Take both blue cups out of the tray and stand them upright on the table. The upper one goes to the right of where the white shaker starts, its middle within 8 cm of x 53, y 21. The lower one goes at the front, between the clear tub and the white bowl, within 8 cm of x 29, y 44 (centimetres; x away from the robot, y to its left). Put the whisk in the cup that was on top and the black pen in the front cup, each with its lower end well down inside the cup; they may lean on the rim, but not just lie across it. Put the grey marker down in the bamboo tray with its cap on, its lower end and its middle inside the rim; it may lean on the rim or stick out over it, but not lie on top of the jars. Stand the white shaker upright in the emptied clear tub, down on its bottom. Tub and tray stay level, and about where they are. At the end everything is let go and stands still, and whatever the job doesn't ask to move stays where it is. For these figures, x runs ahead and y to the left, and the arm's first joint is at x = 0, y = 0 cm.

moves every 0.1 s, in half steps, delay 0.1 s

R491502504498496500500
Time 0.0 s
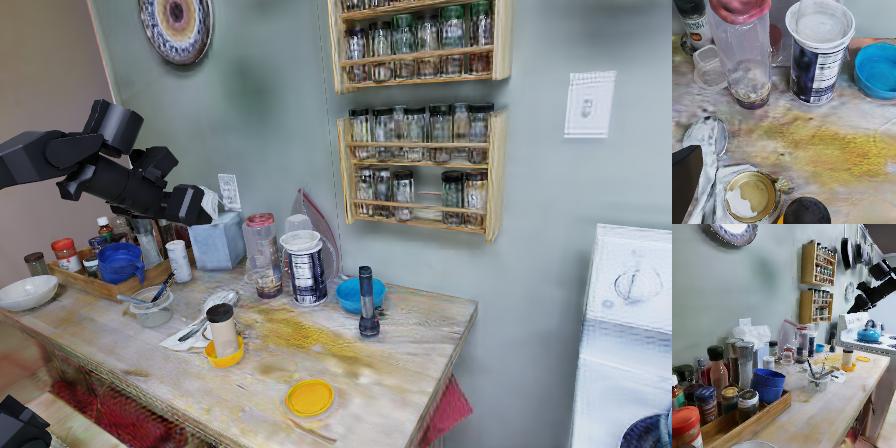C520 R430555424539563567586500449087

R482504511496494501500
R457508524491486502500
R439510533489480504500
R413516548485472505500
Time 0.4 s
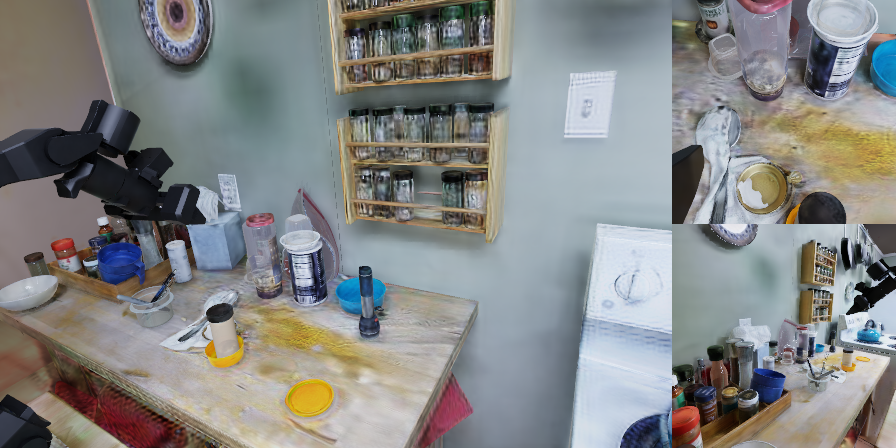C520 R424557427534567566590498456086

R397518557481468504500
R386520561479464504500
R386520561480464506500
R386520561480464506500
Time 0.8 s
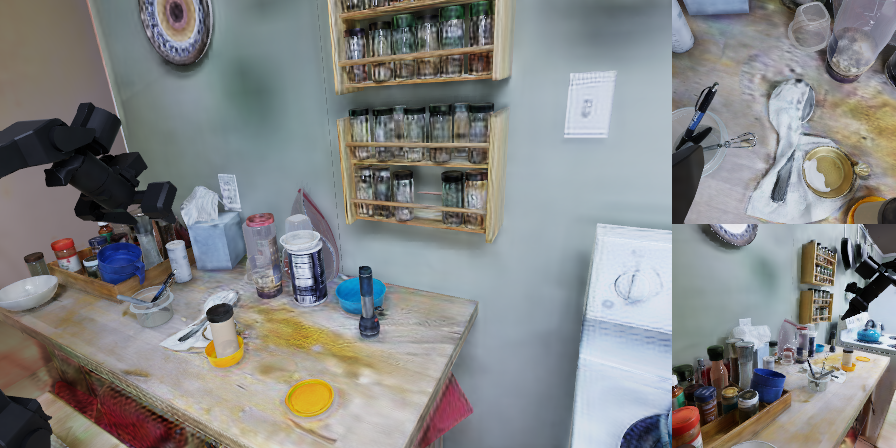C520 R403561438517576563597497478086

R388520560480464506500
R407516549483470505500
R423514540485476503500
R450508527491484502500
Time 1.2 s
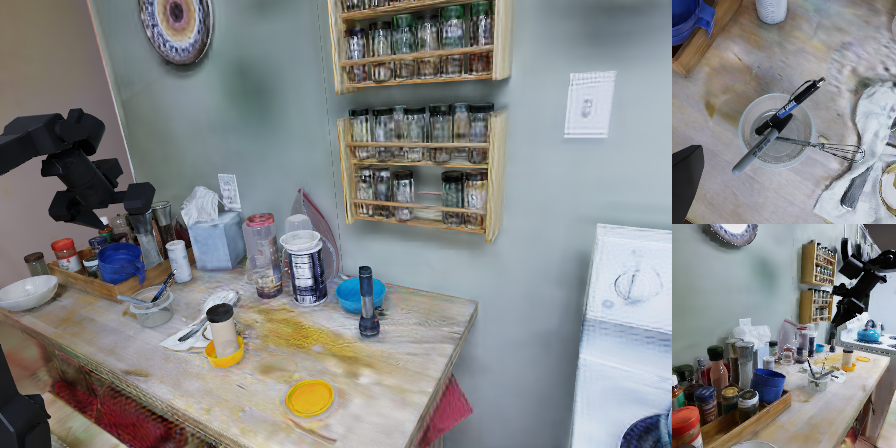C520 R383565449500584554600499500086

R468506518494490501500
R488500508
R493498503
hold
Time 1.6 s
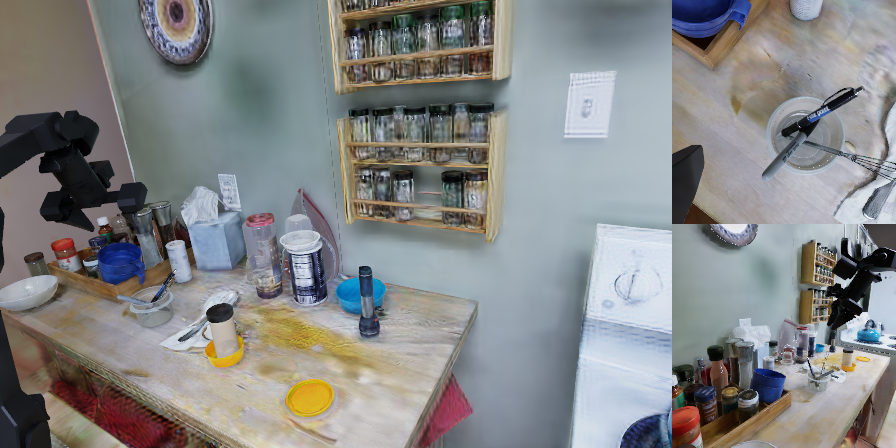C520 R377566452497586550600500507086

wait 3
R495504507502498502500
R485508513504496503500
R468520530505492505493
R453528544507490507493
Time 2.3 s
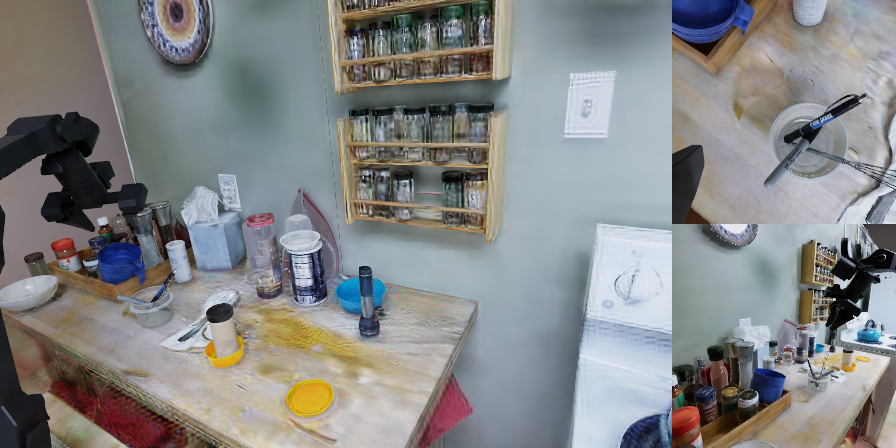C520 R375567454495585552600501508084

R436538559511486508489
R426542565512484511495
R421544570512482511490
R421544570512482513495
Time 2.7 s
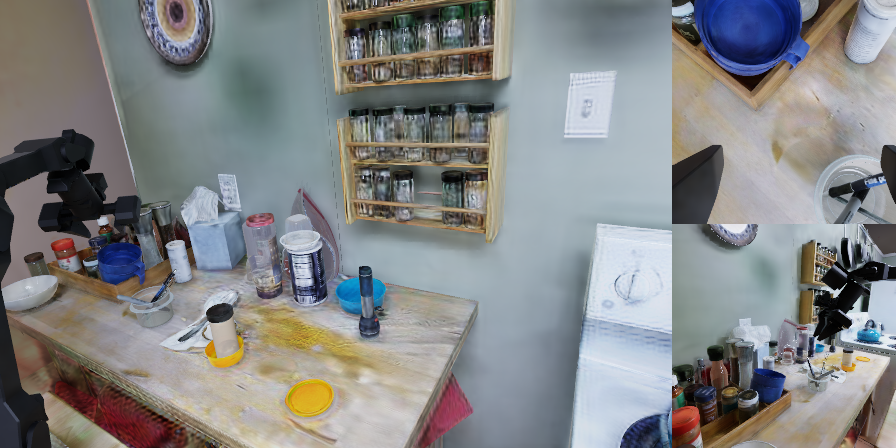C520 R362575466484581557598506519068

R421544570514482513490
R421542570514482511495
R433538562511486508492
R441532554511488508500
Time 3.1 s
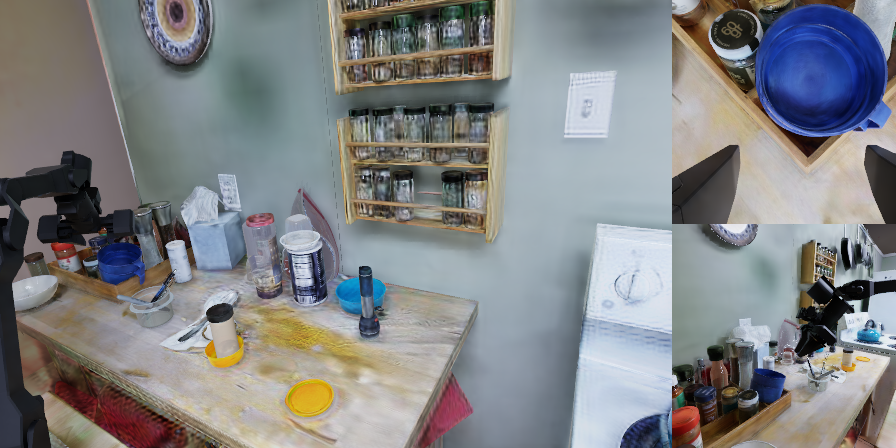C520 R346584479471574561594511531054

R461520535507490507495
R475514524505494505500
R490504510
R495500503
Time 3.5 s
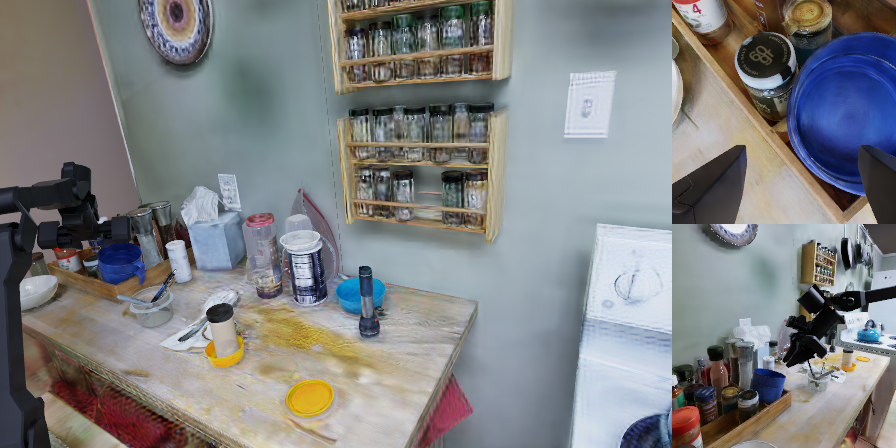C520 R339589486465570562592514536049

hold
hold
R494508509500500500495
R491518517500502500495
R481534533498506500482
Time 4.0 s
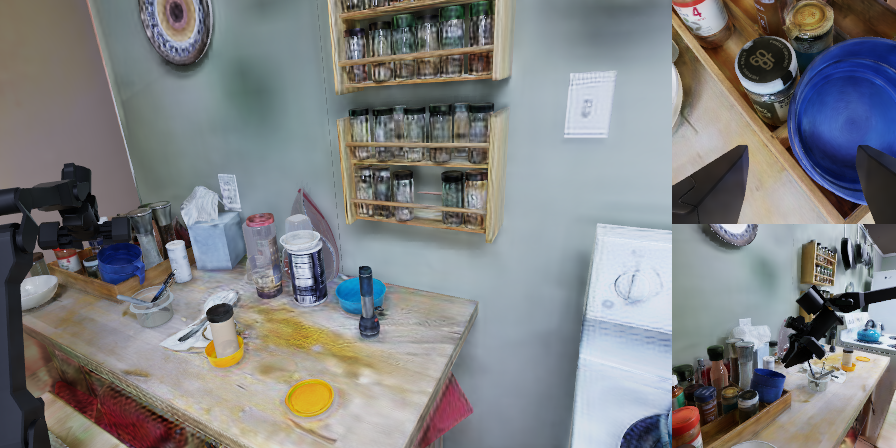C520 R338590487465570562592514537044

R475548544498510502487
R478542539500506502492
R484534529
R488522520
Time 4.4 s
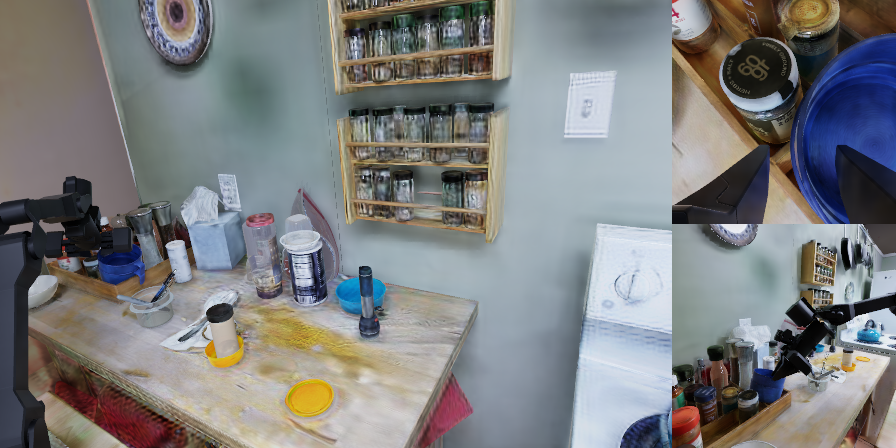C520 R334598494468571563594514532026

R491518515
R496510507500502500475
R498504502500502500475
R500500502500500500488
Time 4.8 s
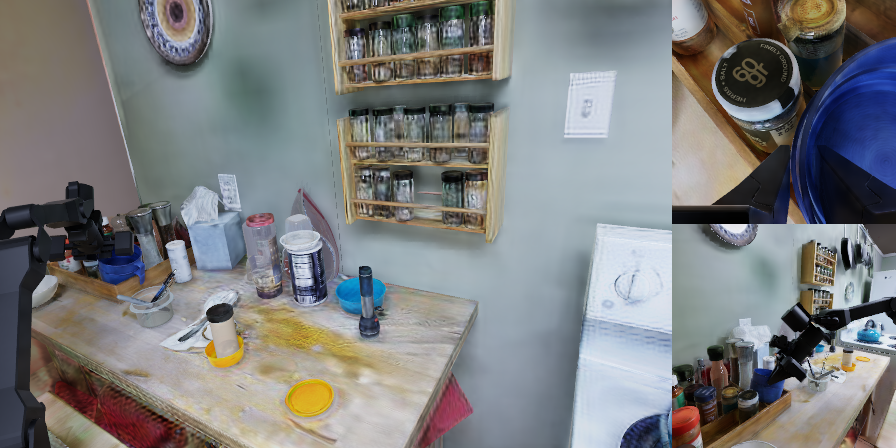C520 R333601496468570563594514532009

R500502500500500500494
R500500500500500500494
R498500500500500500494
R502490498
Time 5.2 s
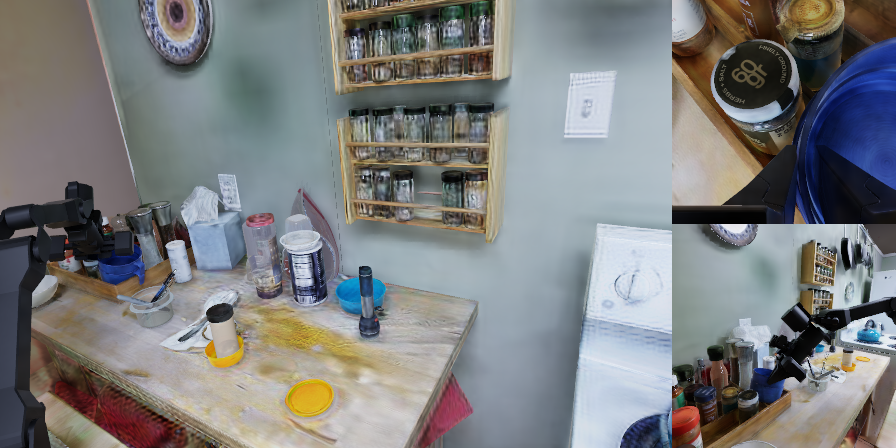C520 R333601497468570563594514532006

R505480497
R511472494
R511460494
R514448492504500501494
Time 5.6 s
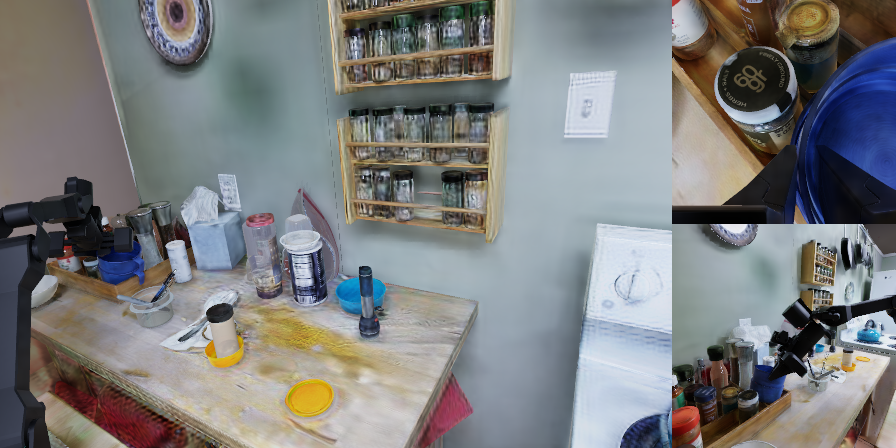C520 R334598496468571563594514531006

R514438491506500501494
R512450492
R509466496504500501494
R504486499
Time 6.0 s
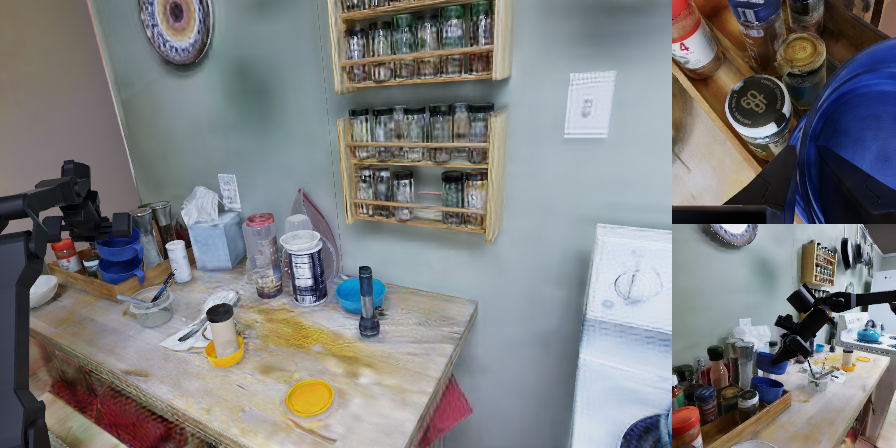C520 R337587495468569565594514532006

R500496498
hold
hold
hold
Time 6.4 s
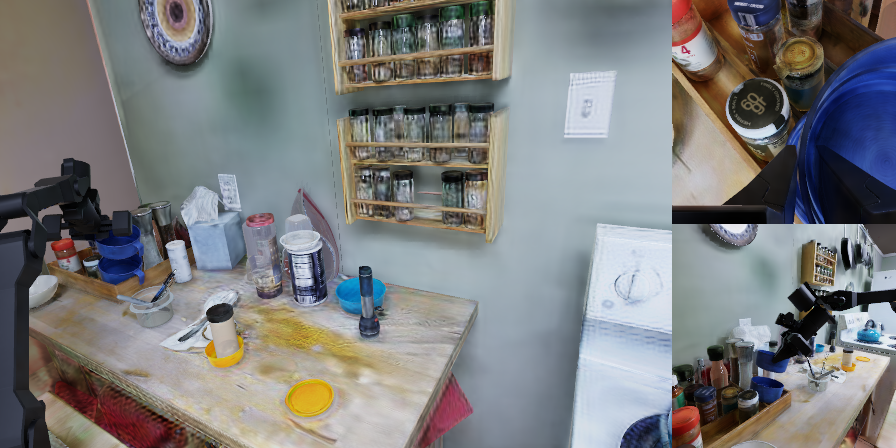C520 R337587494468568566594514532006

hold
R511500494498502500494
R521498488
R548502475495508495494
R570506465493512493494
R594516466490516488494
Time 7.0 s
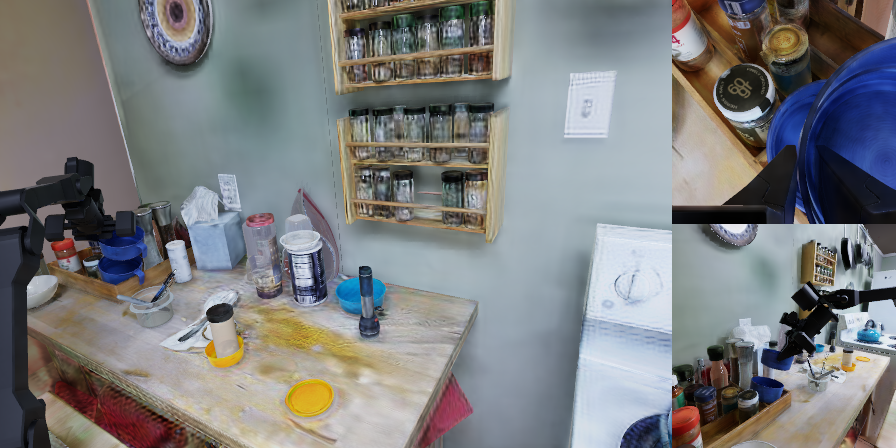C520 R343587491471570565595513529006

R609524473489518486494
R616538490487520485494
R615546506488522487494
R610552522488520487494
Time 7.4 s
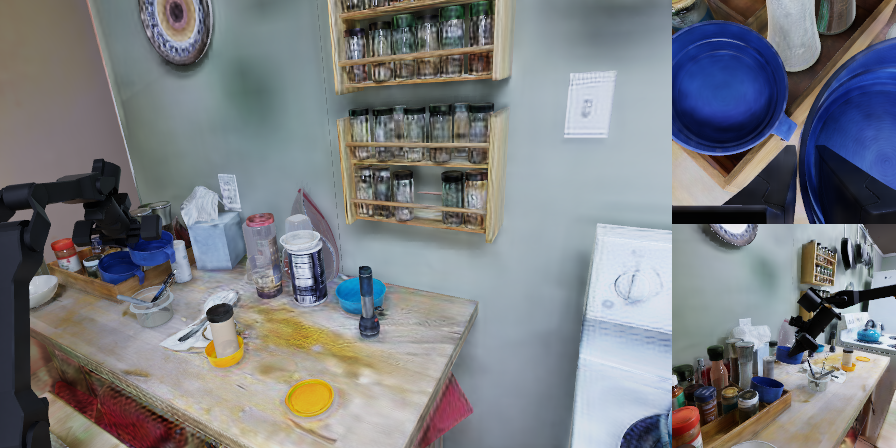C520 R365592487486577562599506516006

R606556529488520487494
R604556533489518486494
R602556532489518486494
R586560529490516490494
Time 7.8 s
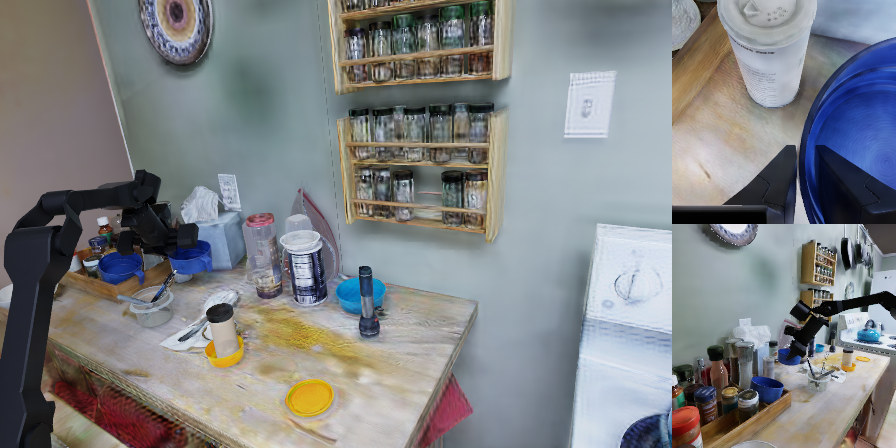C520 R386603492501582557600497502006

R569564524489512492494
R536564513491506496494
R511560504494502499494
R500544502
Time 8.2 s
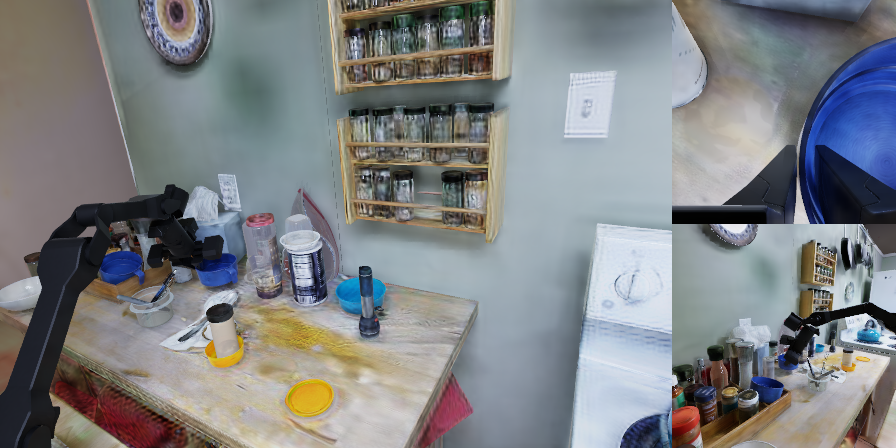C520 R398615496509586550600492496006

R500530502
R500510500500500500516
R500504500498500500516
R500502500498500500514
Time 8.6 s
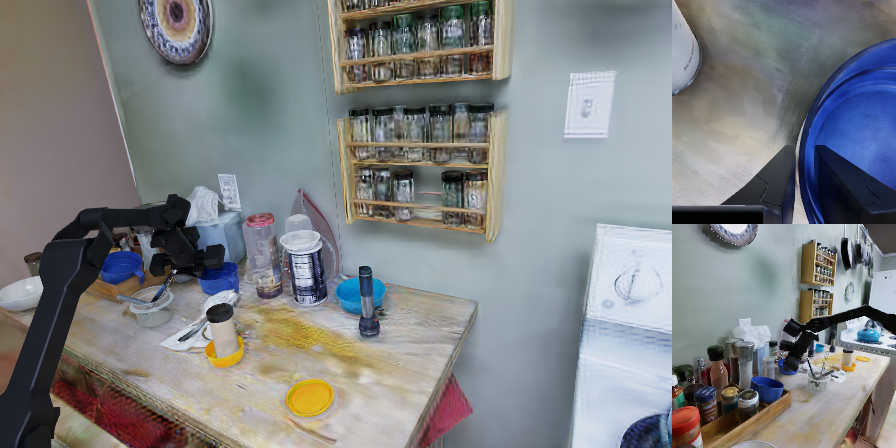C520 R398620496509586550600492496016

hold
hold
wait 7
R498488498
R499476496
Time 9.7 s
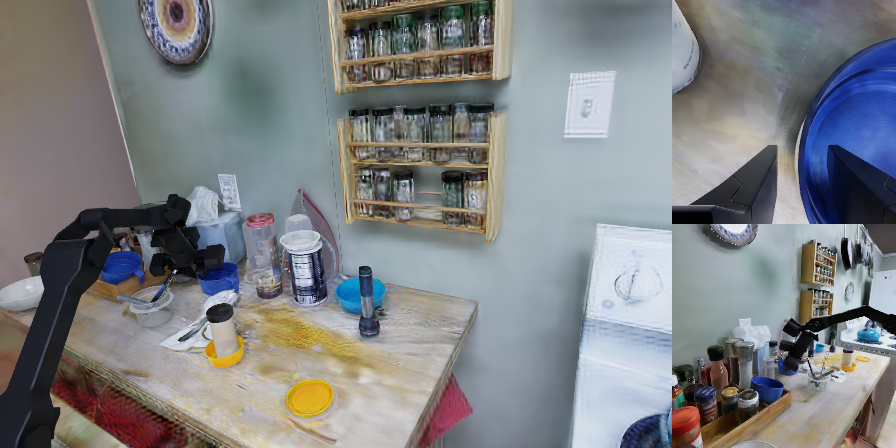C520 R398620496509587549600492496022

R487450493502498500500
R476432489506494503500
R445424487509486506509
R423424487511480508509
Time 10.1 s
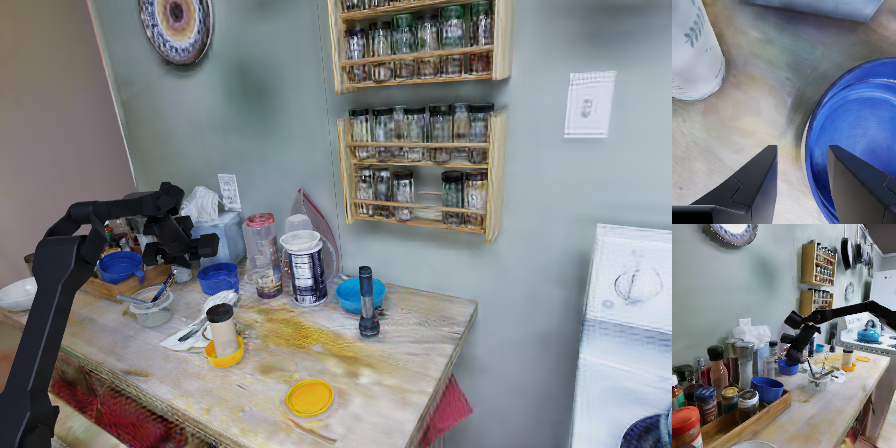C520 R394610494507586551600493498024

R399436486512476511508
R391448485514472513500
R383468483514470513500
R377480482514468513500
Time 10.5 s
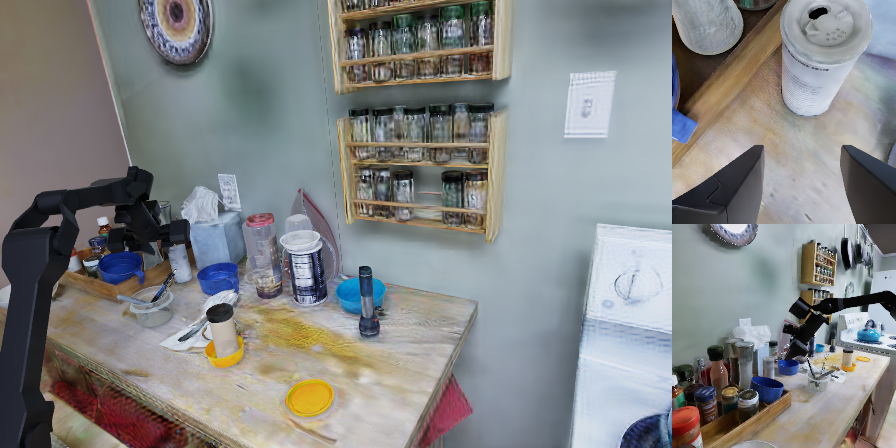C520 R377599492493581558599500512033

R377488482514470513500
R377494482514470513500
R393496485512472513500
R409498486510476510500
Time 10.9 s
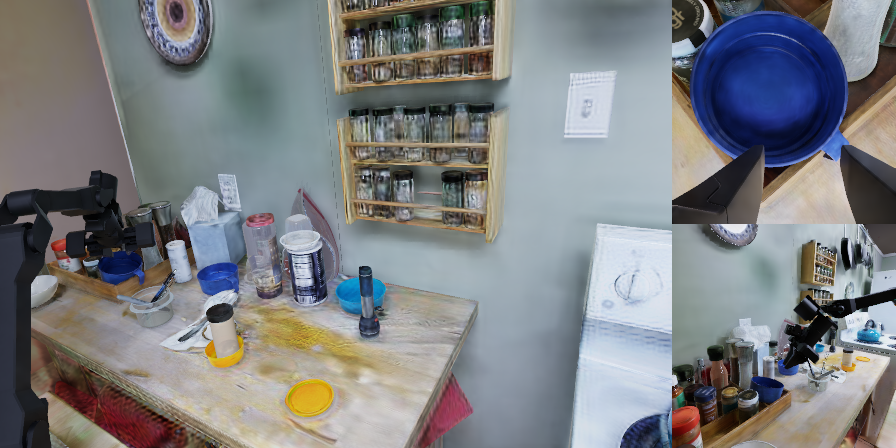C520 R350596488471573561593507536033

R439498490507484507500
R458498494505490505500
R482500497
R494498499
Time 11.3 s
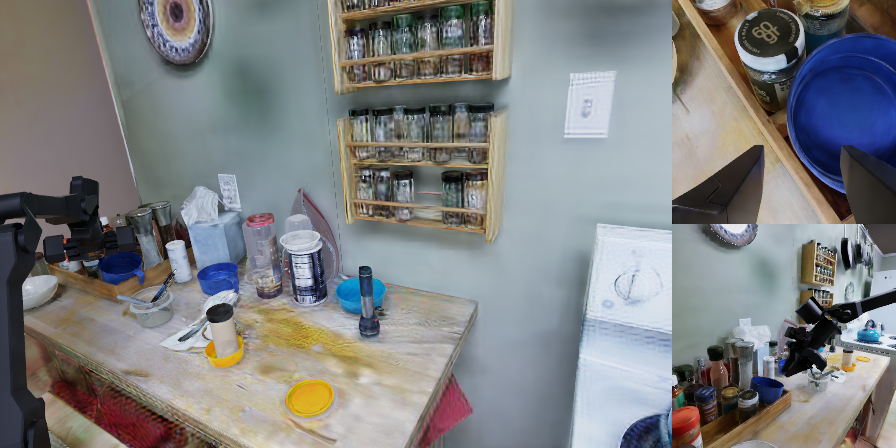C520 R339596486461569561588510546033

hold
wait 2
R496508509
R491518517
R479536533498500498493
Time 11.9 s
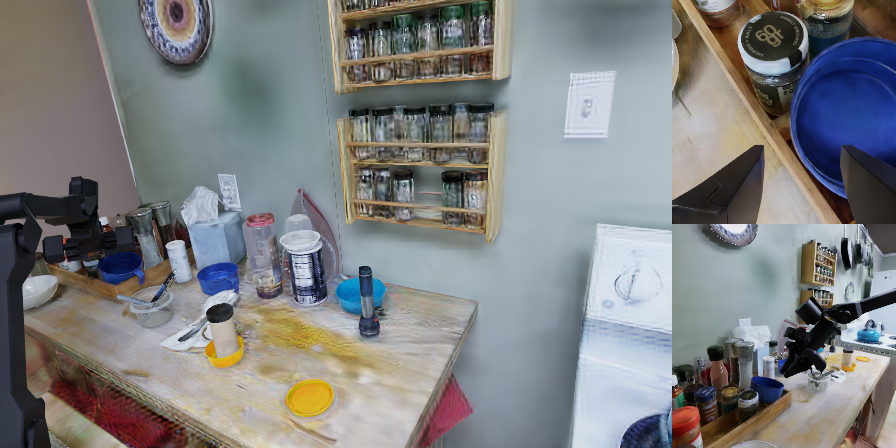C520 R338596487461569561588510546033

R471550543496500497493
R474542538
R482532527
R488522518
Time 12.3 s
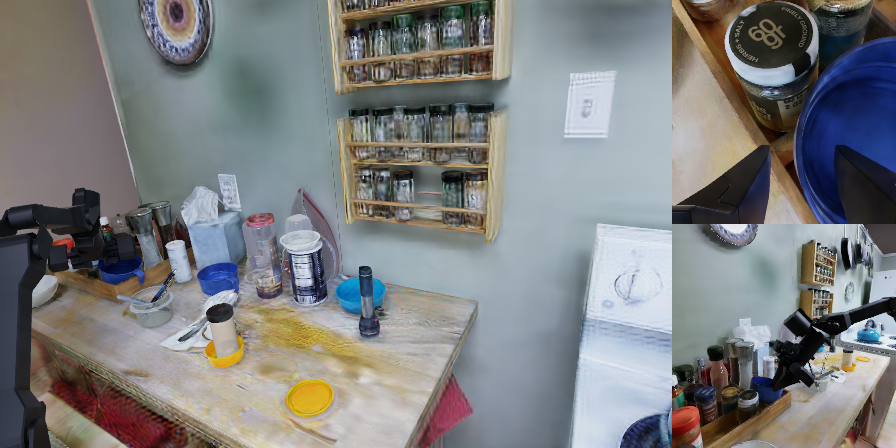C520 R333606494461570560588509546027

R489516514
R493508507500500500473
R497502504500500500473
R500500502500500500488
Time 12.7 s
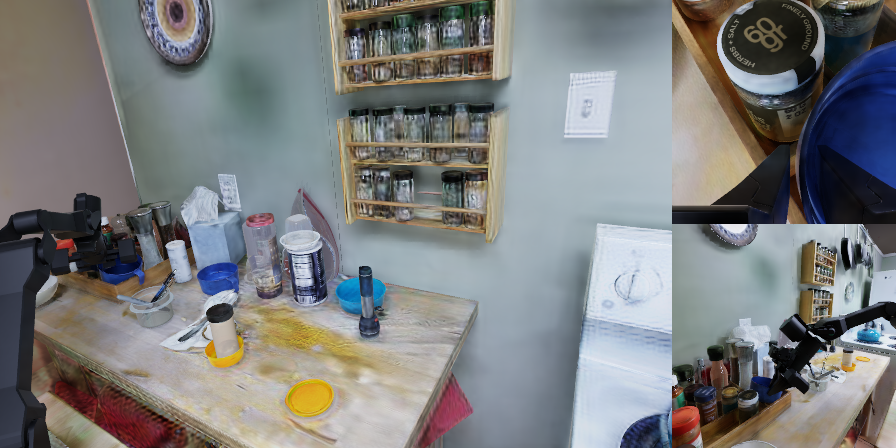C520 R331609496461570560588509546008

R500500500500500498495
R500500500500500500495
R500500500500500500495
R505490497
R507478495
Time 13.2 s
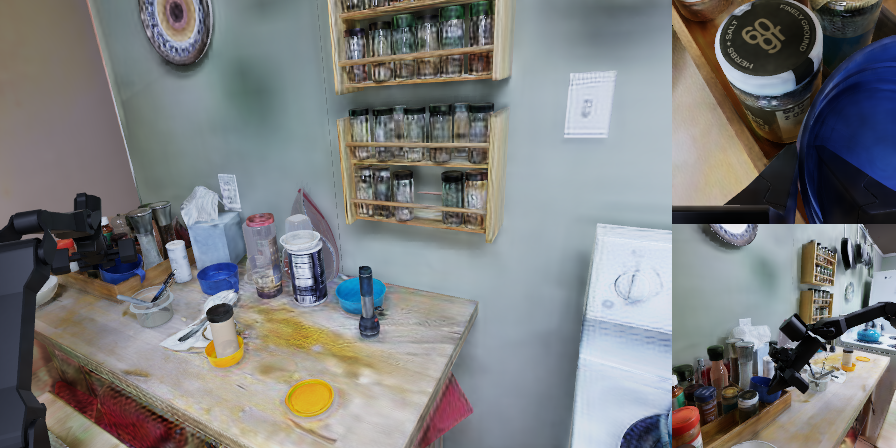C520 R332608496462570560588509546005

R509456494
R514444492
R512444492
R507456493
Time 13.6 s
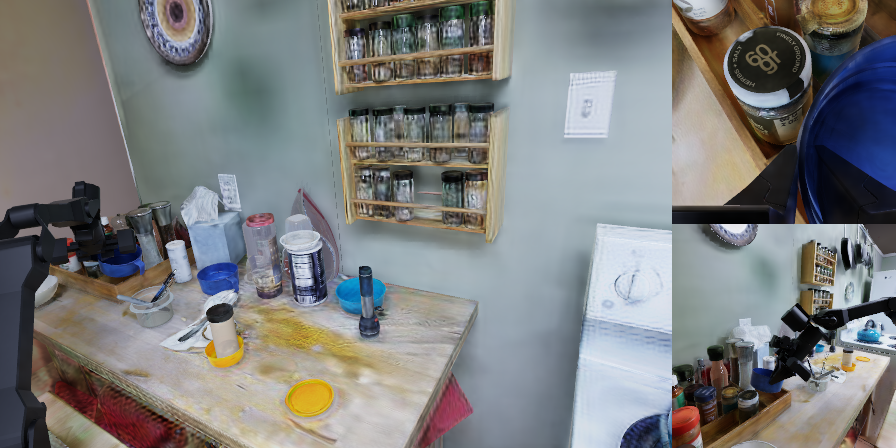C520 R334600495462571560589510545005

R505476497
R500490498
R500498500
hold
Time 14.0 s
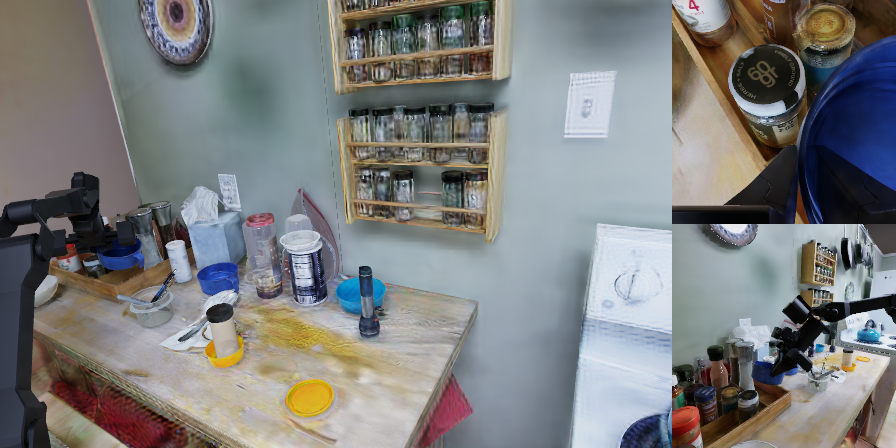C520 R335596495462570560589510545005

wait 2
R494492491500498498495
R491486482499500496495
R478488457496500491495
R468490437493500484495
R457514418490500480495
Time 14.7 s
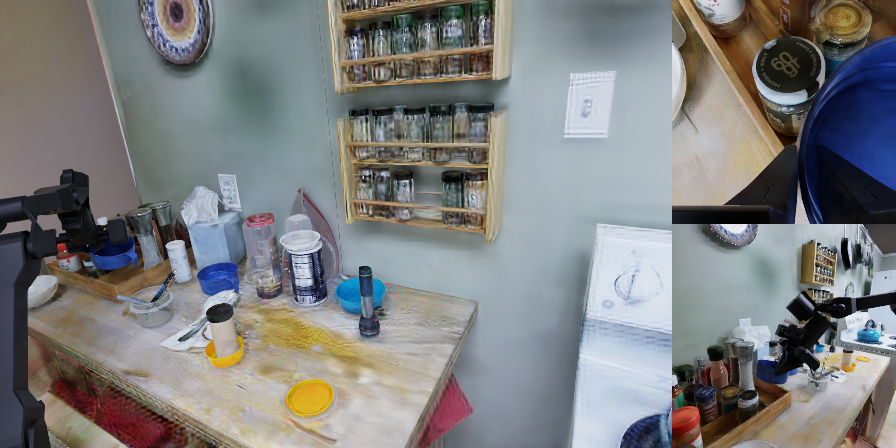C520 R331594489464573558588506546005

R453538409486502479495
R453562409484502478495
R457572416486502479495
R466576434489500484495
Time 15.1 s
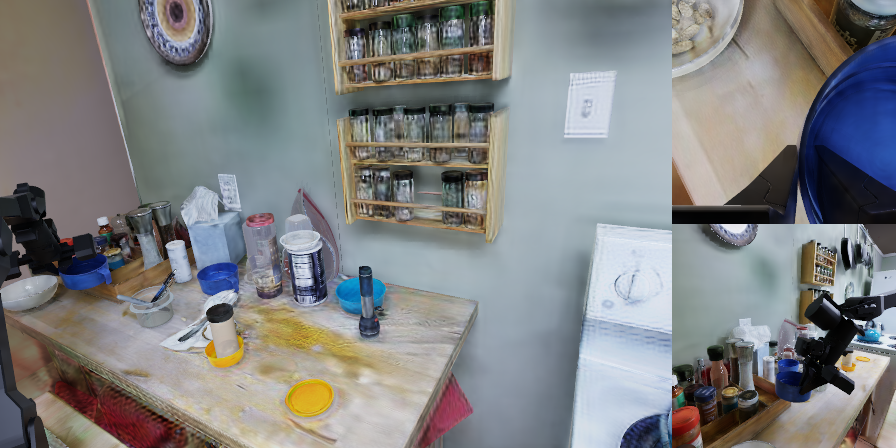C520 R322601471476583551589497546005

R474576448492500488495
R489568475495500493495
R494560491
R500542502
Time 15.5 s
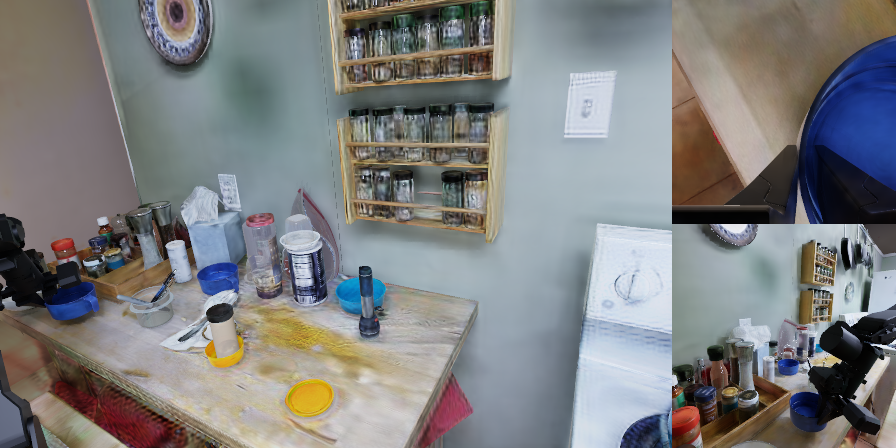C520 R317615462482586547588493547005

R500528500
R500512500500500500517
R500504500500502500517
R500500500500500500515
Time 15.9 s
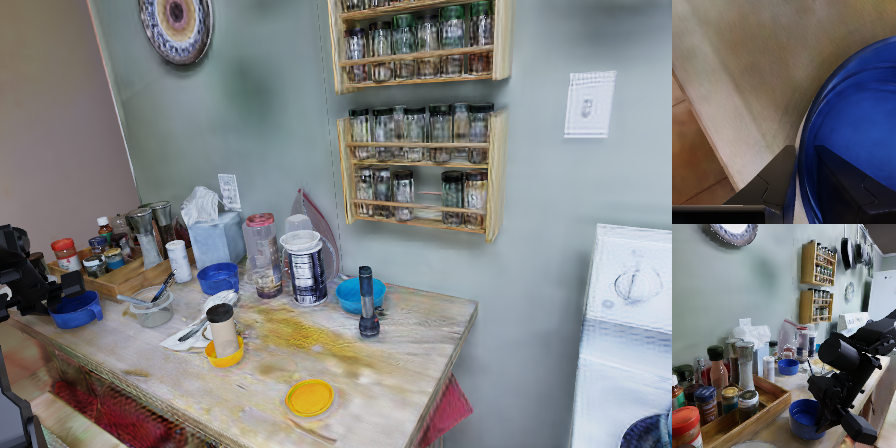C520 R318620462482586547588493547016

hold
hold
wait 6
R500490498
R501478496
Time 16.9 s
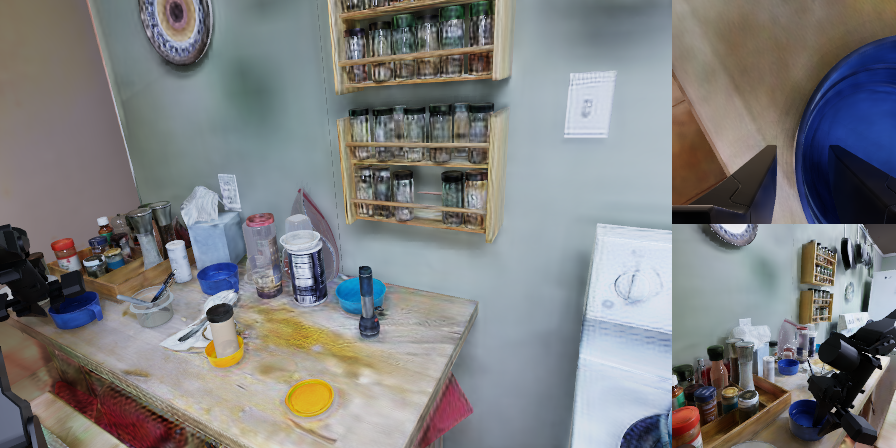C520 R318620462483586547588493546022

R509456494500506500500
R520438494500510502500
R543426498501522506519
R563422502500534508519
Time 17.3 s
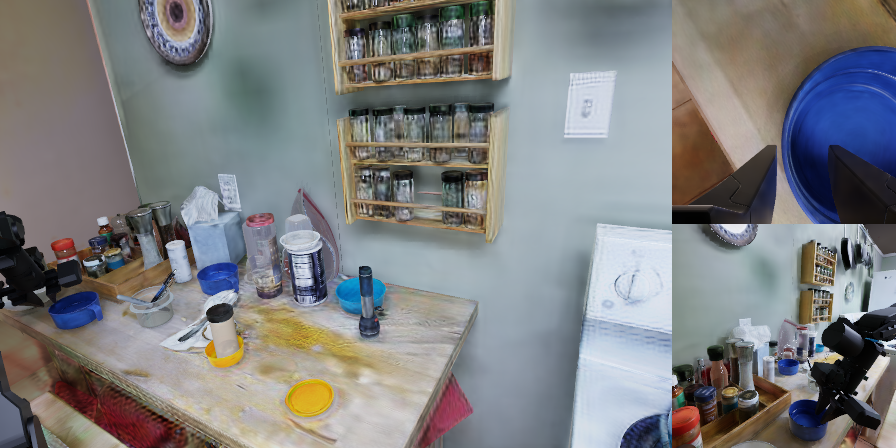C520 R320611461484586548590494542028

R579424503498544510523
R585424502498548510512
R597442503500554512514
R604460502499558514506
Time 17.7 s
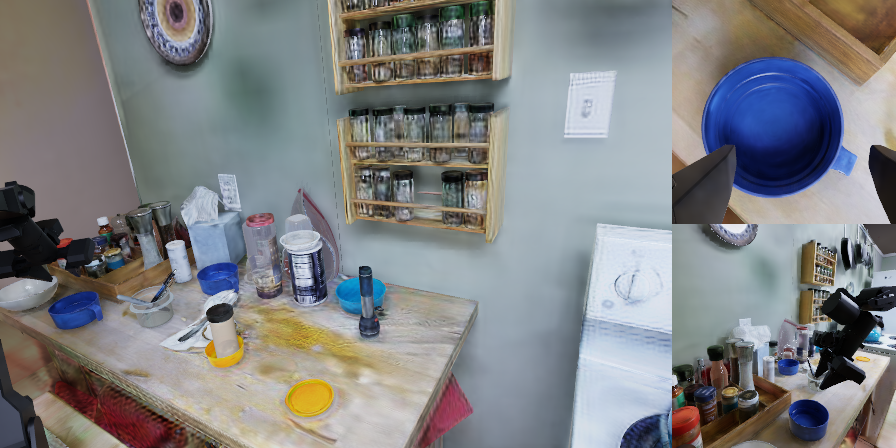C520 R336595462494586551599500513058

R607484505497558514506
R607496505497558514500
R607508505497560514500
R607512503499560514500
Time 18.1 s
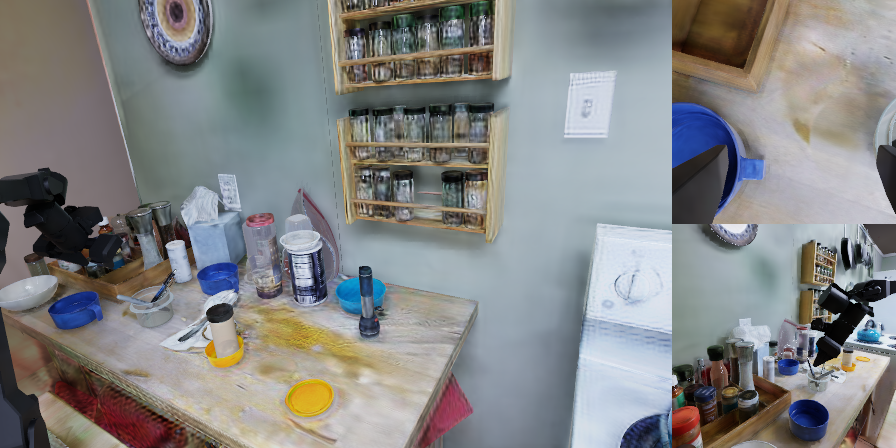C520 R357592464507586550596509472065

R607514503500558512500
R603516504498558512500
R587512503500550512500
R571510502500540510500
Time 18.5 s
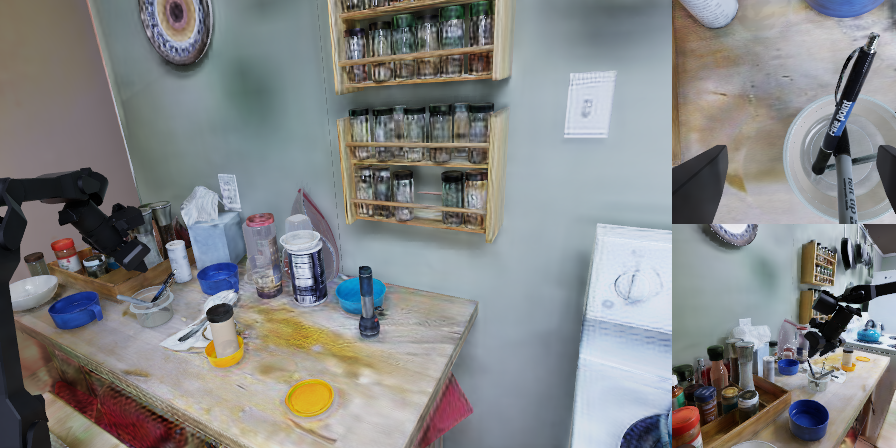C520 R378594465519588544575516436065

R547506501499526506500
R530504502499518504500
R512500500500508502500
R504500501
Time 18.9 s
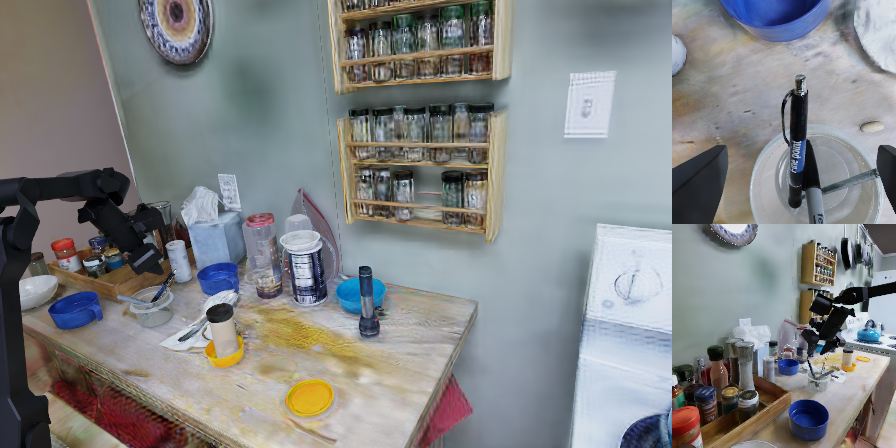C520 R387596465522589540562519424065

hold
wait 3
R503508505500500500493
R507516507500500500493
R509534516500500500477
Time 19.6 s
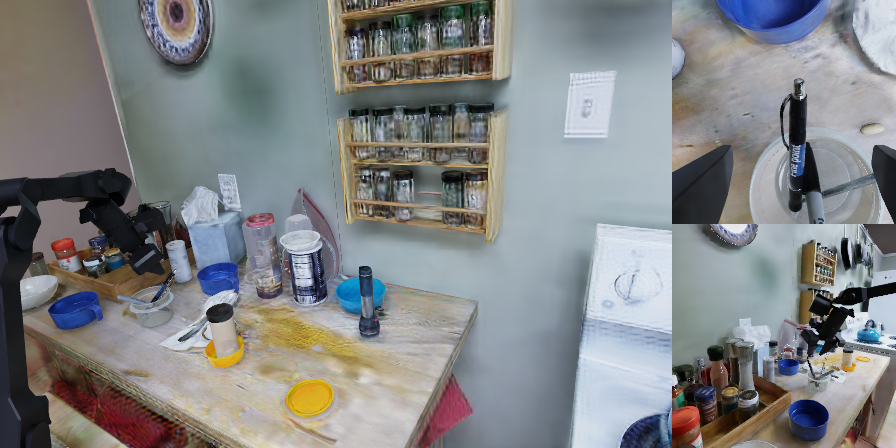C520 R387596465523589540562519424058

R512546523500500500481
R512546521500500500484
R509538516
R504526513500498500495
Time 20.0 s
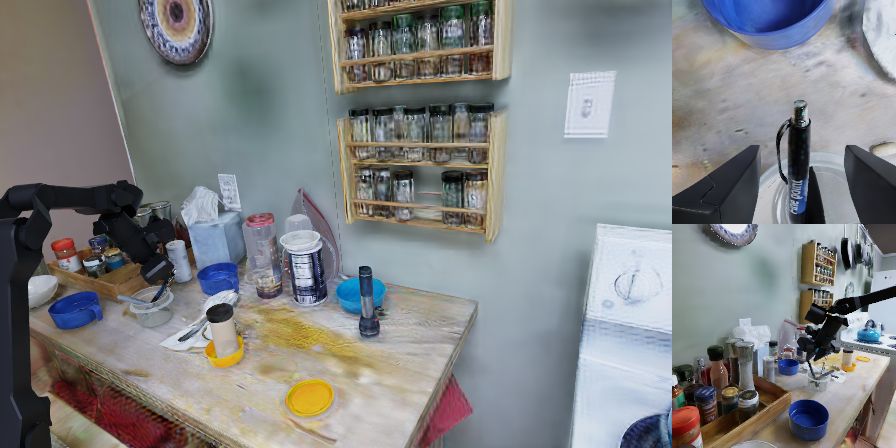C520 R390605469523589540562519424032

R504520509
R501510504500500500468
R502504502500500500468
R500500500500500500484
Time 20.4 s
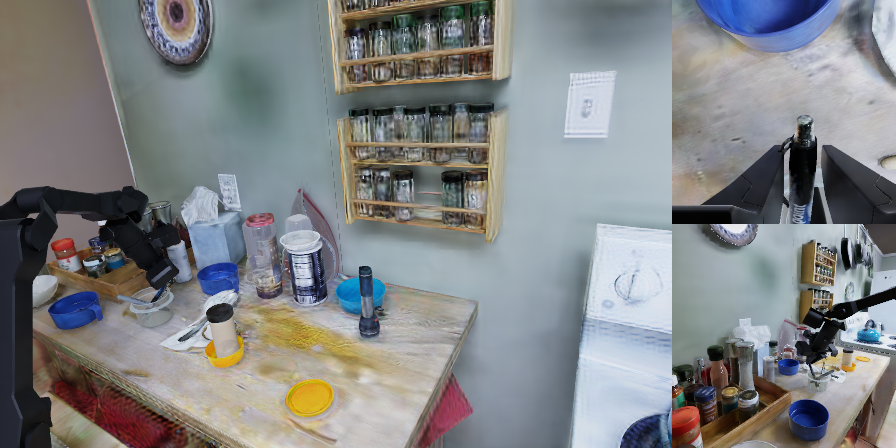C520 R391608470522589540562519424012

R500500500500500500492
R500500500500500500492
R500500500500500500492
R504488501
R507478504
R511456506
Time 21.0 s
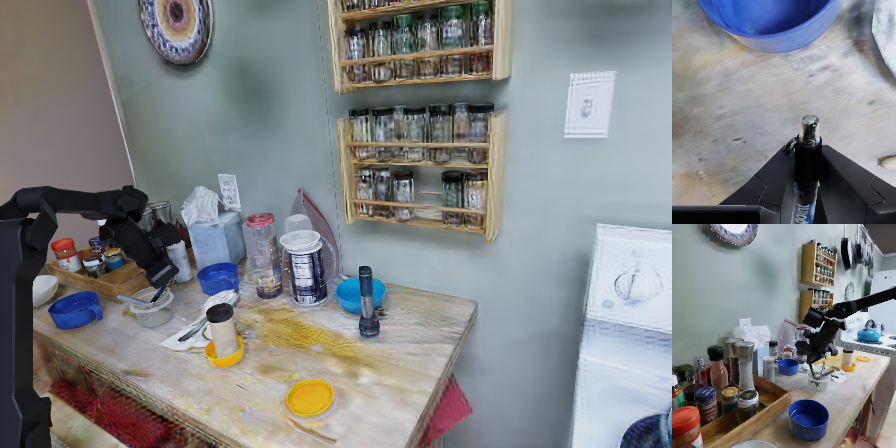C520 R391607471522589540562519424008

R515442507
R511426506
R507420504
R504440501
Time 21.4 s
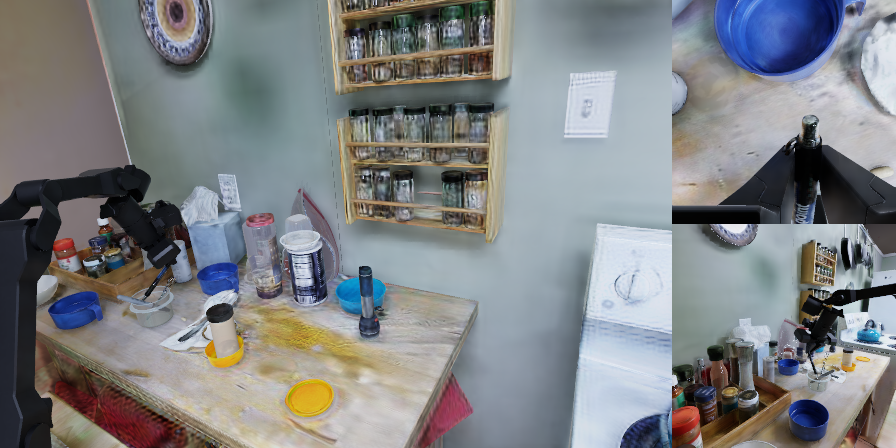C520 R394594472523589540562519424008

R502460500
R502484500
R500494500
hold
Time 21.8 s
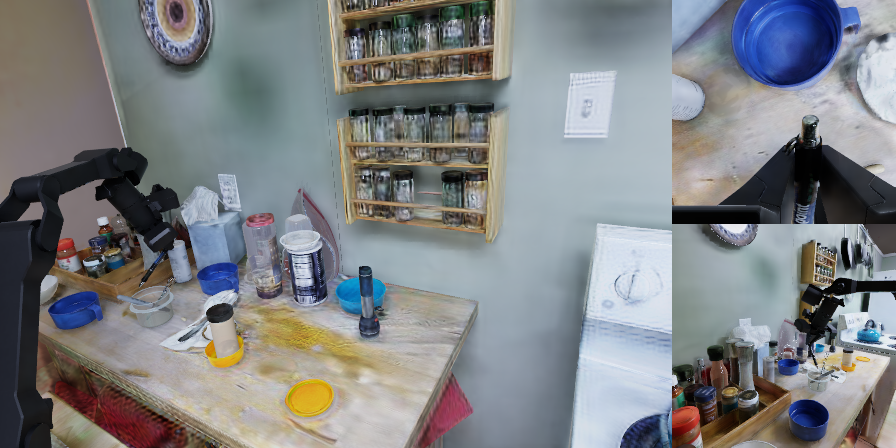C520 R394587472523589540562519424008

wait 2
R490496500
R477492502504500503492
R451486503508500510492
R432482503511502516492
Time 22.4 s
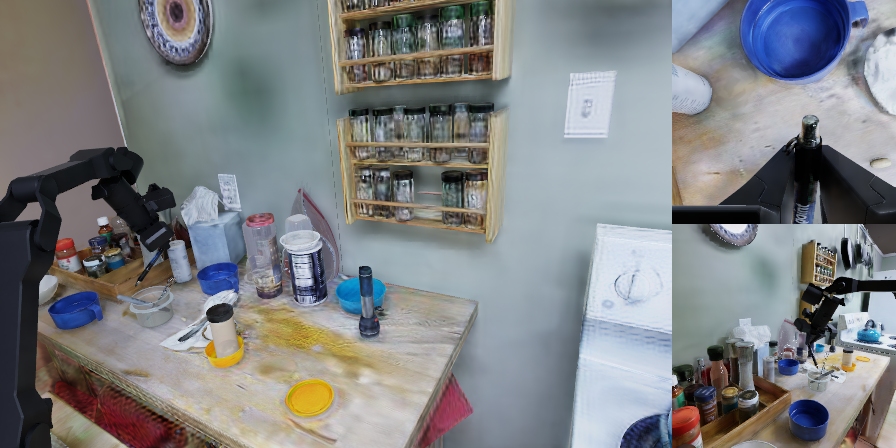C520 R391586473521588542562521424008

R405496506510502520492
R389512507510502522492
R387534506506502524492
R391544507502500523492
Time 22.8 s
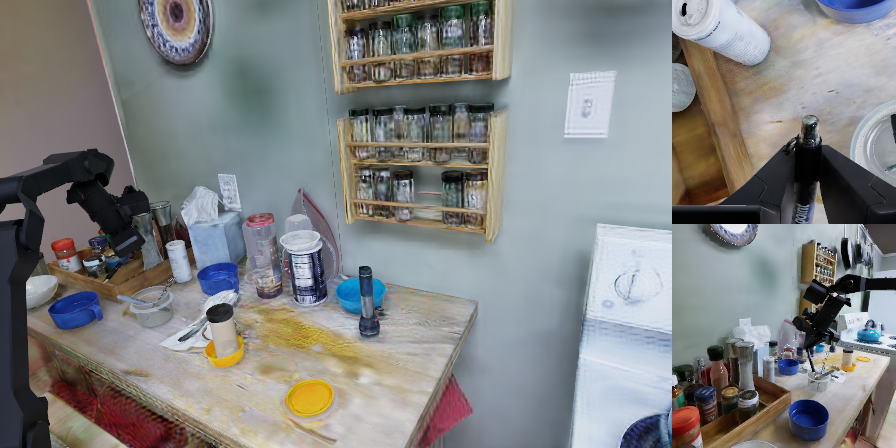C520 R371587474510587548557534425008

R397556506500502522492
R399560507500502520492
R422566503499502516492
R445570501500500510492
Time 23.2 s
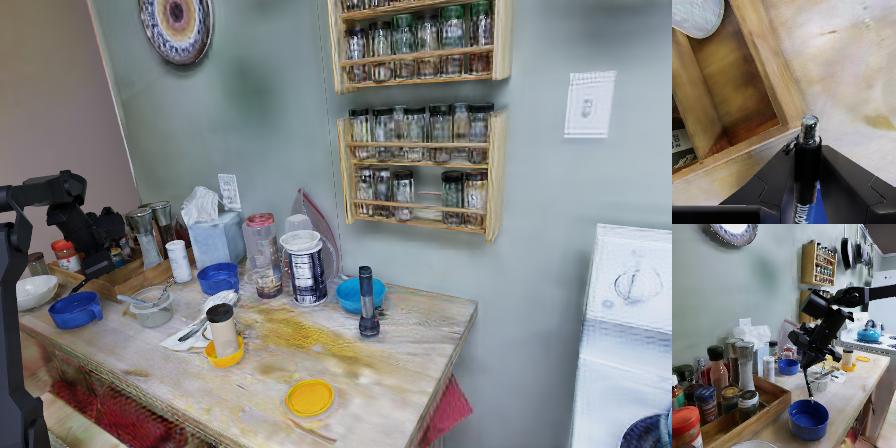C520 R351598475497588548550543425008

R470570498
R484566499
R496546499
R500528500
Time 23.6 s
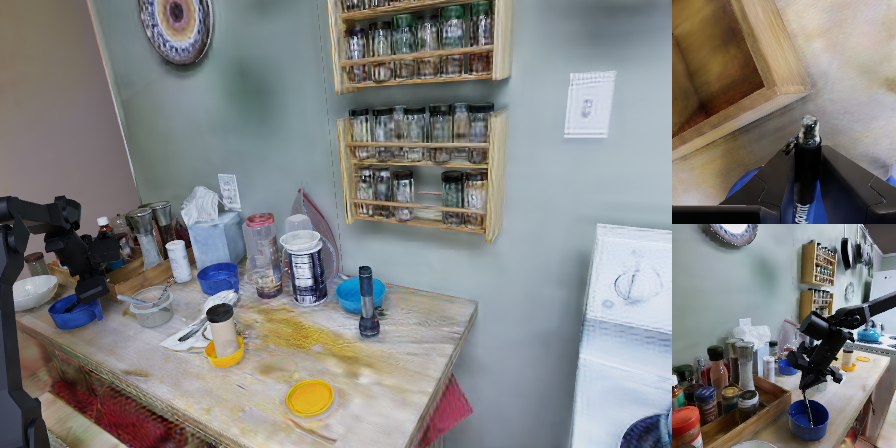C520 R345611474494588548550544425008

R500512500500500500518
R500504500500500500518
R500500500498500500516
hold
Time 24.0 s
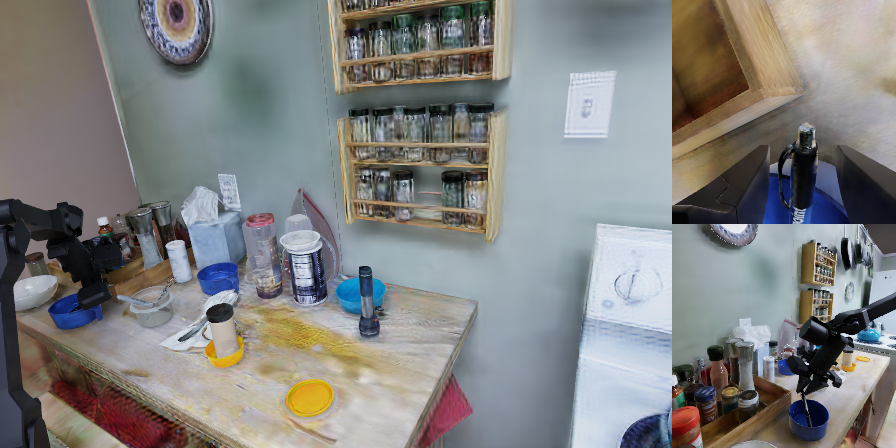C520 R345614474494588548549544425029

hold
hold
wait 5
R501488494
R502478488
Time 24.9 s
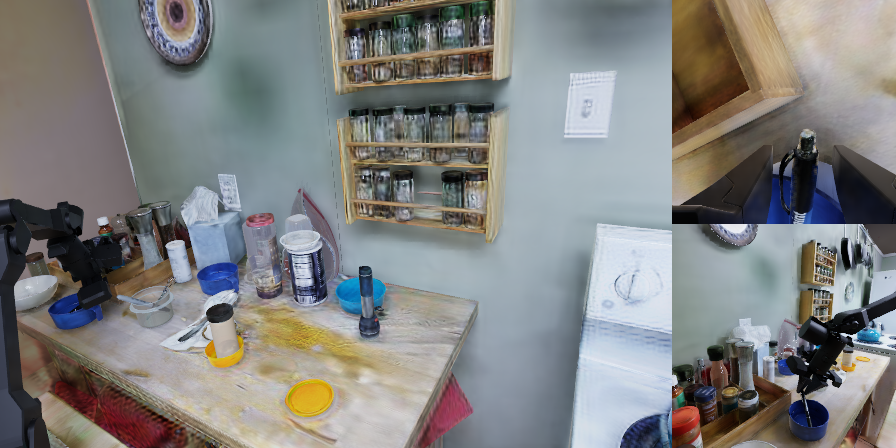C520 R345613474495588547550543425026

R507456473500500498505
R514444460498500498505
R530442432495498495523
R545446415493496493519
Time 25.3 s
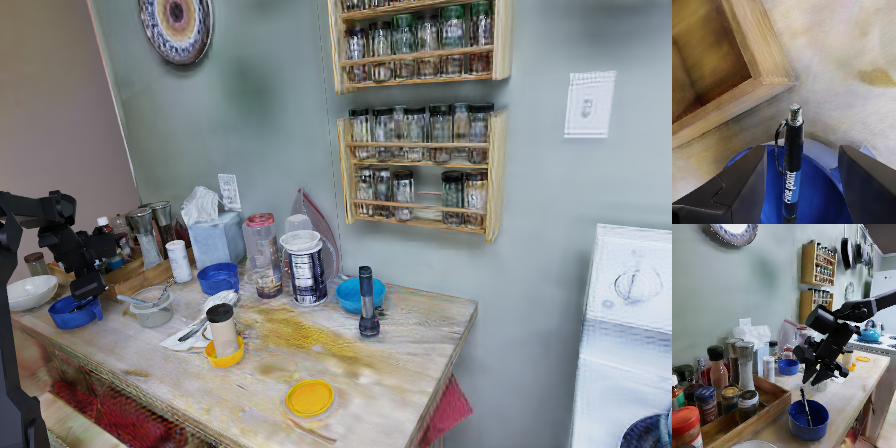C520 R347604468495588547550543424036

R567458409488494487522
R580462414485492483510
R582480435484490478508
R581490453482488478500
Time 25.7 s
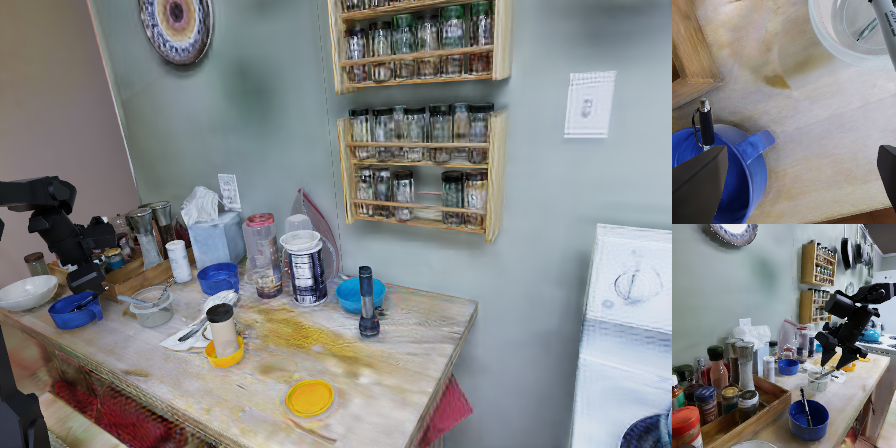C520 R360596452502592539557531424064

R558498473487492483500
R538498483492494490500
R513498494497498495500
R505500497
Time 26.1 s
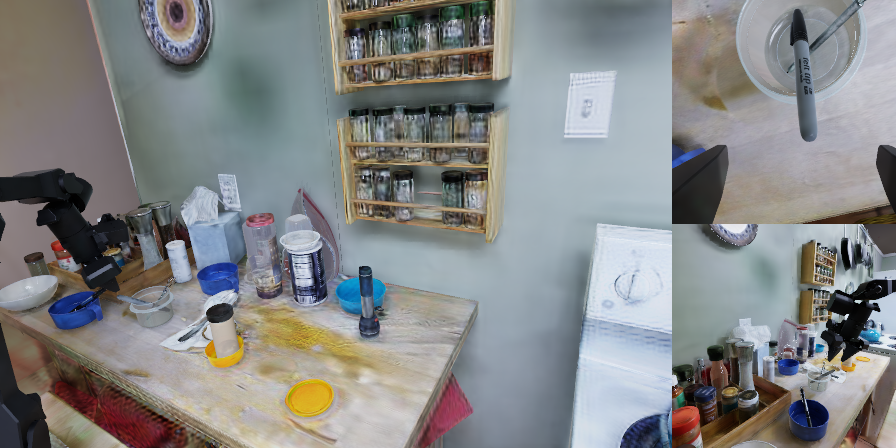C520 R371595446509594532563520425065

hold
hold
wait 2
R502508502500498500493
R503516505500498500493
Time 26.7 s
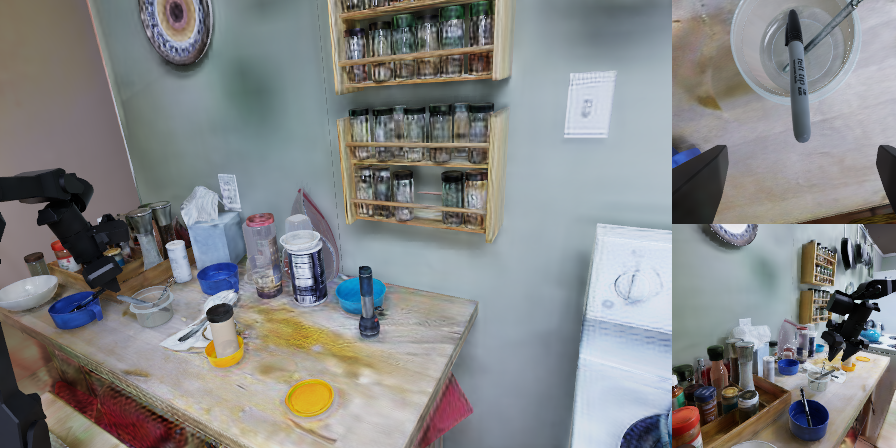C520 R371595446509594531564519425063

R504536511500498500476
R505552517500496500482
R505550515500498500485
R506538513
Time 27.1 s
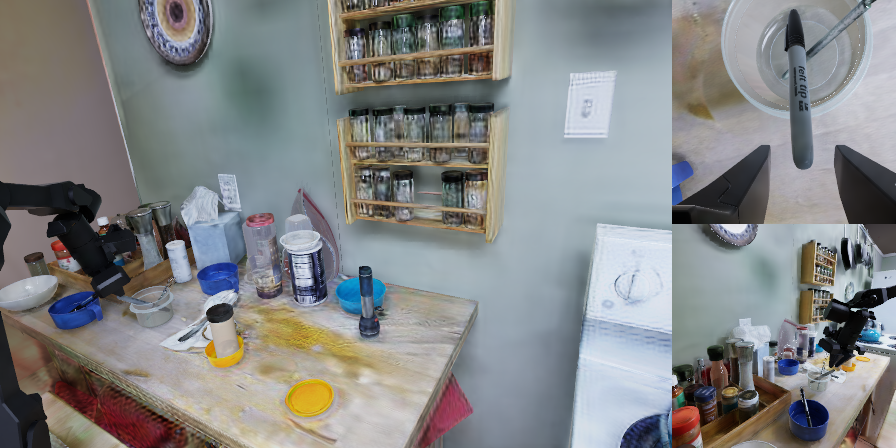C520 R372602449509594532565519426032

R502526511500500500495
R501520506
R502512502500500500467
R500504500500500500467
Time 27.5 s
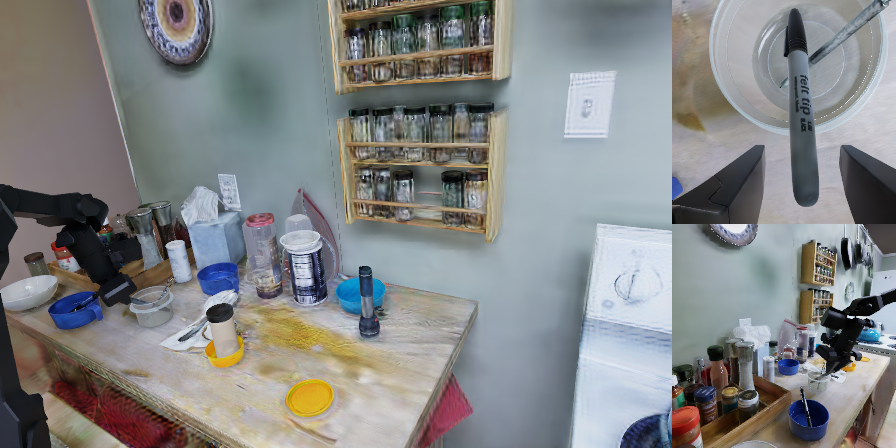C520 R373607450509594532565519426025

R500500502500500500483
R500500500500500500492
R500500500500500500492
R500500500500500500492
R496490497
R493478493
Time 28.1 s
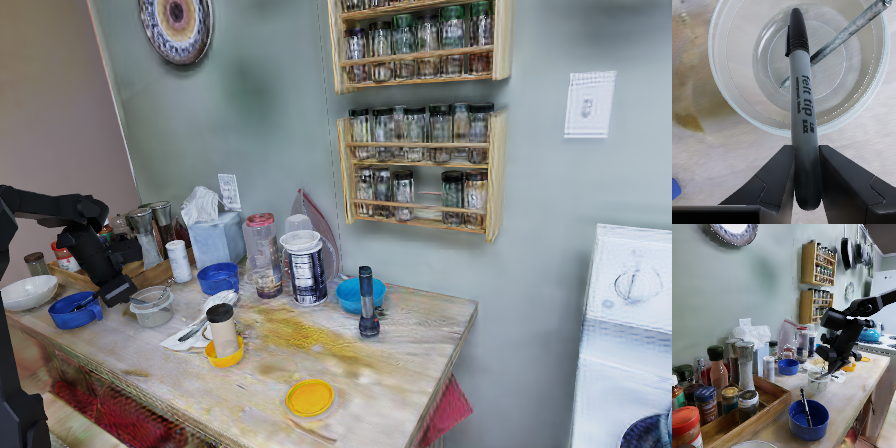C520 R373607450509594532565519426008

R490456488
R491442486
R492426488
R494420491
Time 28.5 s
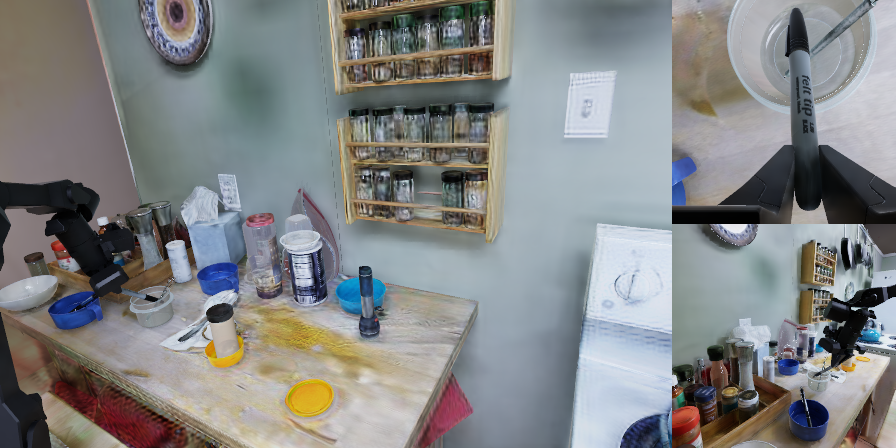C520 R371598448509594532565519427008

R497438495
R498458498
R498482498
R498494500
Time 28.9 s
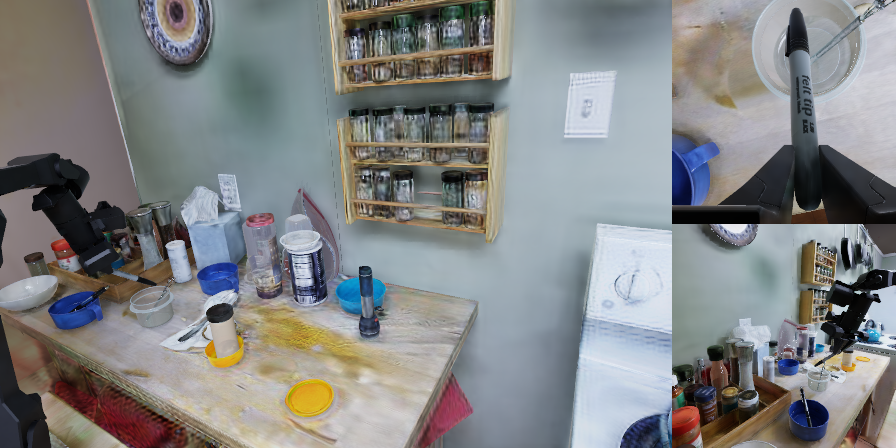C520 R370588447509594532565519427008

hold
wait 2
R494498509501494496492
R487498516501488494492
R473500535503474486492
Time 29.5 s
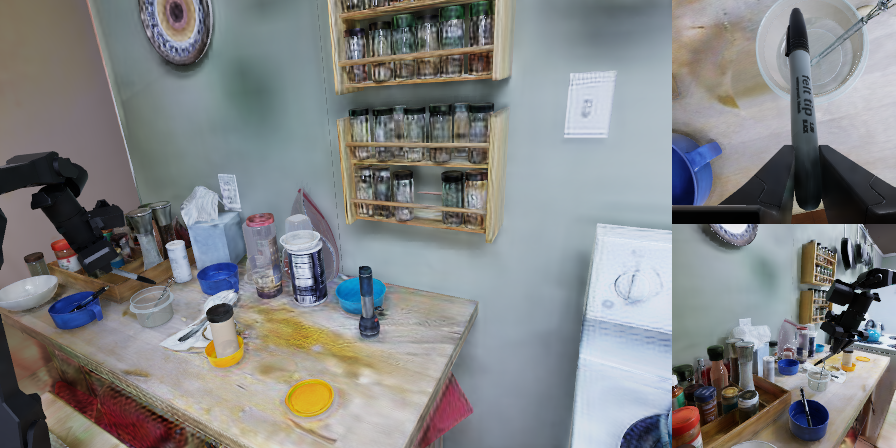C520 R369587448509594532567518428008

R462502550506464479492
R450510566508452471492
R442516576509446467492
R440522580509444465492
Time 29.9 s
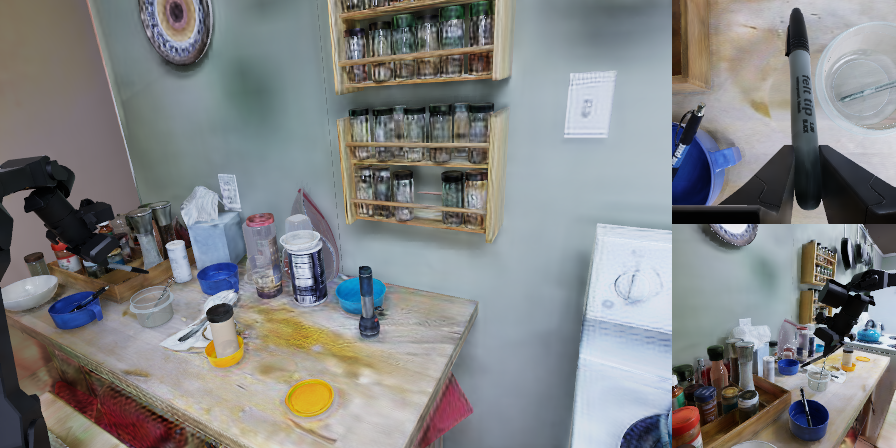C520 R361589459514591539586509450008

R440526580509444465492
R440530580509444465492
R440534580509444467492
R450544568507454473492
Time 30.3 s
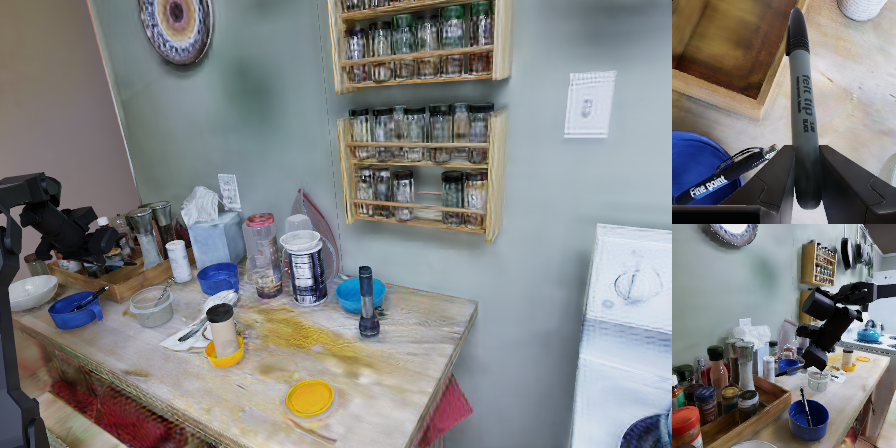C520 R348595474516585550599488487008

R463556556504466478492
R481564535502484488492
R494568519501494496492
R498550508
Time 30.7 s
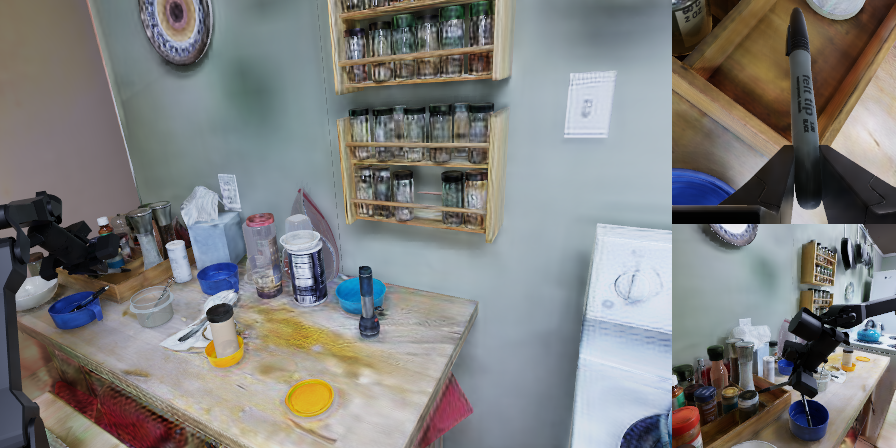C520 R342607483516582556597476507008

R499534504
R500512500500500500518
R500504498500500500518
R500498500500500500516
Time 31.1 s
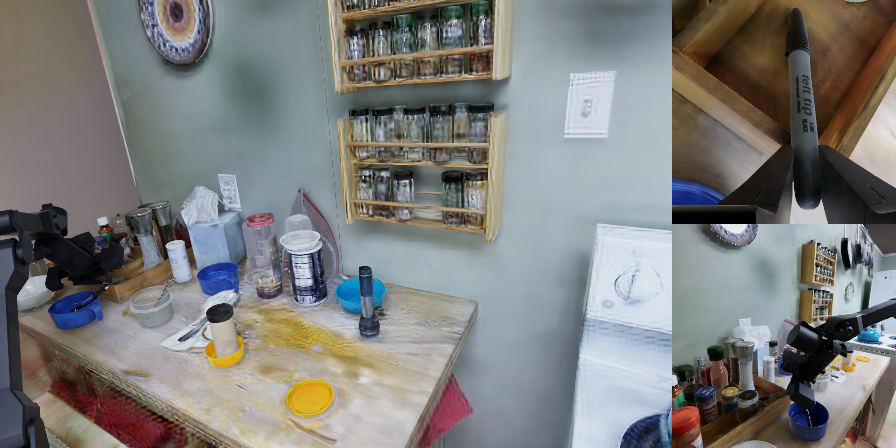C520 R342613484516582556597477507019

hold
hold
hold
hold
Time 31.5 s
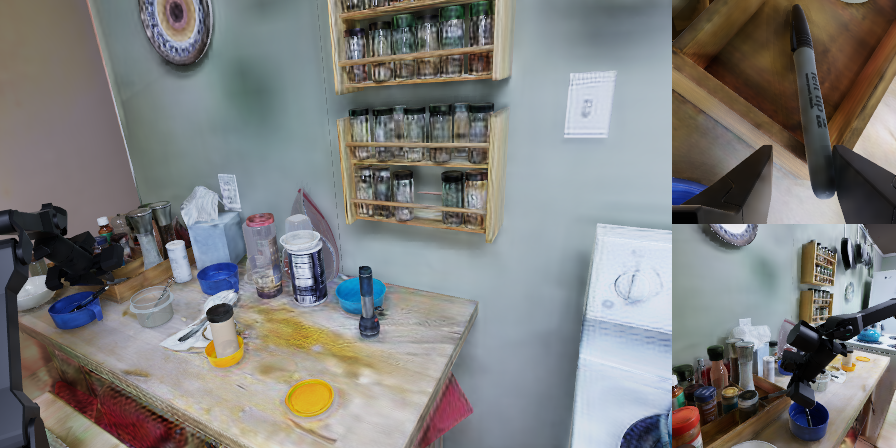C520 R342613484516582556597477507026

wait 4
R497492493
R496480489
R500456480500496500500
R505442473498492498500
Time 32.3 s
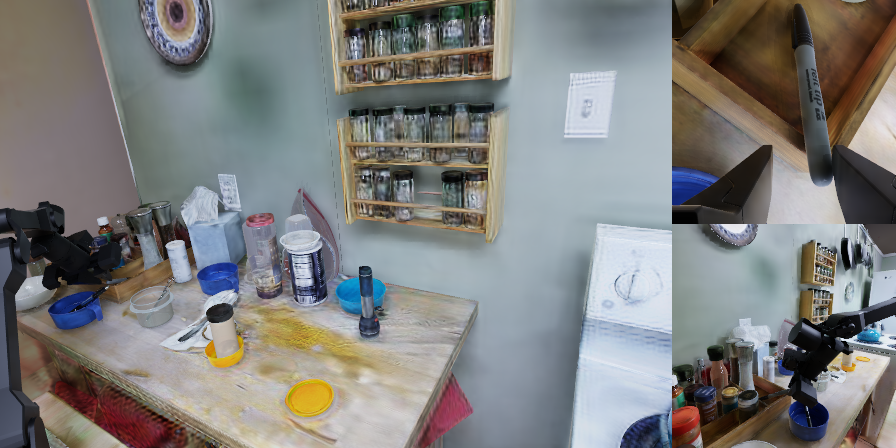C520 R342610482516582555597477507026

R525430466494478489518
R545426466491466482518
R563426461488456477522
R568430456487452475512
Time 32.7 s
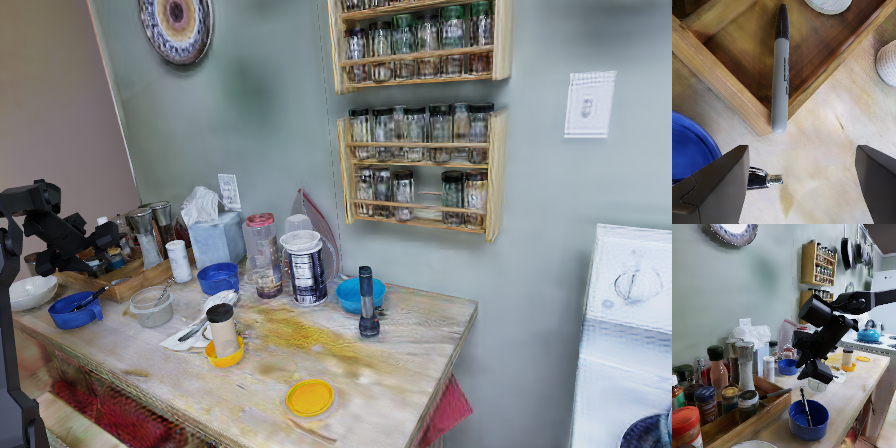C520 R348596476513583554592470525049

R570454453485448473512
R570476453485448471500
R572500455485448471505
R572512455483446472500
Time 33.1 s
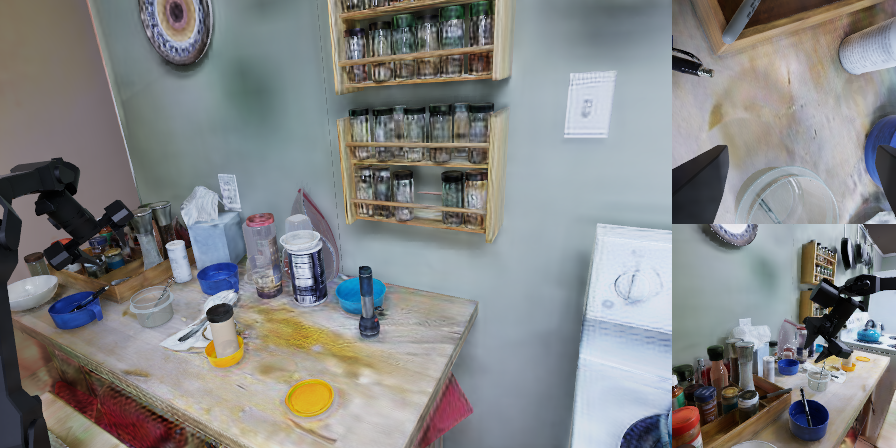C520 R361588468510586550574460554064

R572522453483446472500
R572524453485446473500
R570526455485448473500
R570526455485448473500
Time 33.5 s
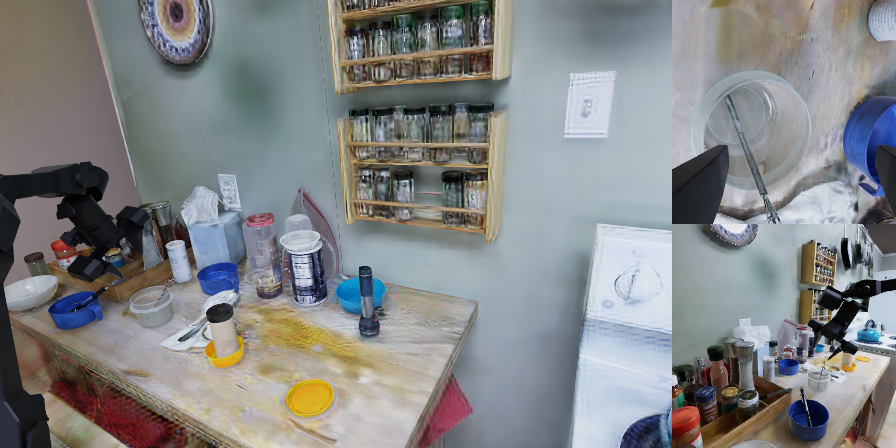C520 R378592458509590542535457583064

R563524459487454475500
R554520466490460480500
R537510479492474486500
R523508486496482491500
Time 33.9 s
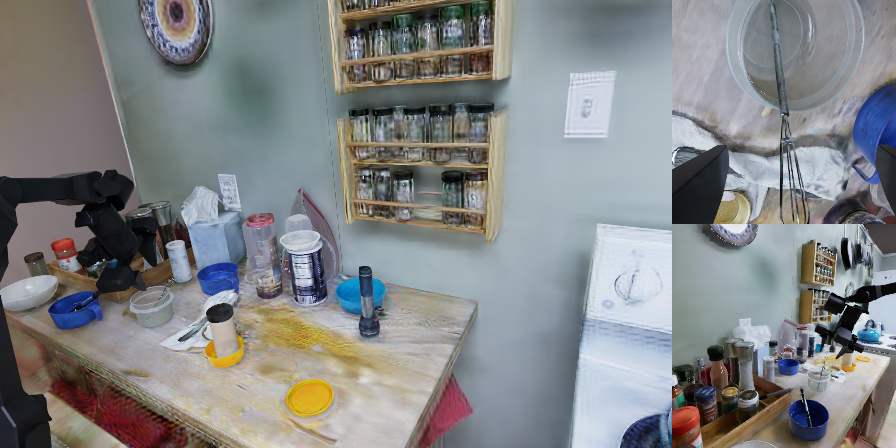C520 R390596450511592537502462593064

R509502496499492496500
hold
hold
hold
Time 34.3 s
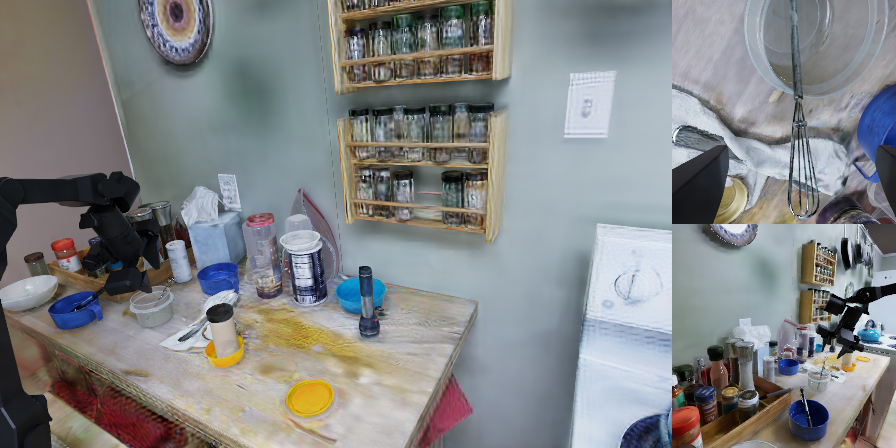C520 R392597449511592536496464593064

hold
R501508504500500500494
R502514509500498500494
R505534515500498500476
R508548522500498498482
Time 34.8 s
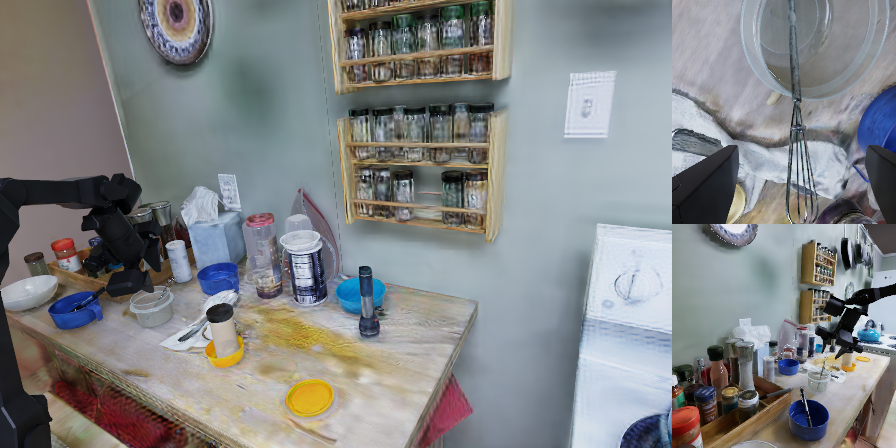C520 R392599450511592537496464593051

R506548522500498498484
R505540515
R504528511500498500495
R504520509
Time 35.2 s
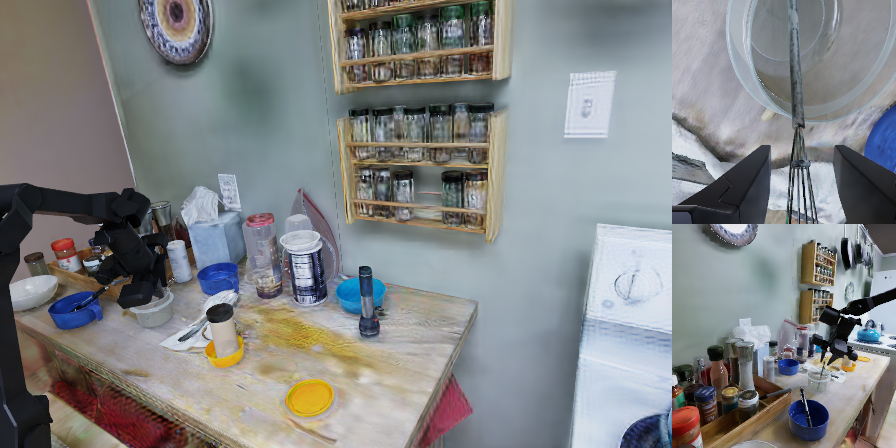C520 R393607453511592537494463593030

R501510504498500500468
R500504502500500500468
R500500500500500500483
R500500500500500500495
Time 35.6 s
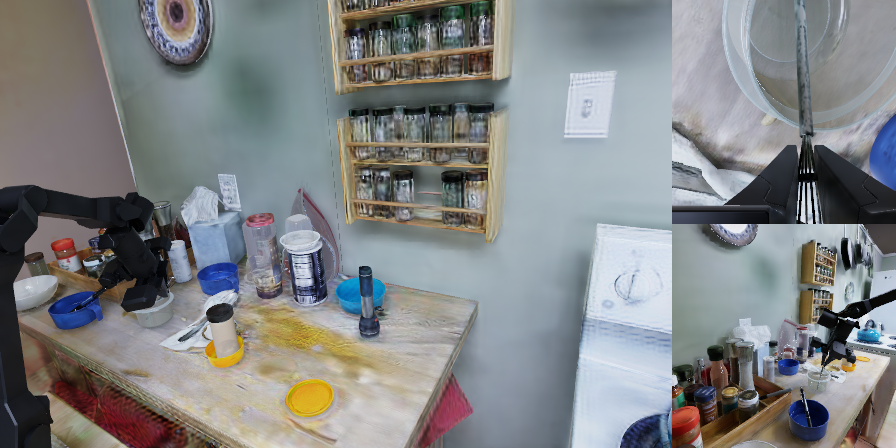C520 R394609454511592536494464593005

R500500500500500500495
R500500500500500500495
R504488499
R511476498
R515454495
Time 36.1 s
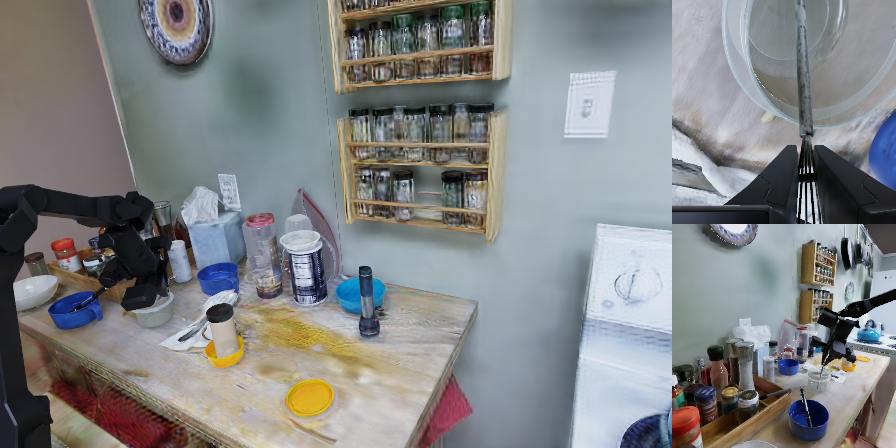C520 R394608454511593536494464593005

R516440493
R511424494
R507420495
R505438497
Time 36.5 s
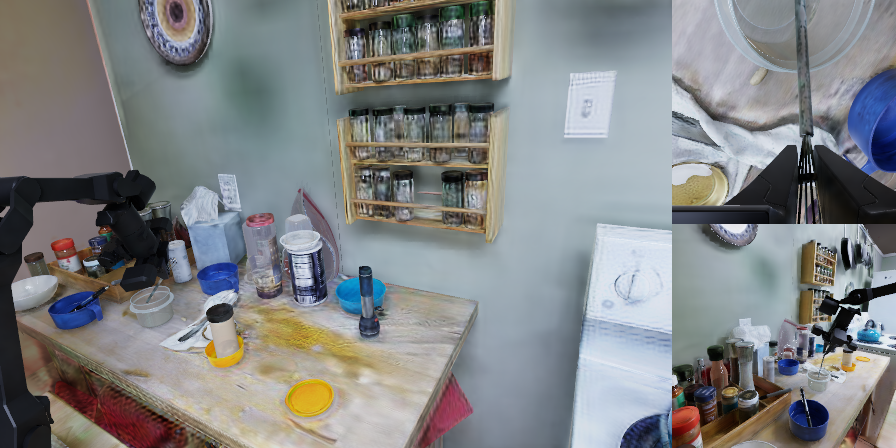C520 R397596453511592536494464593005

R502458498
R502482498
R500494500
hold
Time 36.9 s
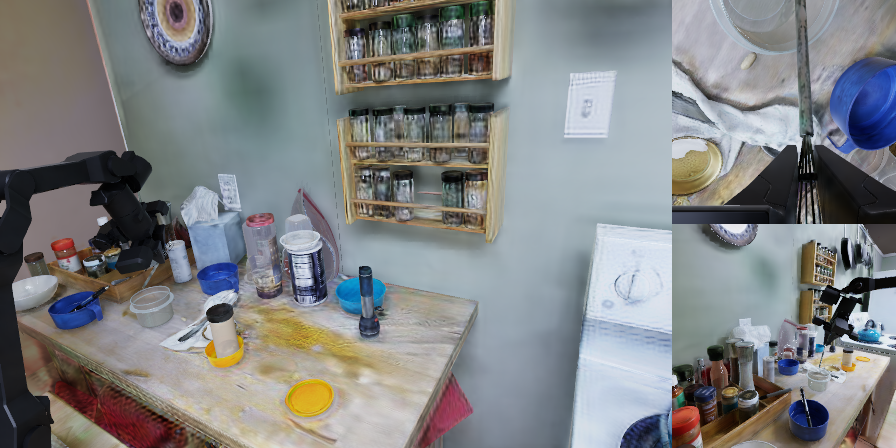C520 R397588453511592536494464593005

hold
R507494505502506502495
R512490513503512505495
R528484532507528507495
R540484547510540512495
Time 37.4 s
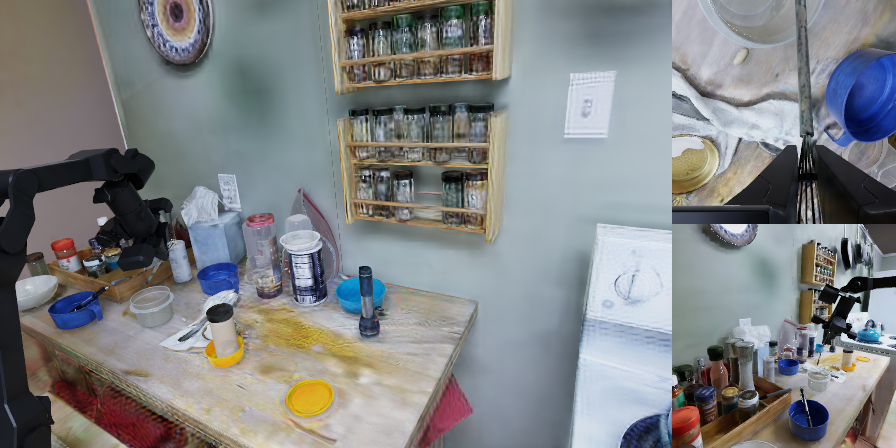C520 R399587455512592537500462593005

R555504562513552515495
R561526571515560517495
R565554576515562519495
R567568574515562519495
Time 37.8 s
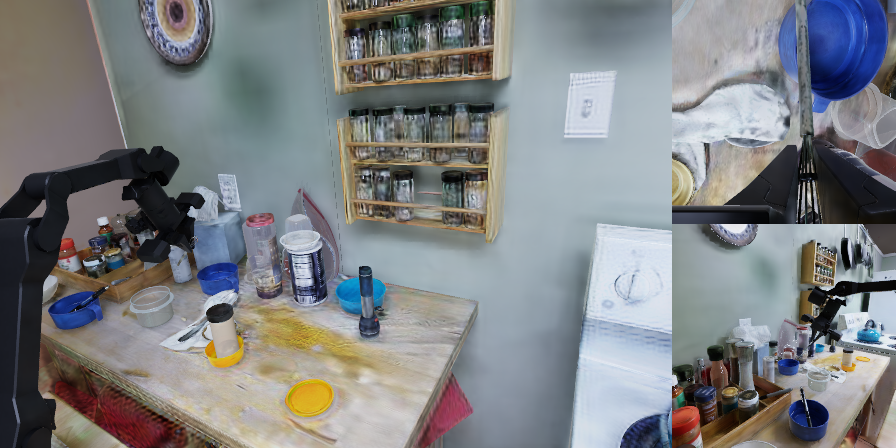C520 R410590468517590540538457582005

R553578563513550515495
R537580552510538510495
R516578532505520505495
R502574519502506502495
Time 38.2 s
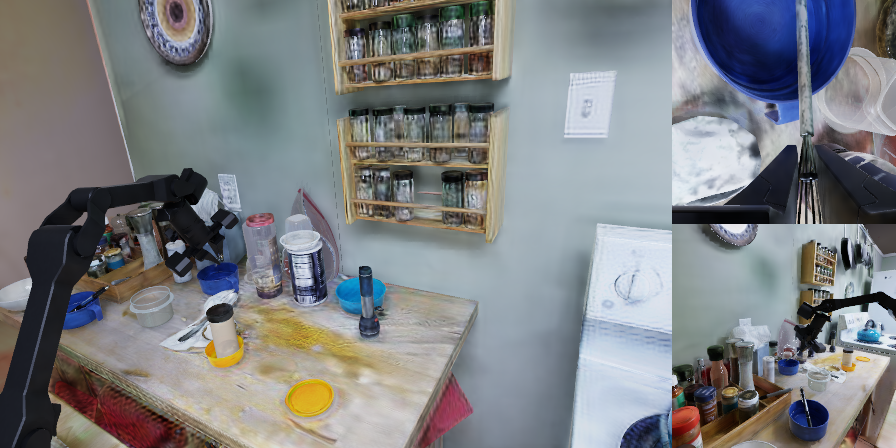C520 R419605480522589541565456562005

R498552508
R498534502
R498512500500500500521
R500504500500500500521
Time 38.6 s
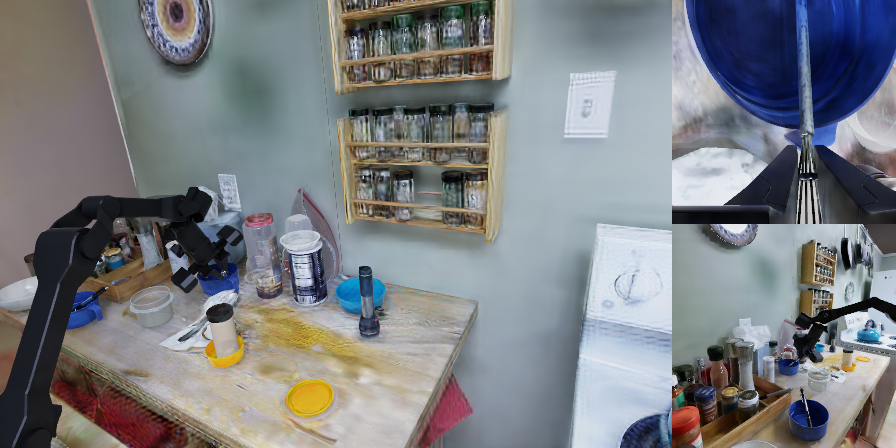C520 R419615481522589541566456561007

R500500502500500500517
hold
hold
hold
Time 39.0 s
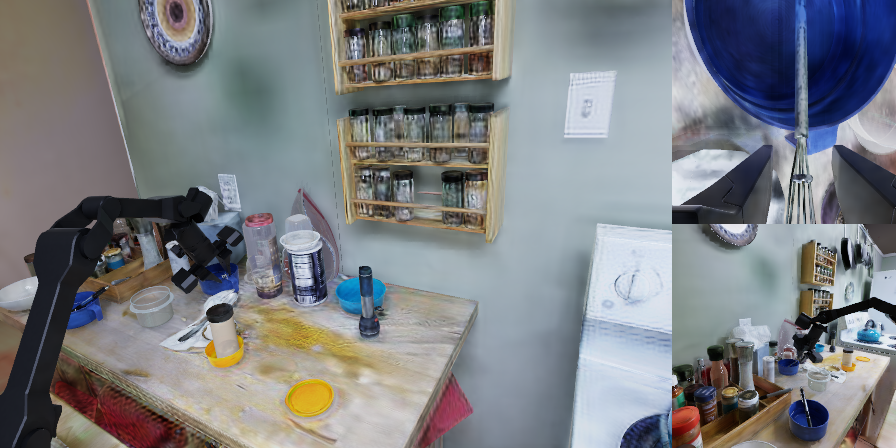C520 R419615481522589541566456561026

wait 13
R497488493
R496474489
R485454491503502505509
R474444495506504509509
R455438520516510522535
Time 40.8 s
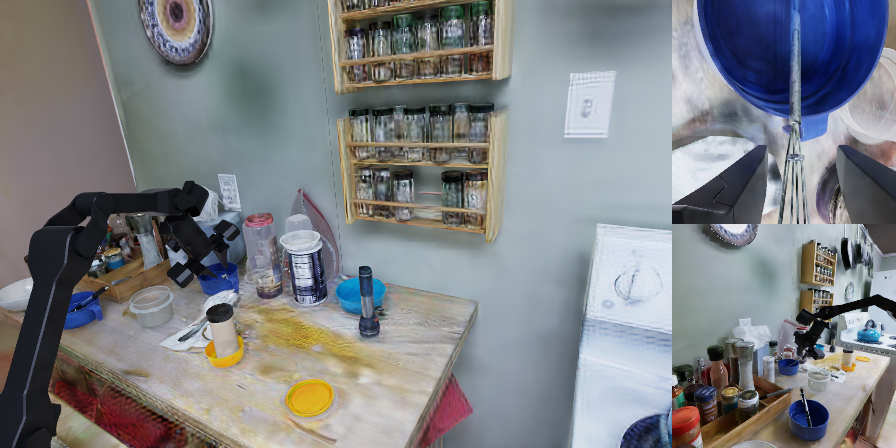C520 R417609480521589542567456560033

R437442541522516535529
R415458557528520546529
R406468563531522551510
R403484569532524553508
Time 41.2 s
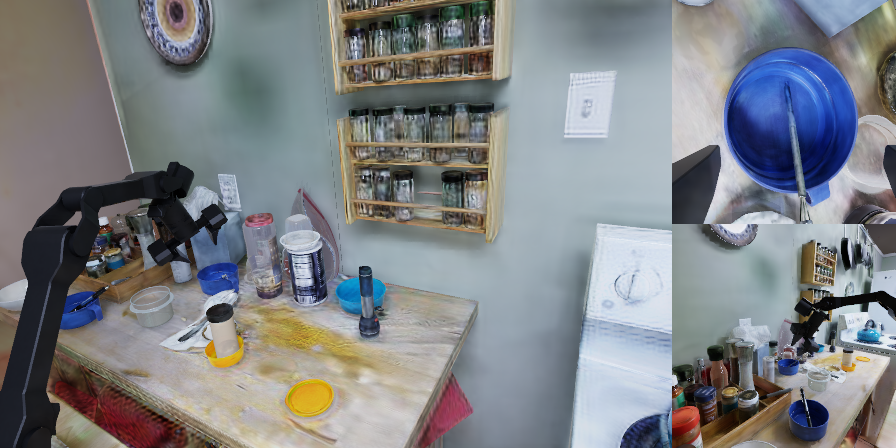C520 R406599486508585552581464547071

R403490569530524555500
R415496559527520548500
R427498549523516541500
R453498534515510527500
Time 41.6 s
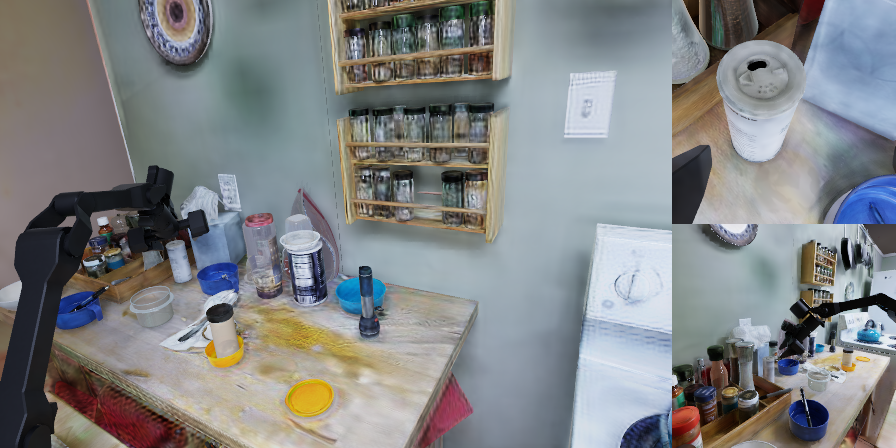C520 R385597501489570570596491525079

R471498521509508518500
R490500510505504507500
R495502503
hold
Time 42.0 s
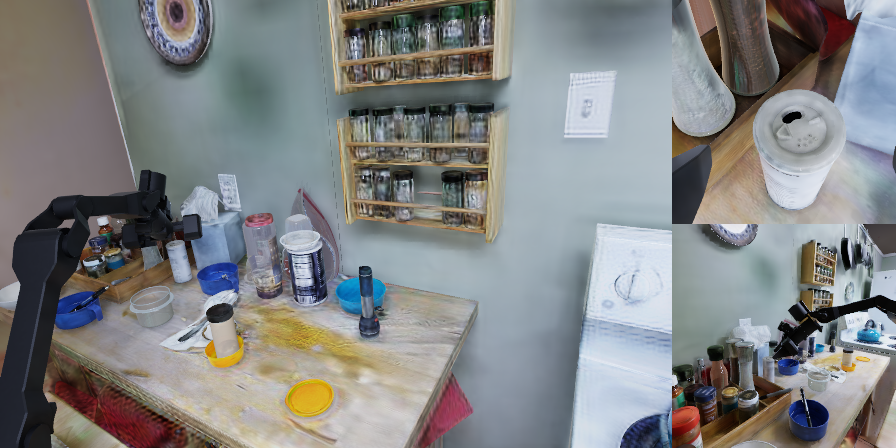C520 R380597505485564575598500520079

hold
hold
hold
R500514508
R499526514
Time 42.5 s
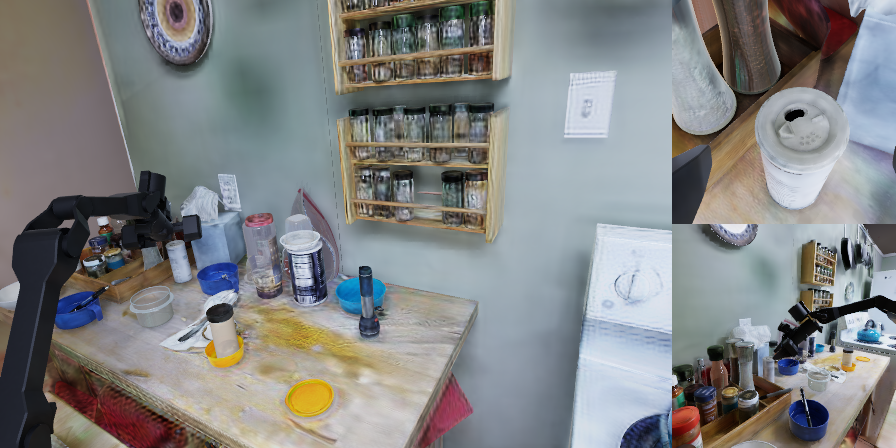C520 R380597505485564575598500520079

R497540528500500500490
R495550536500500500490
R494538531500500500494
R495522524
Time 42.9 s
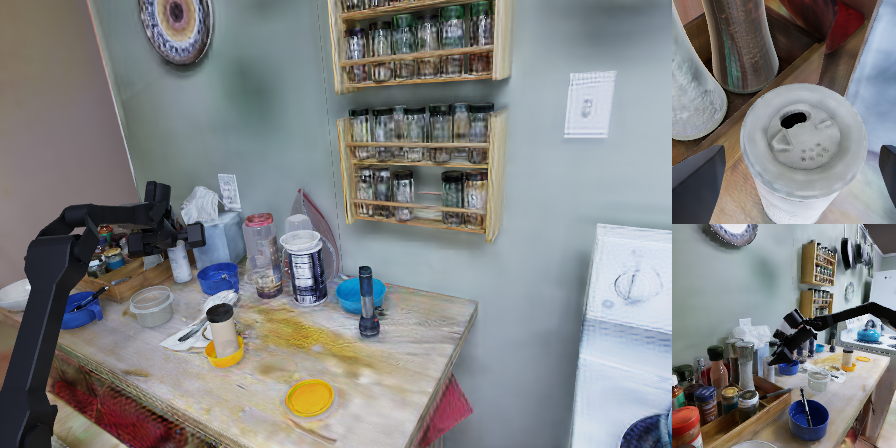C520 R379606510485564575598500520067

R495508513500500500462
R499504506500500500466
R502502500500500500478
R502500500500500500487
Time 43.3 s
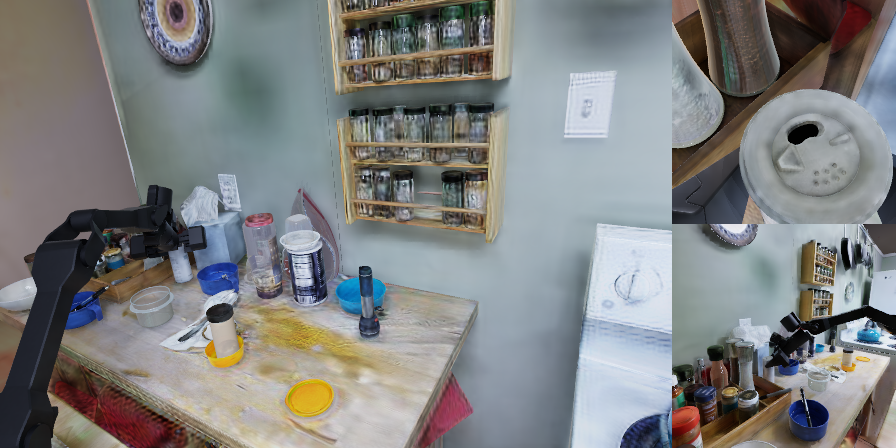C520 R378608512484564575598500520043

R500502500500500500487
R500500500500500500487
R500486498
R499472496
R499446484
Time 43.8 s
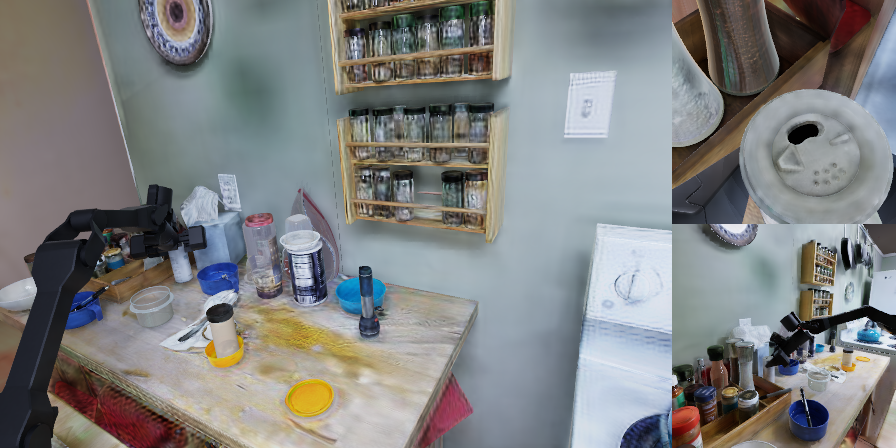C520 R378607512485565574598500520043

R501426472
R501436472
R502456478
R502482490
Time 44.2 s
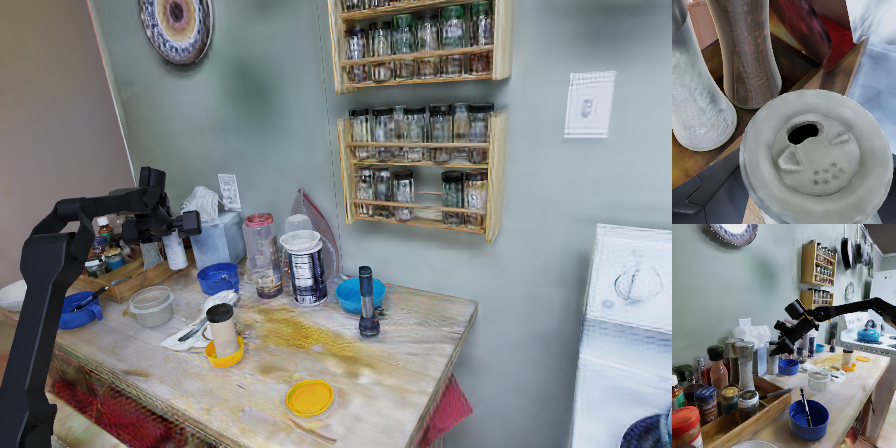C520 R379595508485565575598500520043

R500490498
R500494500
R500496500
hold
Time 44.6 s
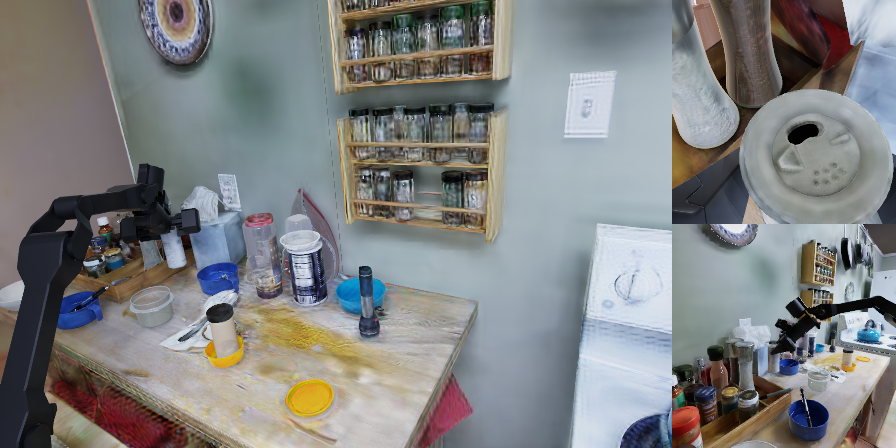C520 R379594507485565575598500520043

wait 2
R500490488
R500486478
R504474450
R502466425
R506470399
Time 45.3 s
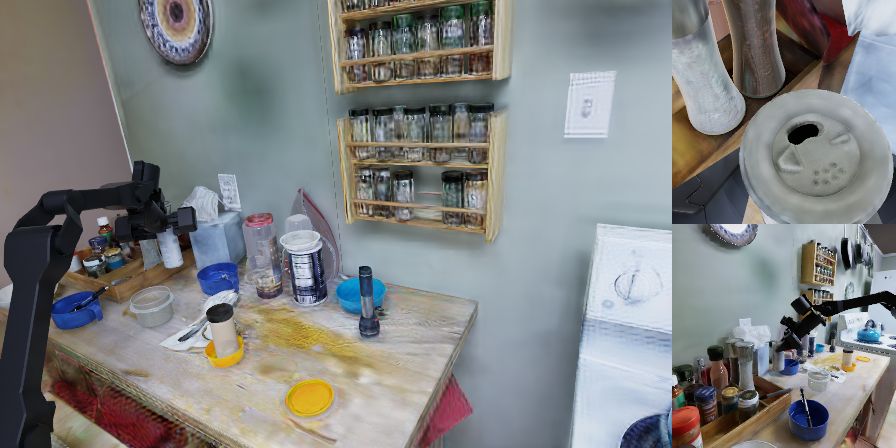C520 R379590500485565575598500520043

R504478385498500500490
R507490379
R505498379
R504504395
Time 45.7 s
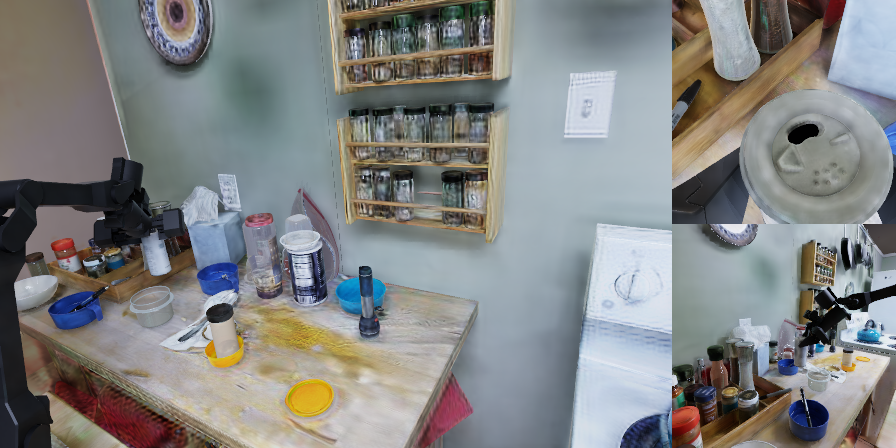C520 R380585477485565575598500519043

R503506411500502500490
R502532449
R502554478
R501570494
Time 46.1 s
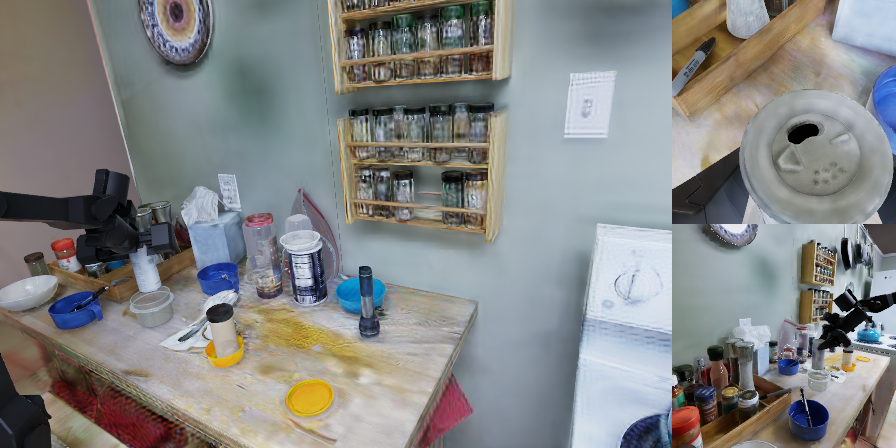C520 R381588462486565575598500519043

R500574498
R500568500
R500558502
R500540500
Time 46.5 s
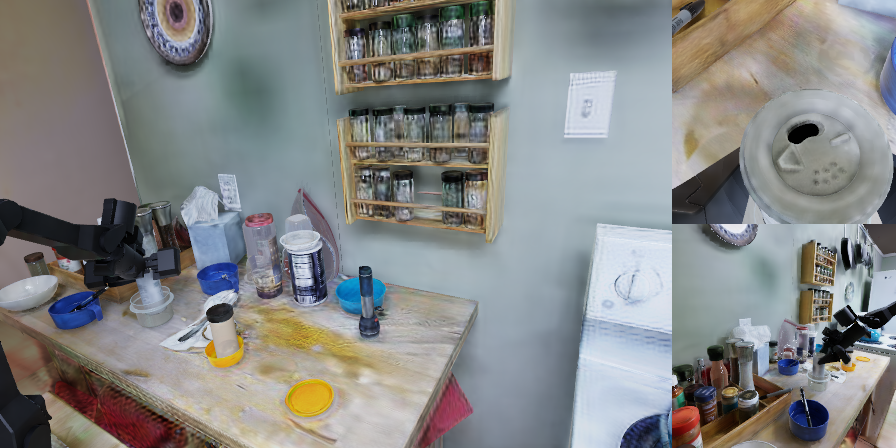C520 R381602461486565575598500519043

R502528500
R500512500500500500527
R500506500500500502527
R500502500500500502520
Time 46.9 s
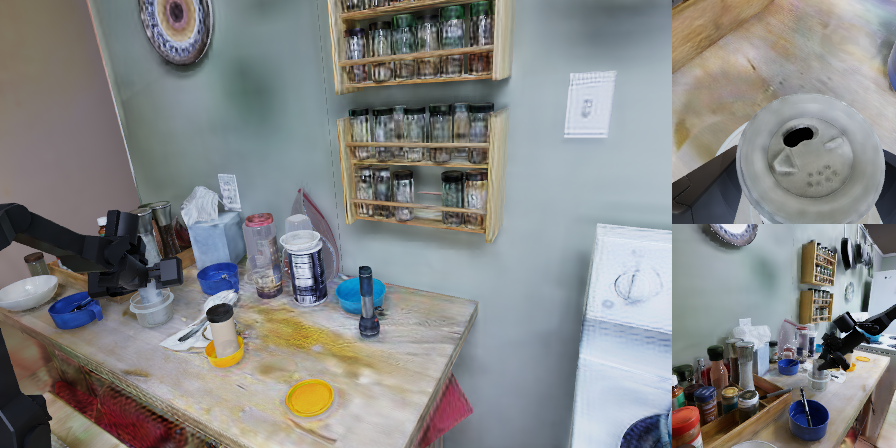C520 R381606462486565575598500519060

hold
hold
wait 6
R502488492
R503474486
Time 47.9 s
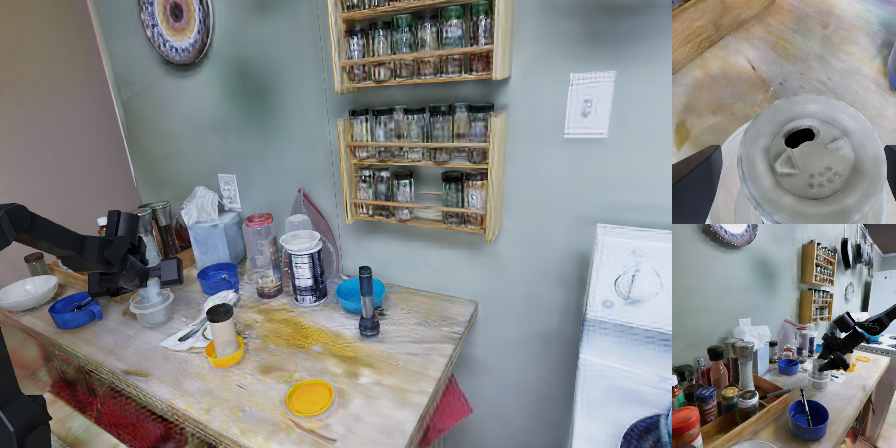C520 R381606461486565575598500519070

R504454470
R506440458498502500500
R506436440492506498500
R504438427488512498500
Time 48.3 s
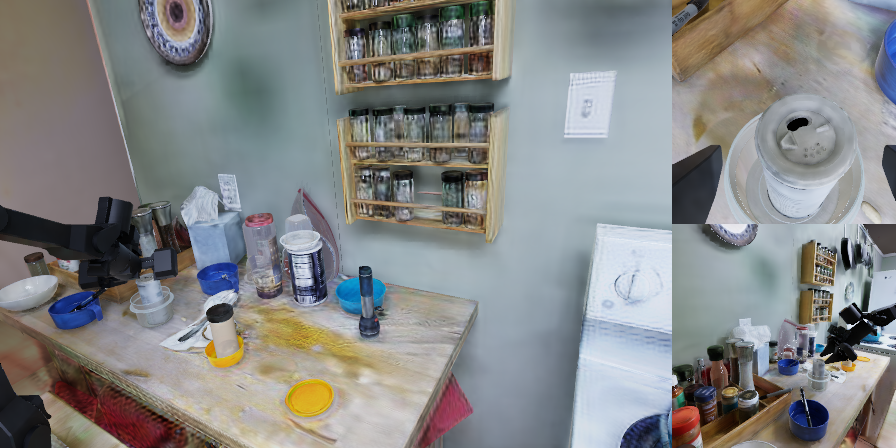C520 R382597455486566574598501518070

R503454444488510498500
R501470464492508498500
R499486484
R499494496
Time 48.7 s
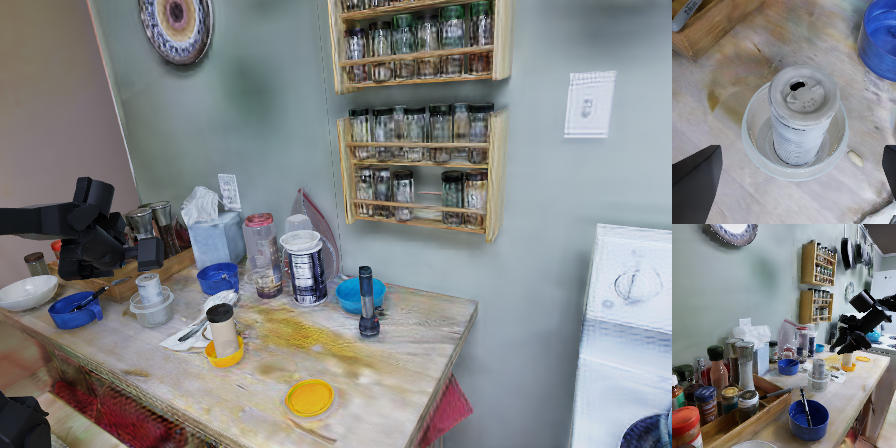C520 R382589445491571570599500512070

hold
hold
hold
hold
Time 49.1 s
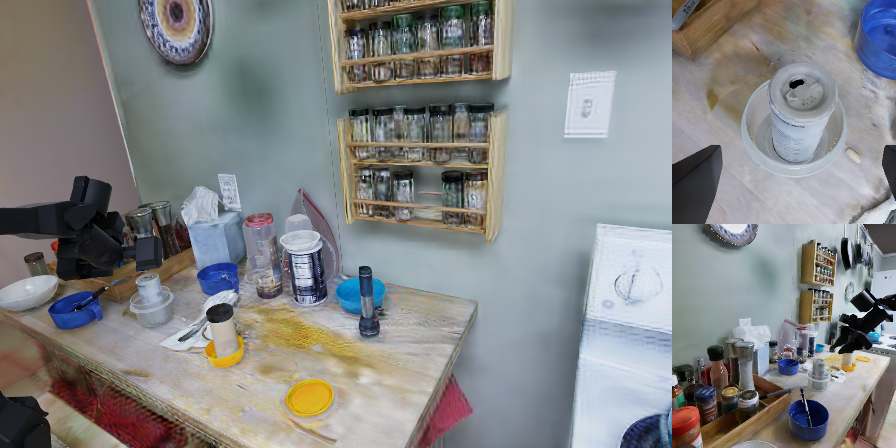C520 R382588445492571570599500512070

hold
hold
hold
hold
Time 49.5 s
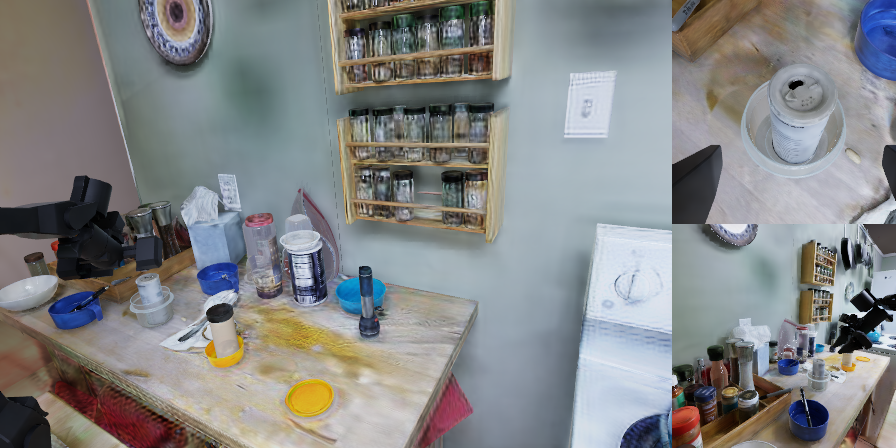C520 R382588445492571570599500512070

hold
hold
hold
hold
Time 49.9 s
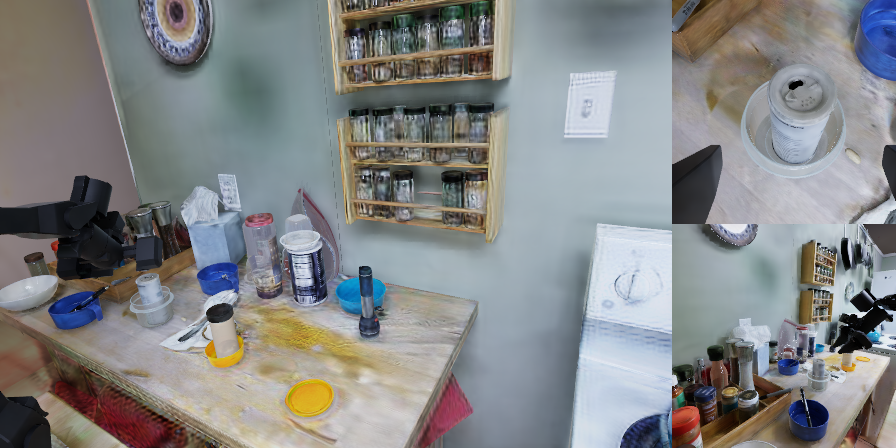C520 R382588445492571570599500512070

hold
hold
hold
hold
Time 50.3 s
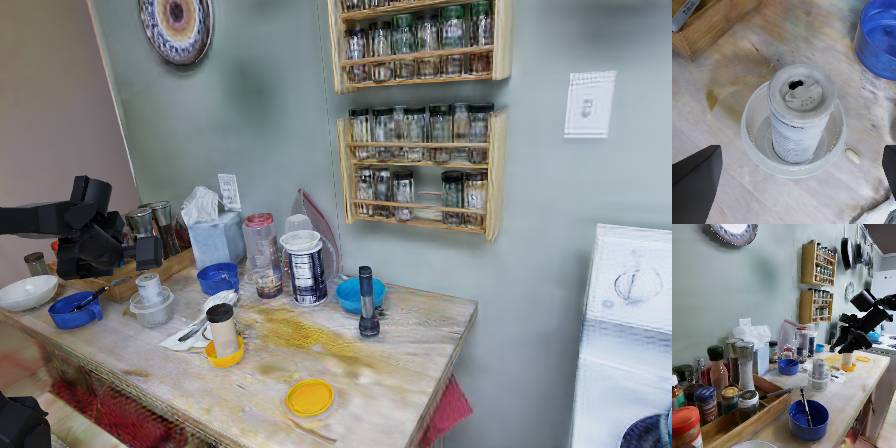C520 R382588445492571570599500512070

done
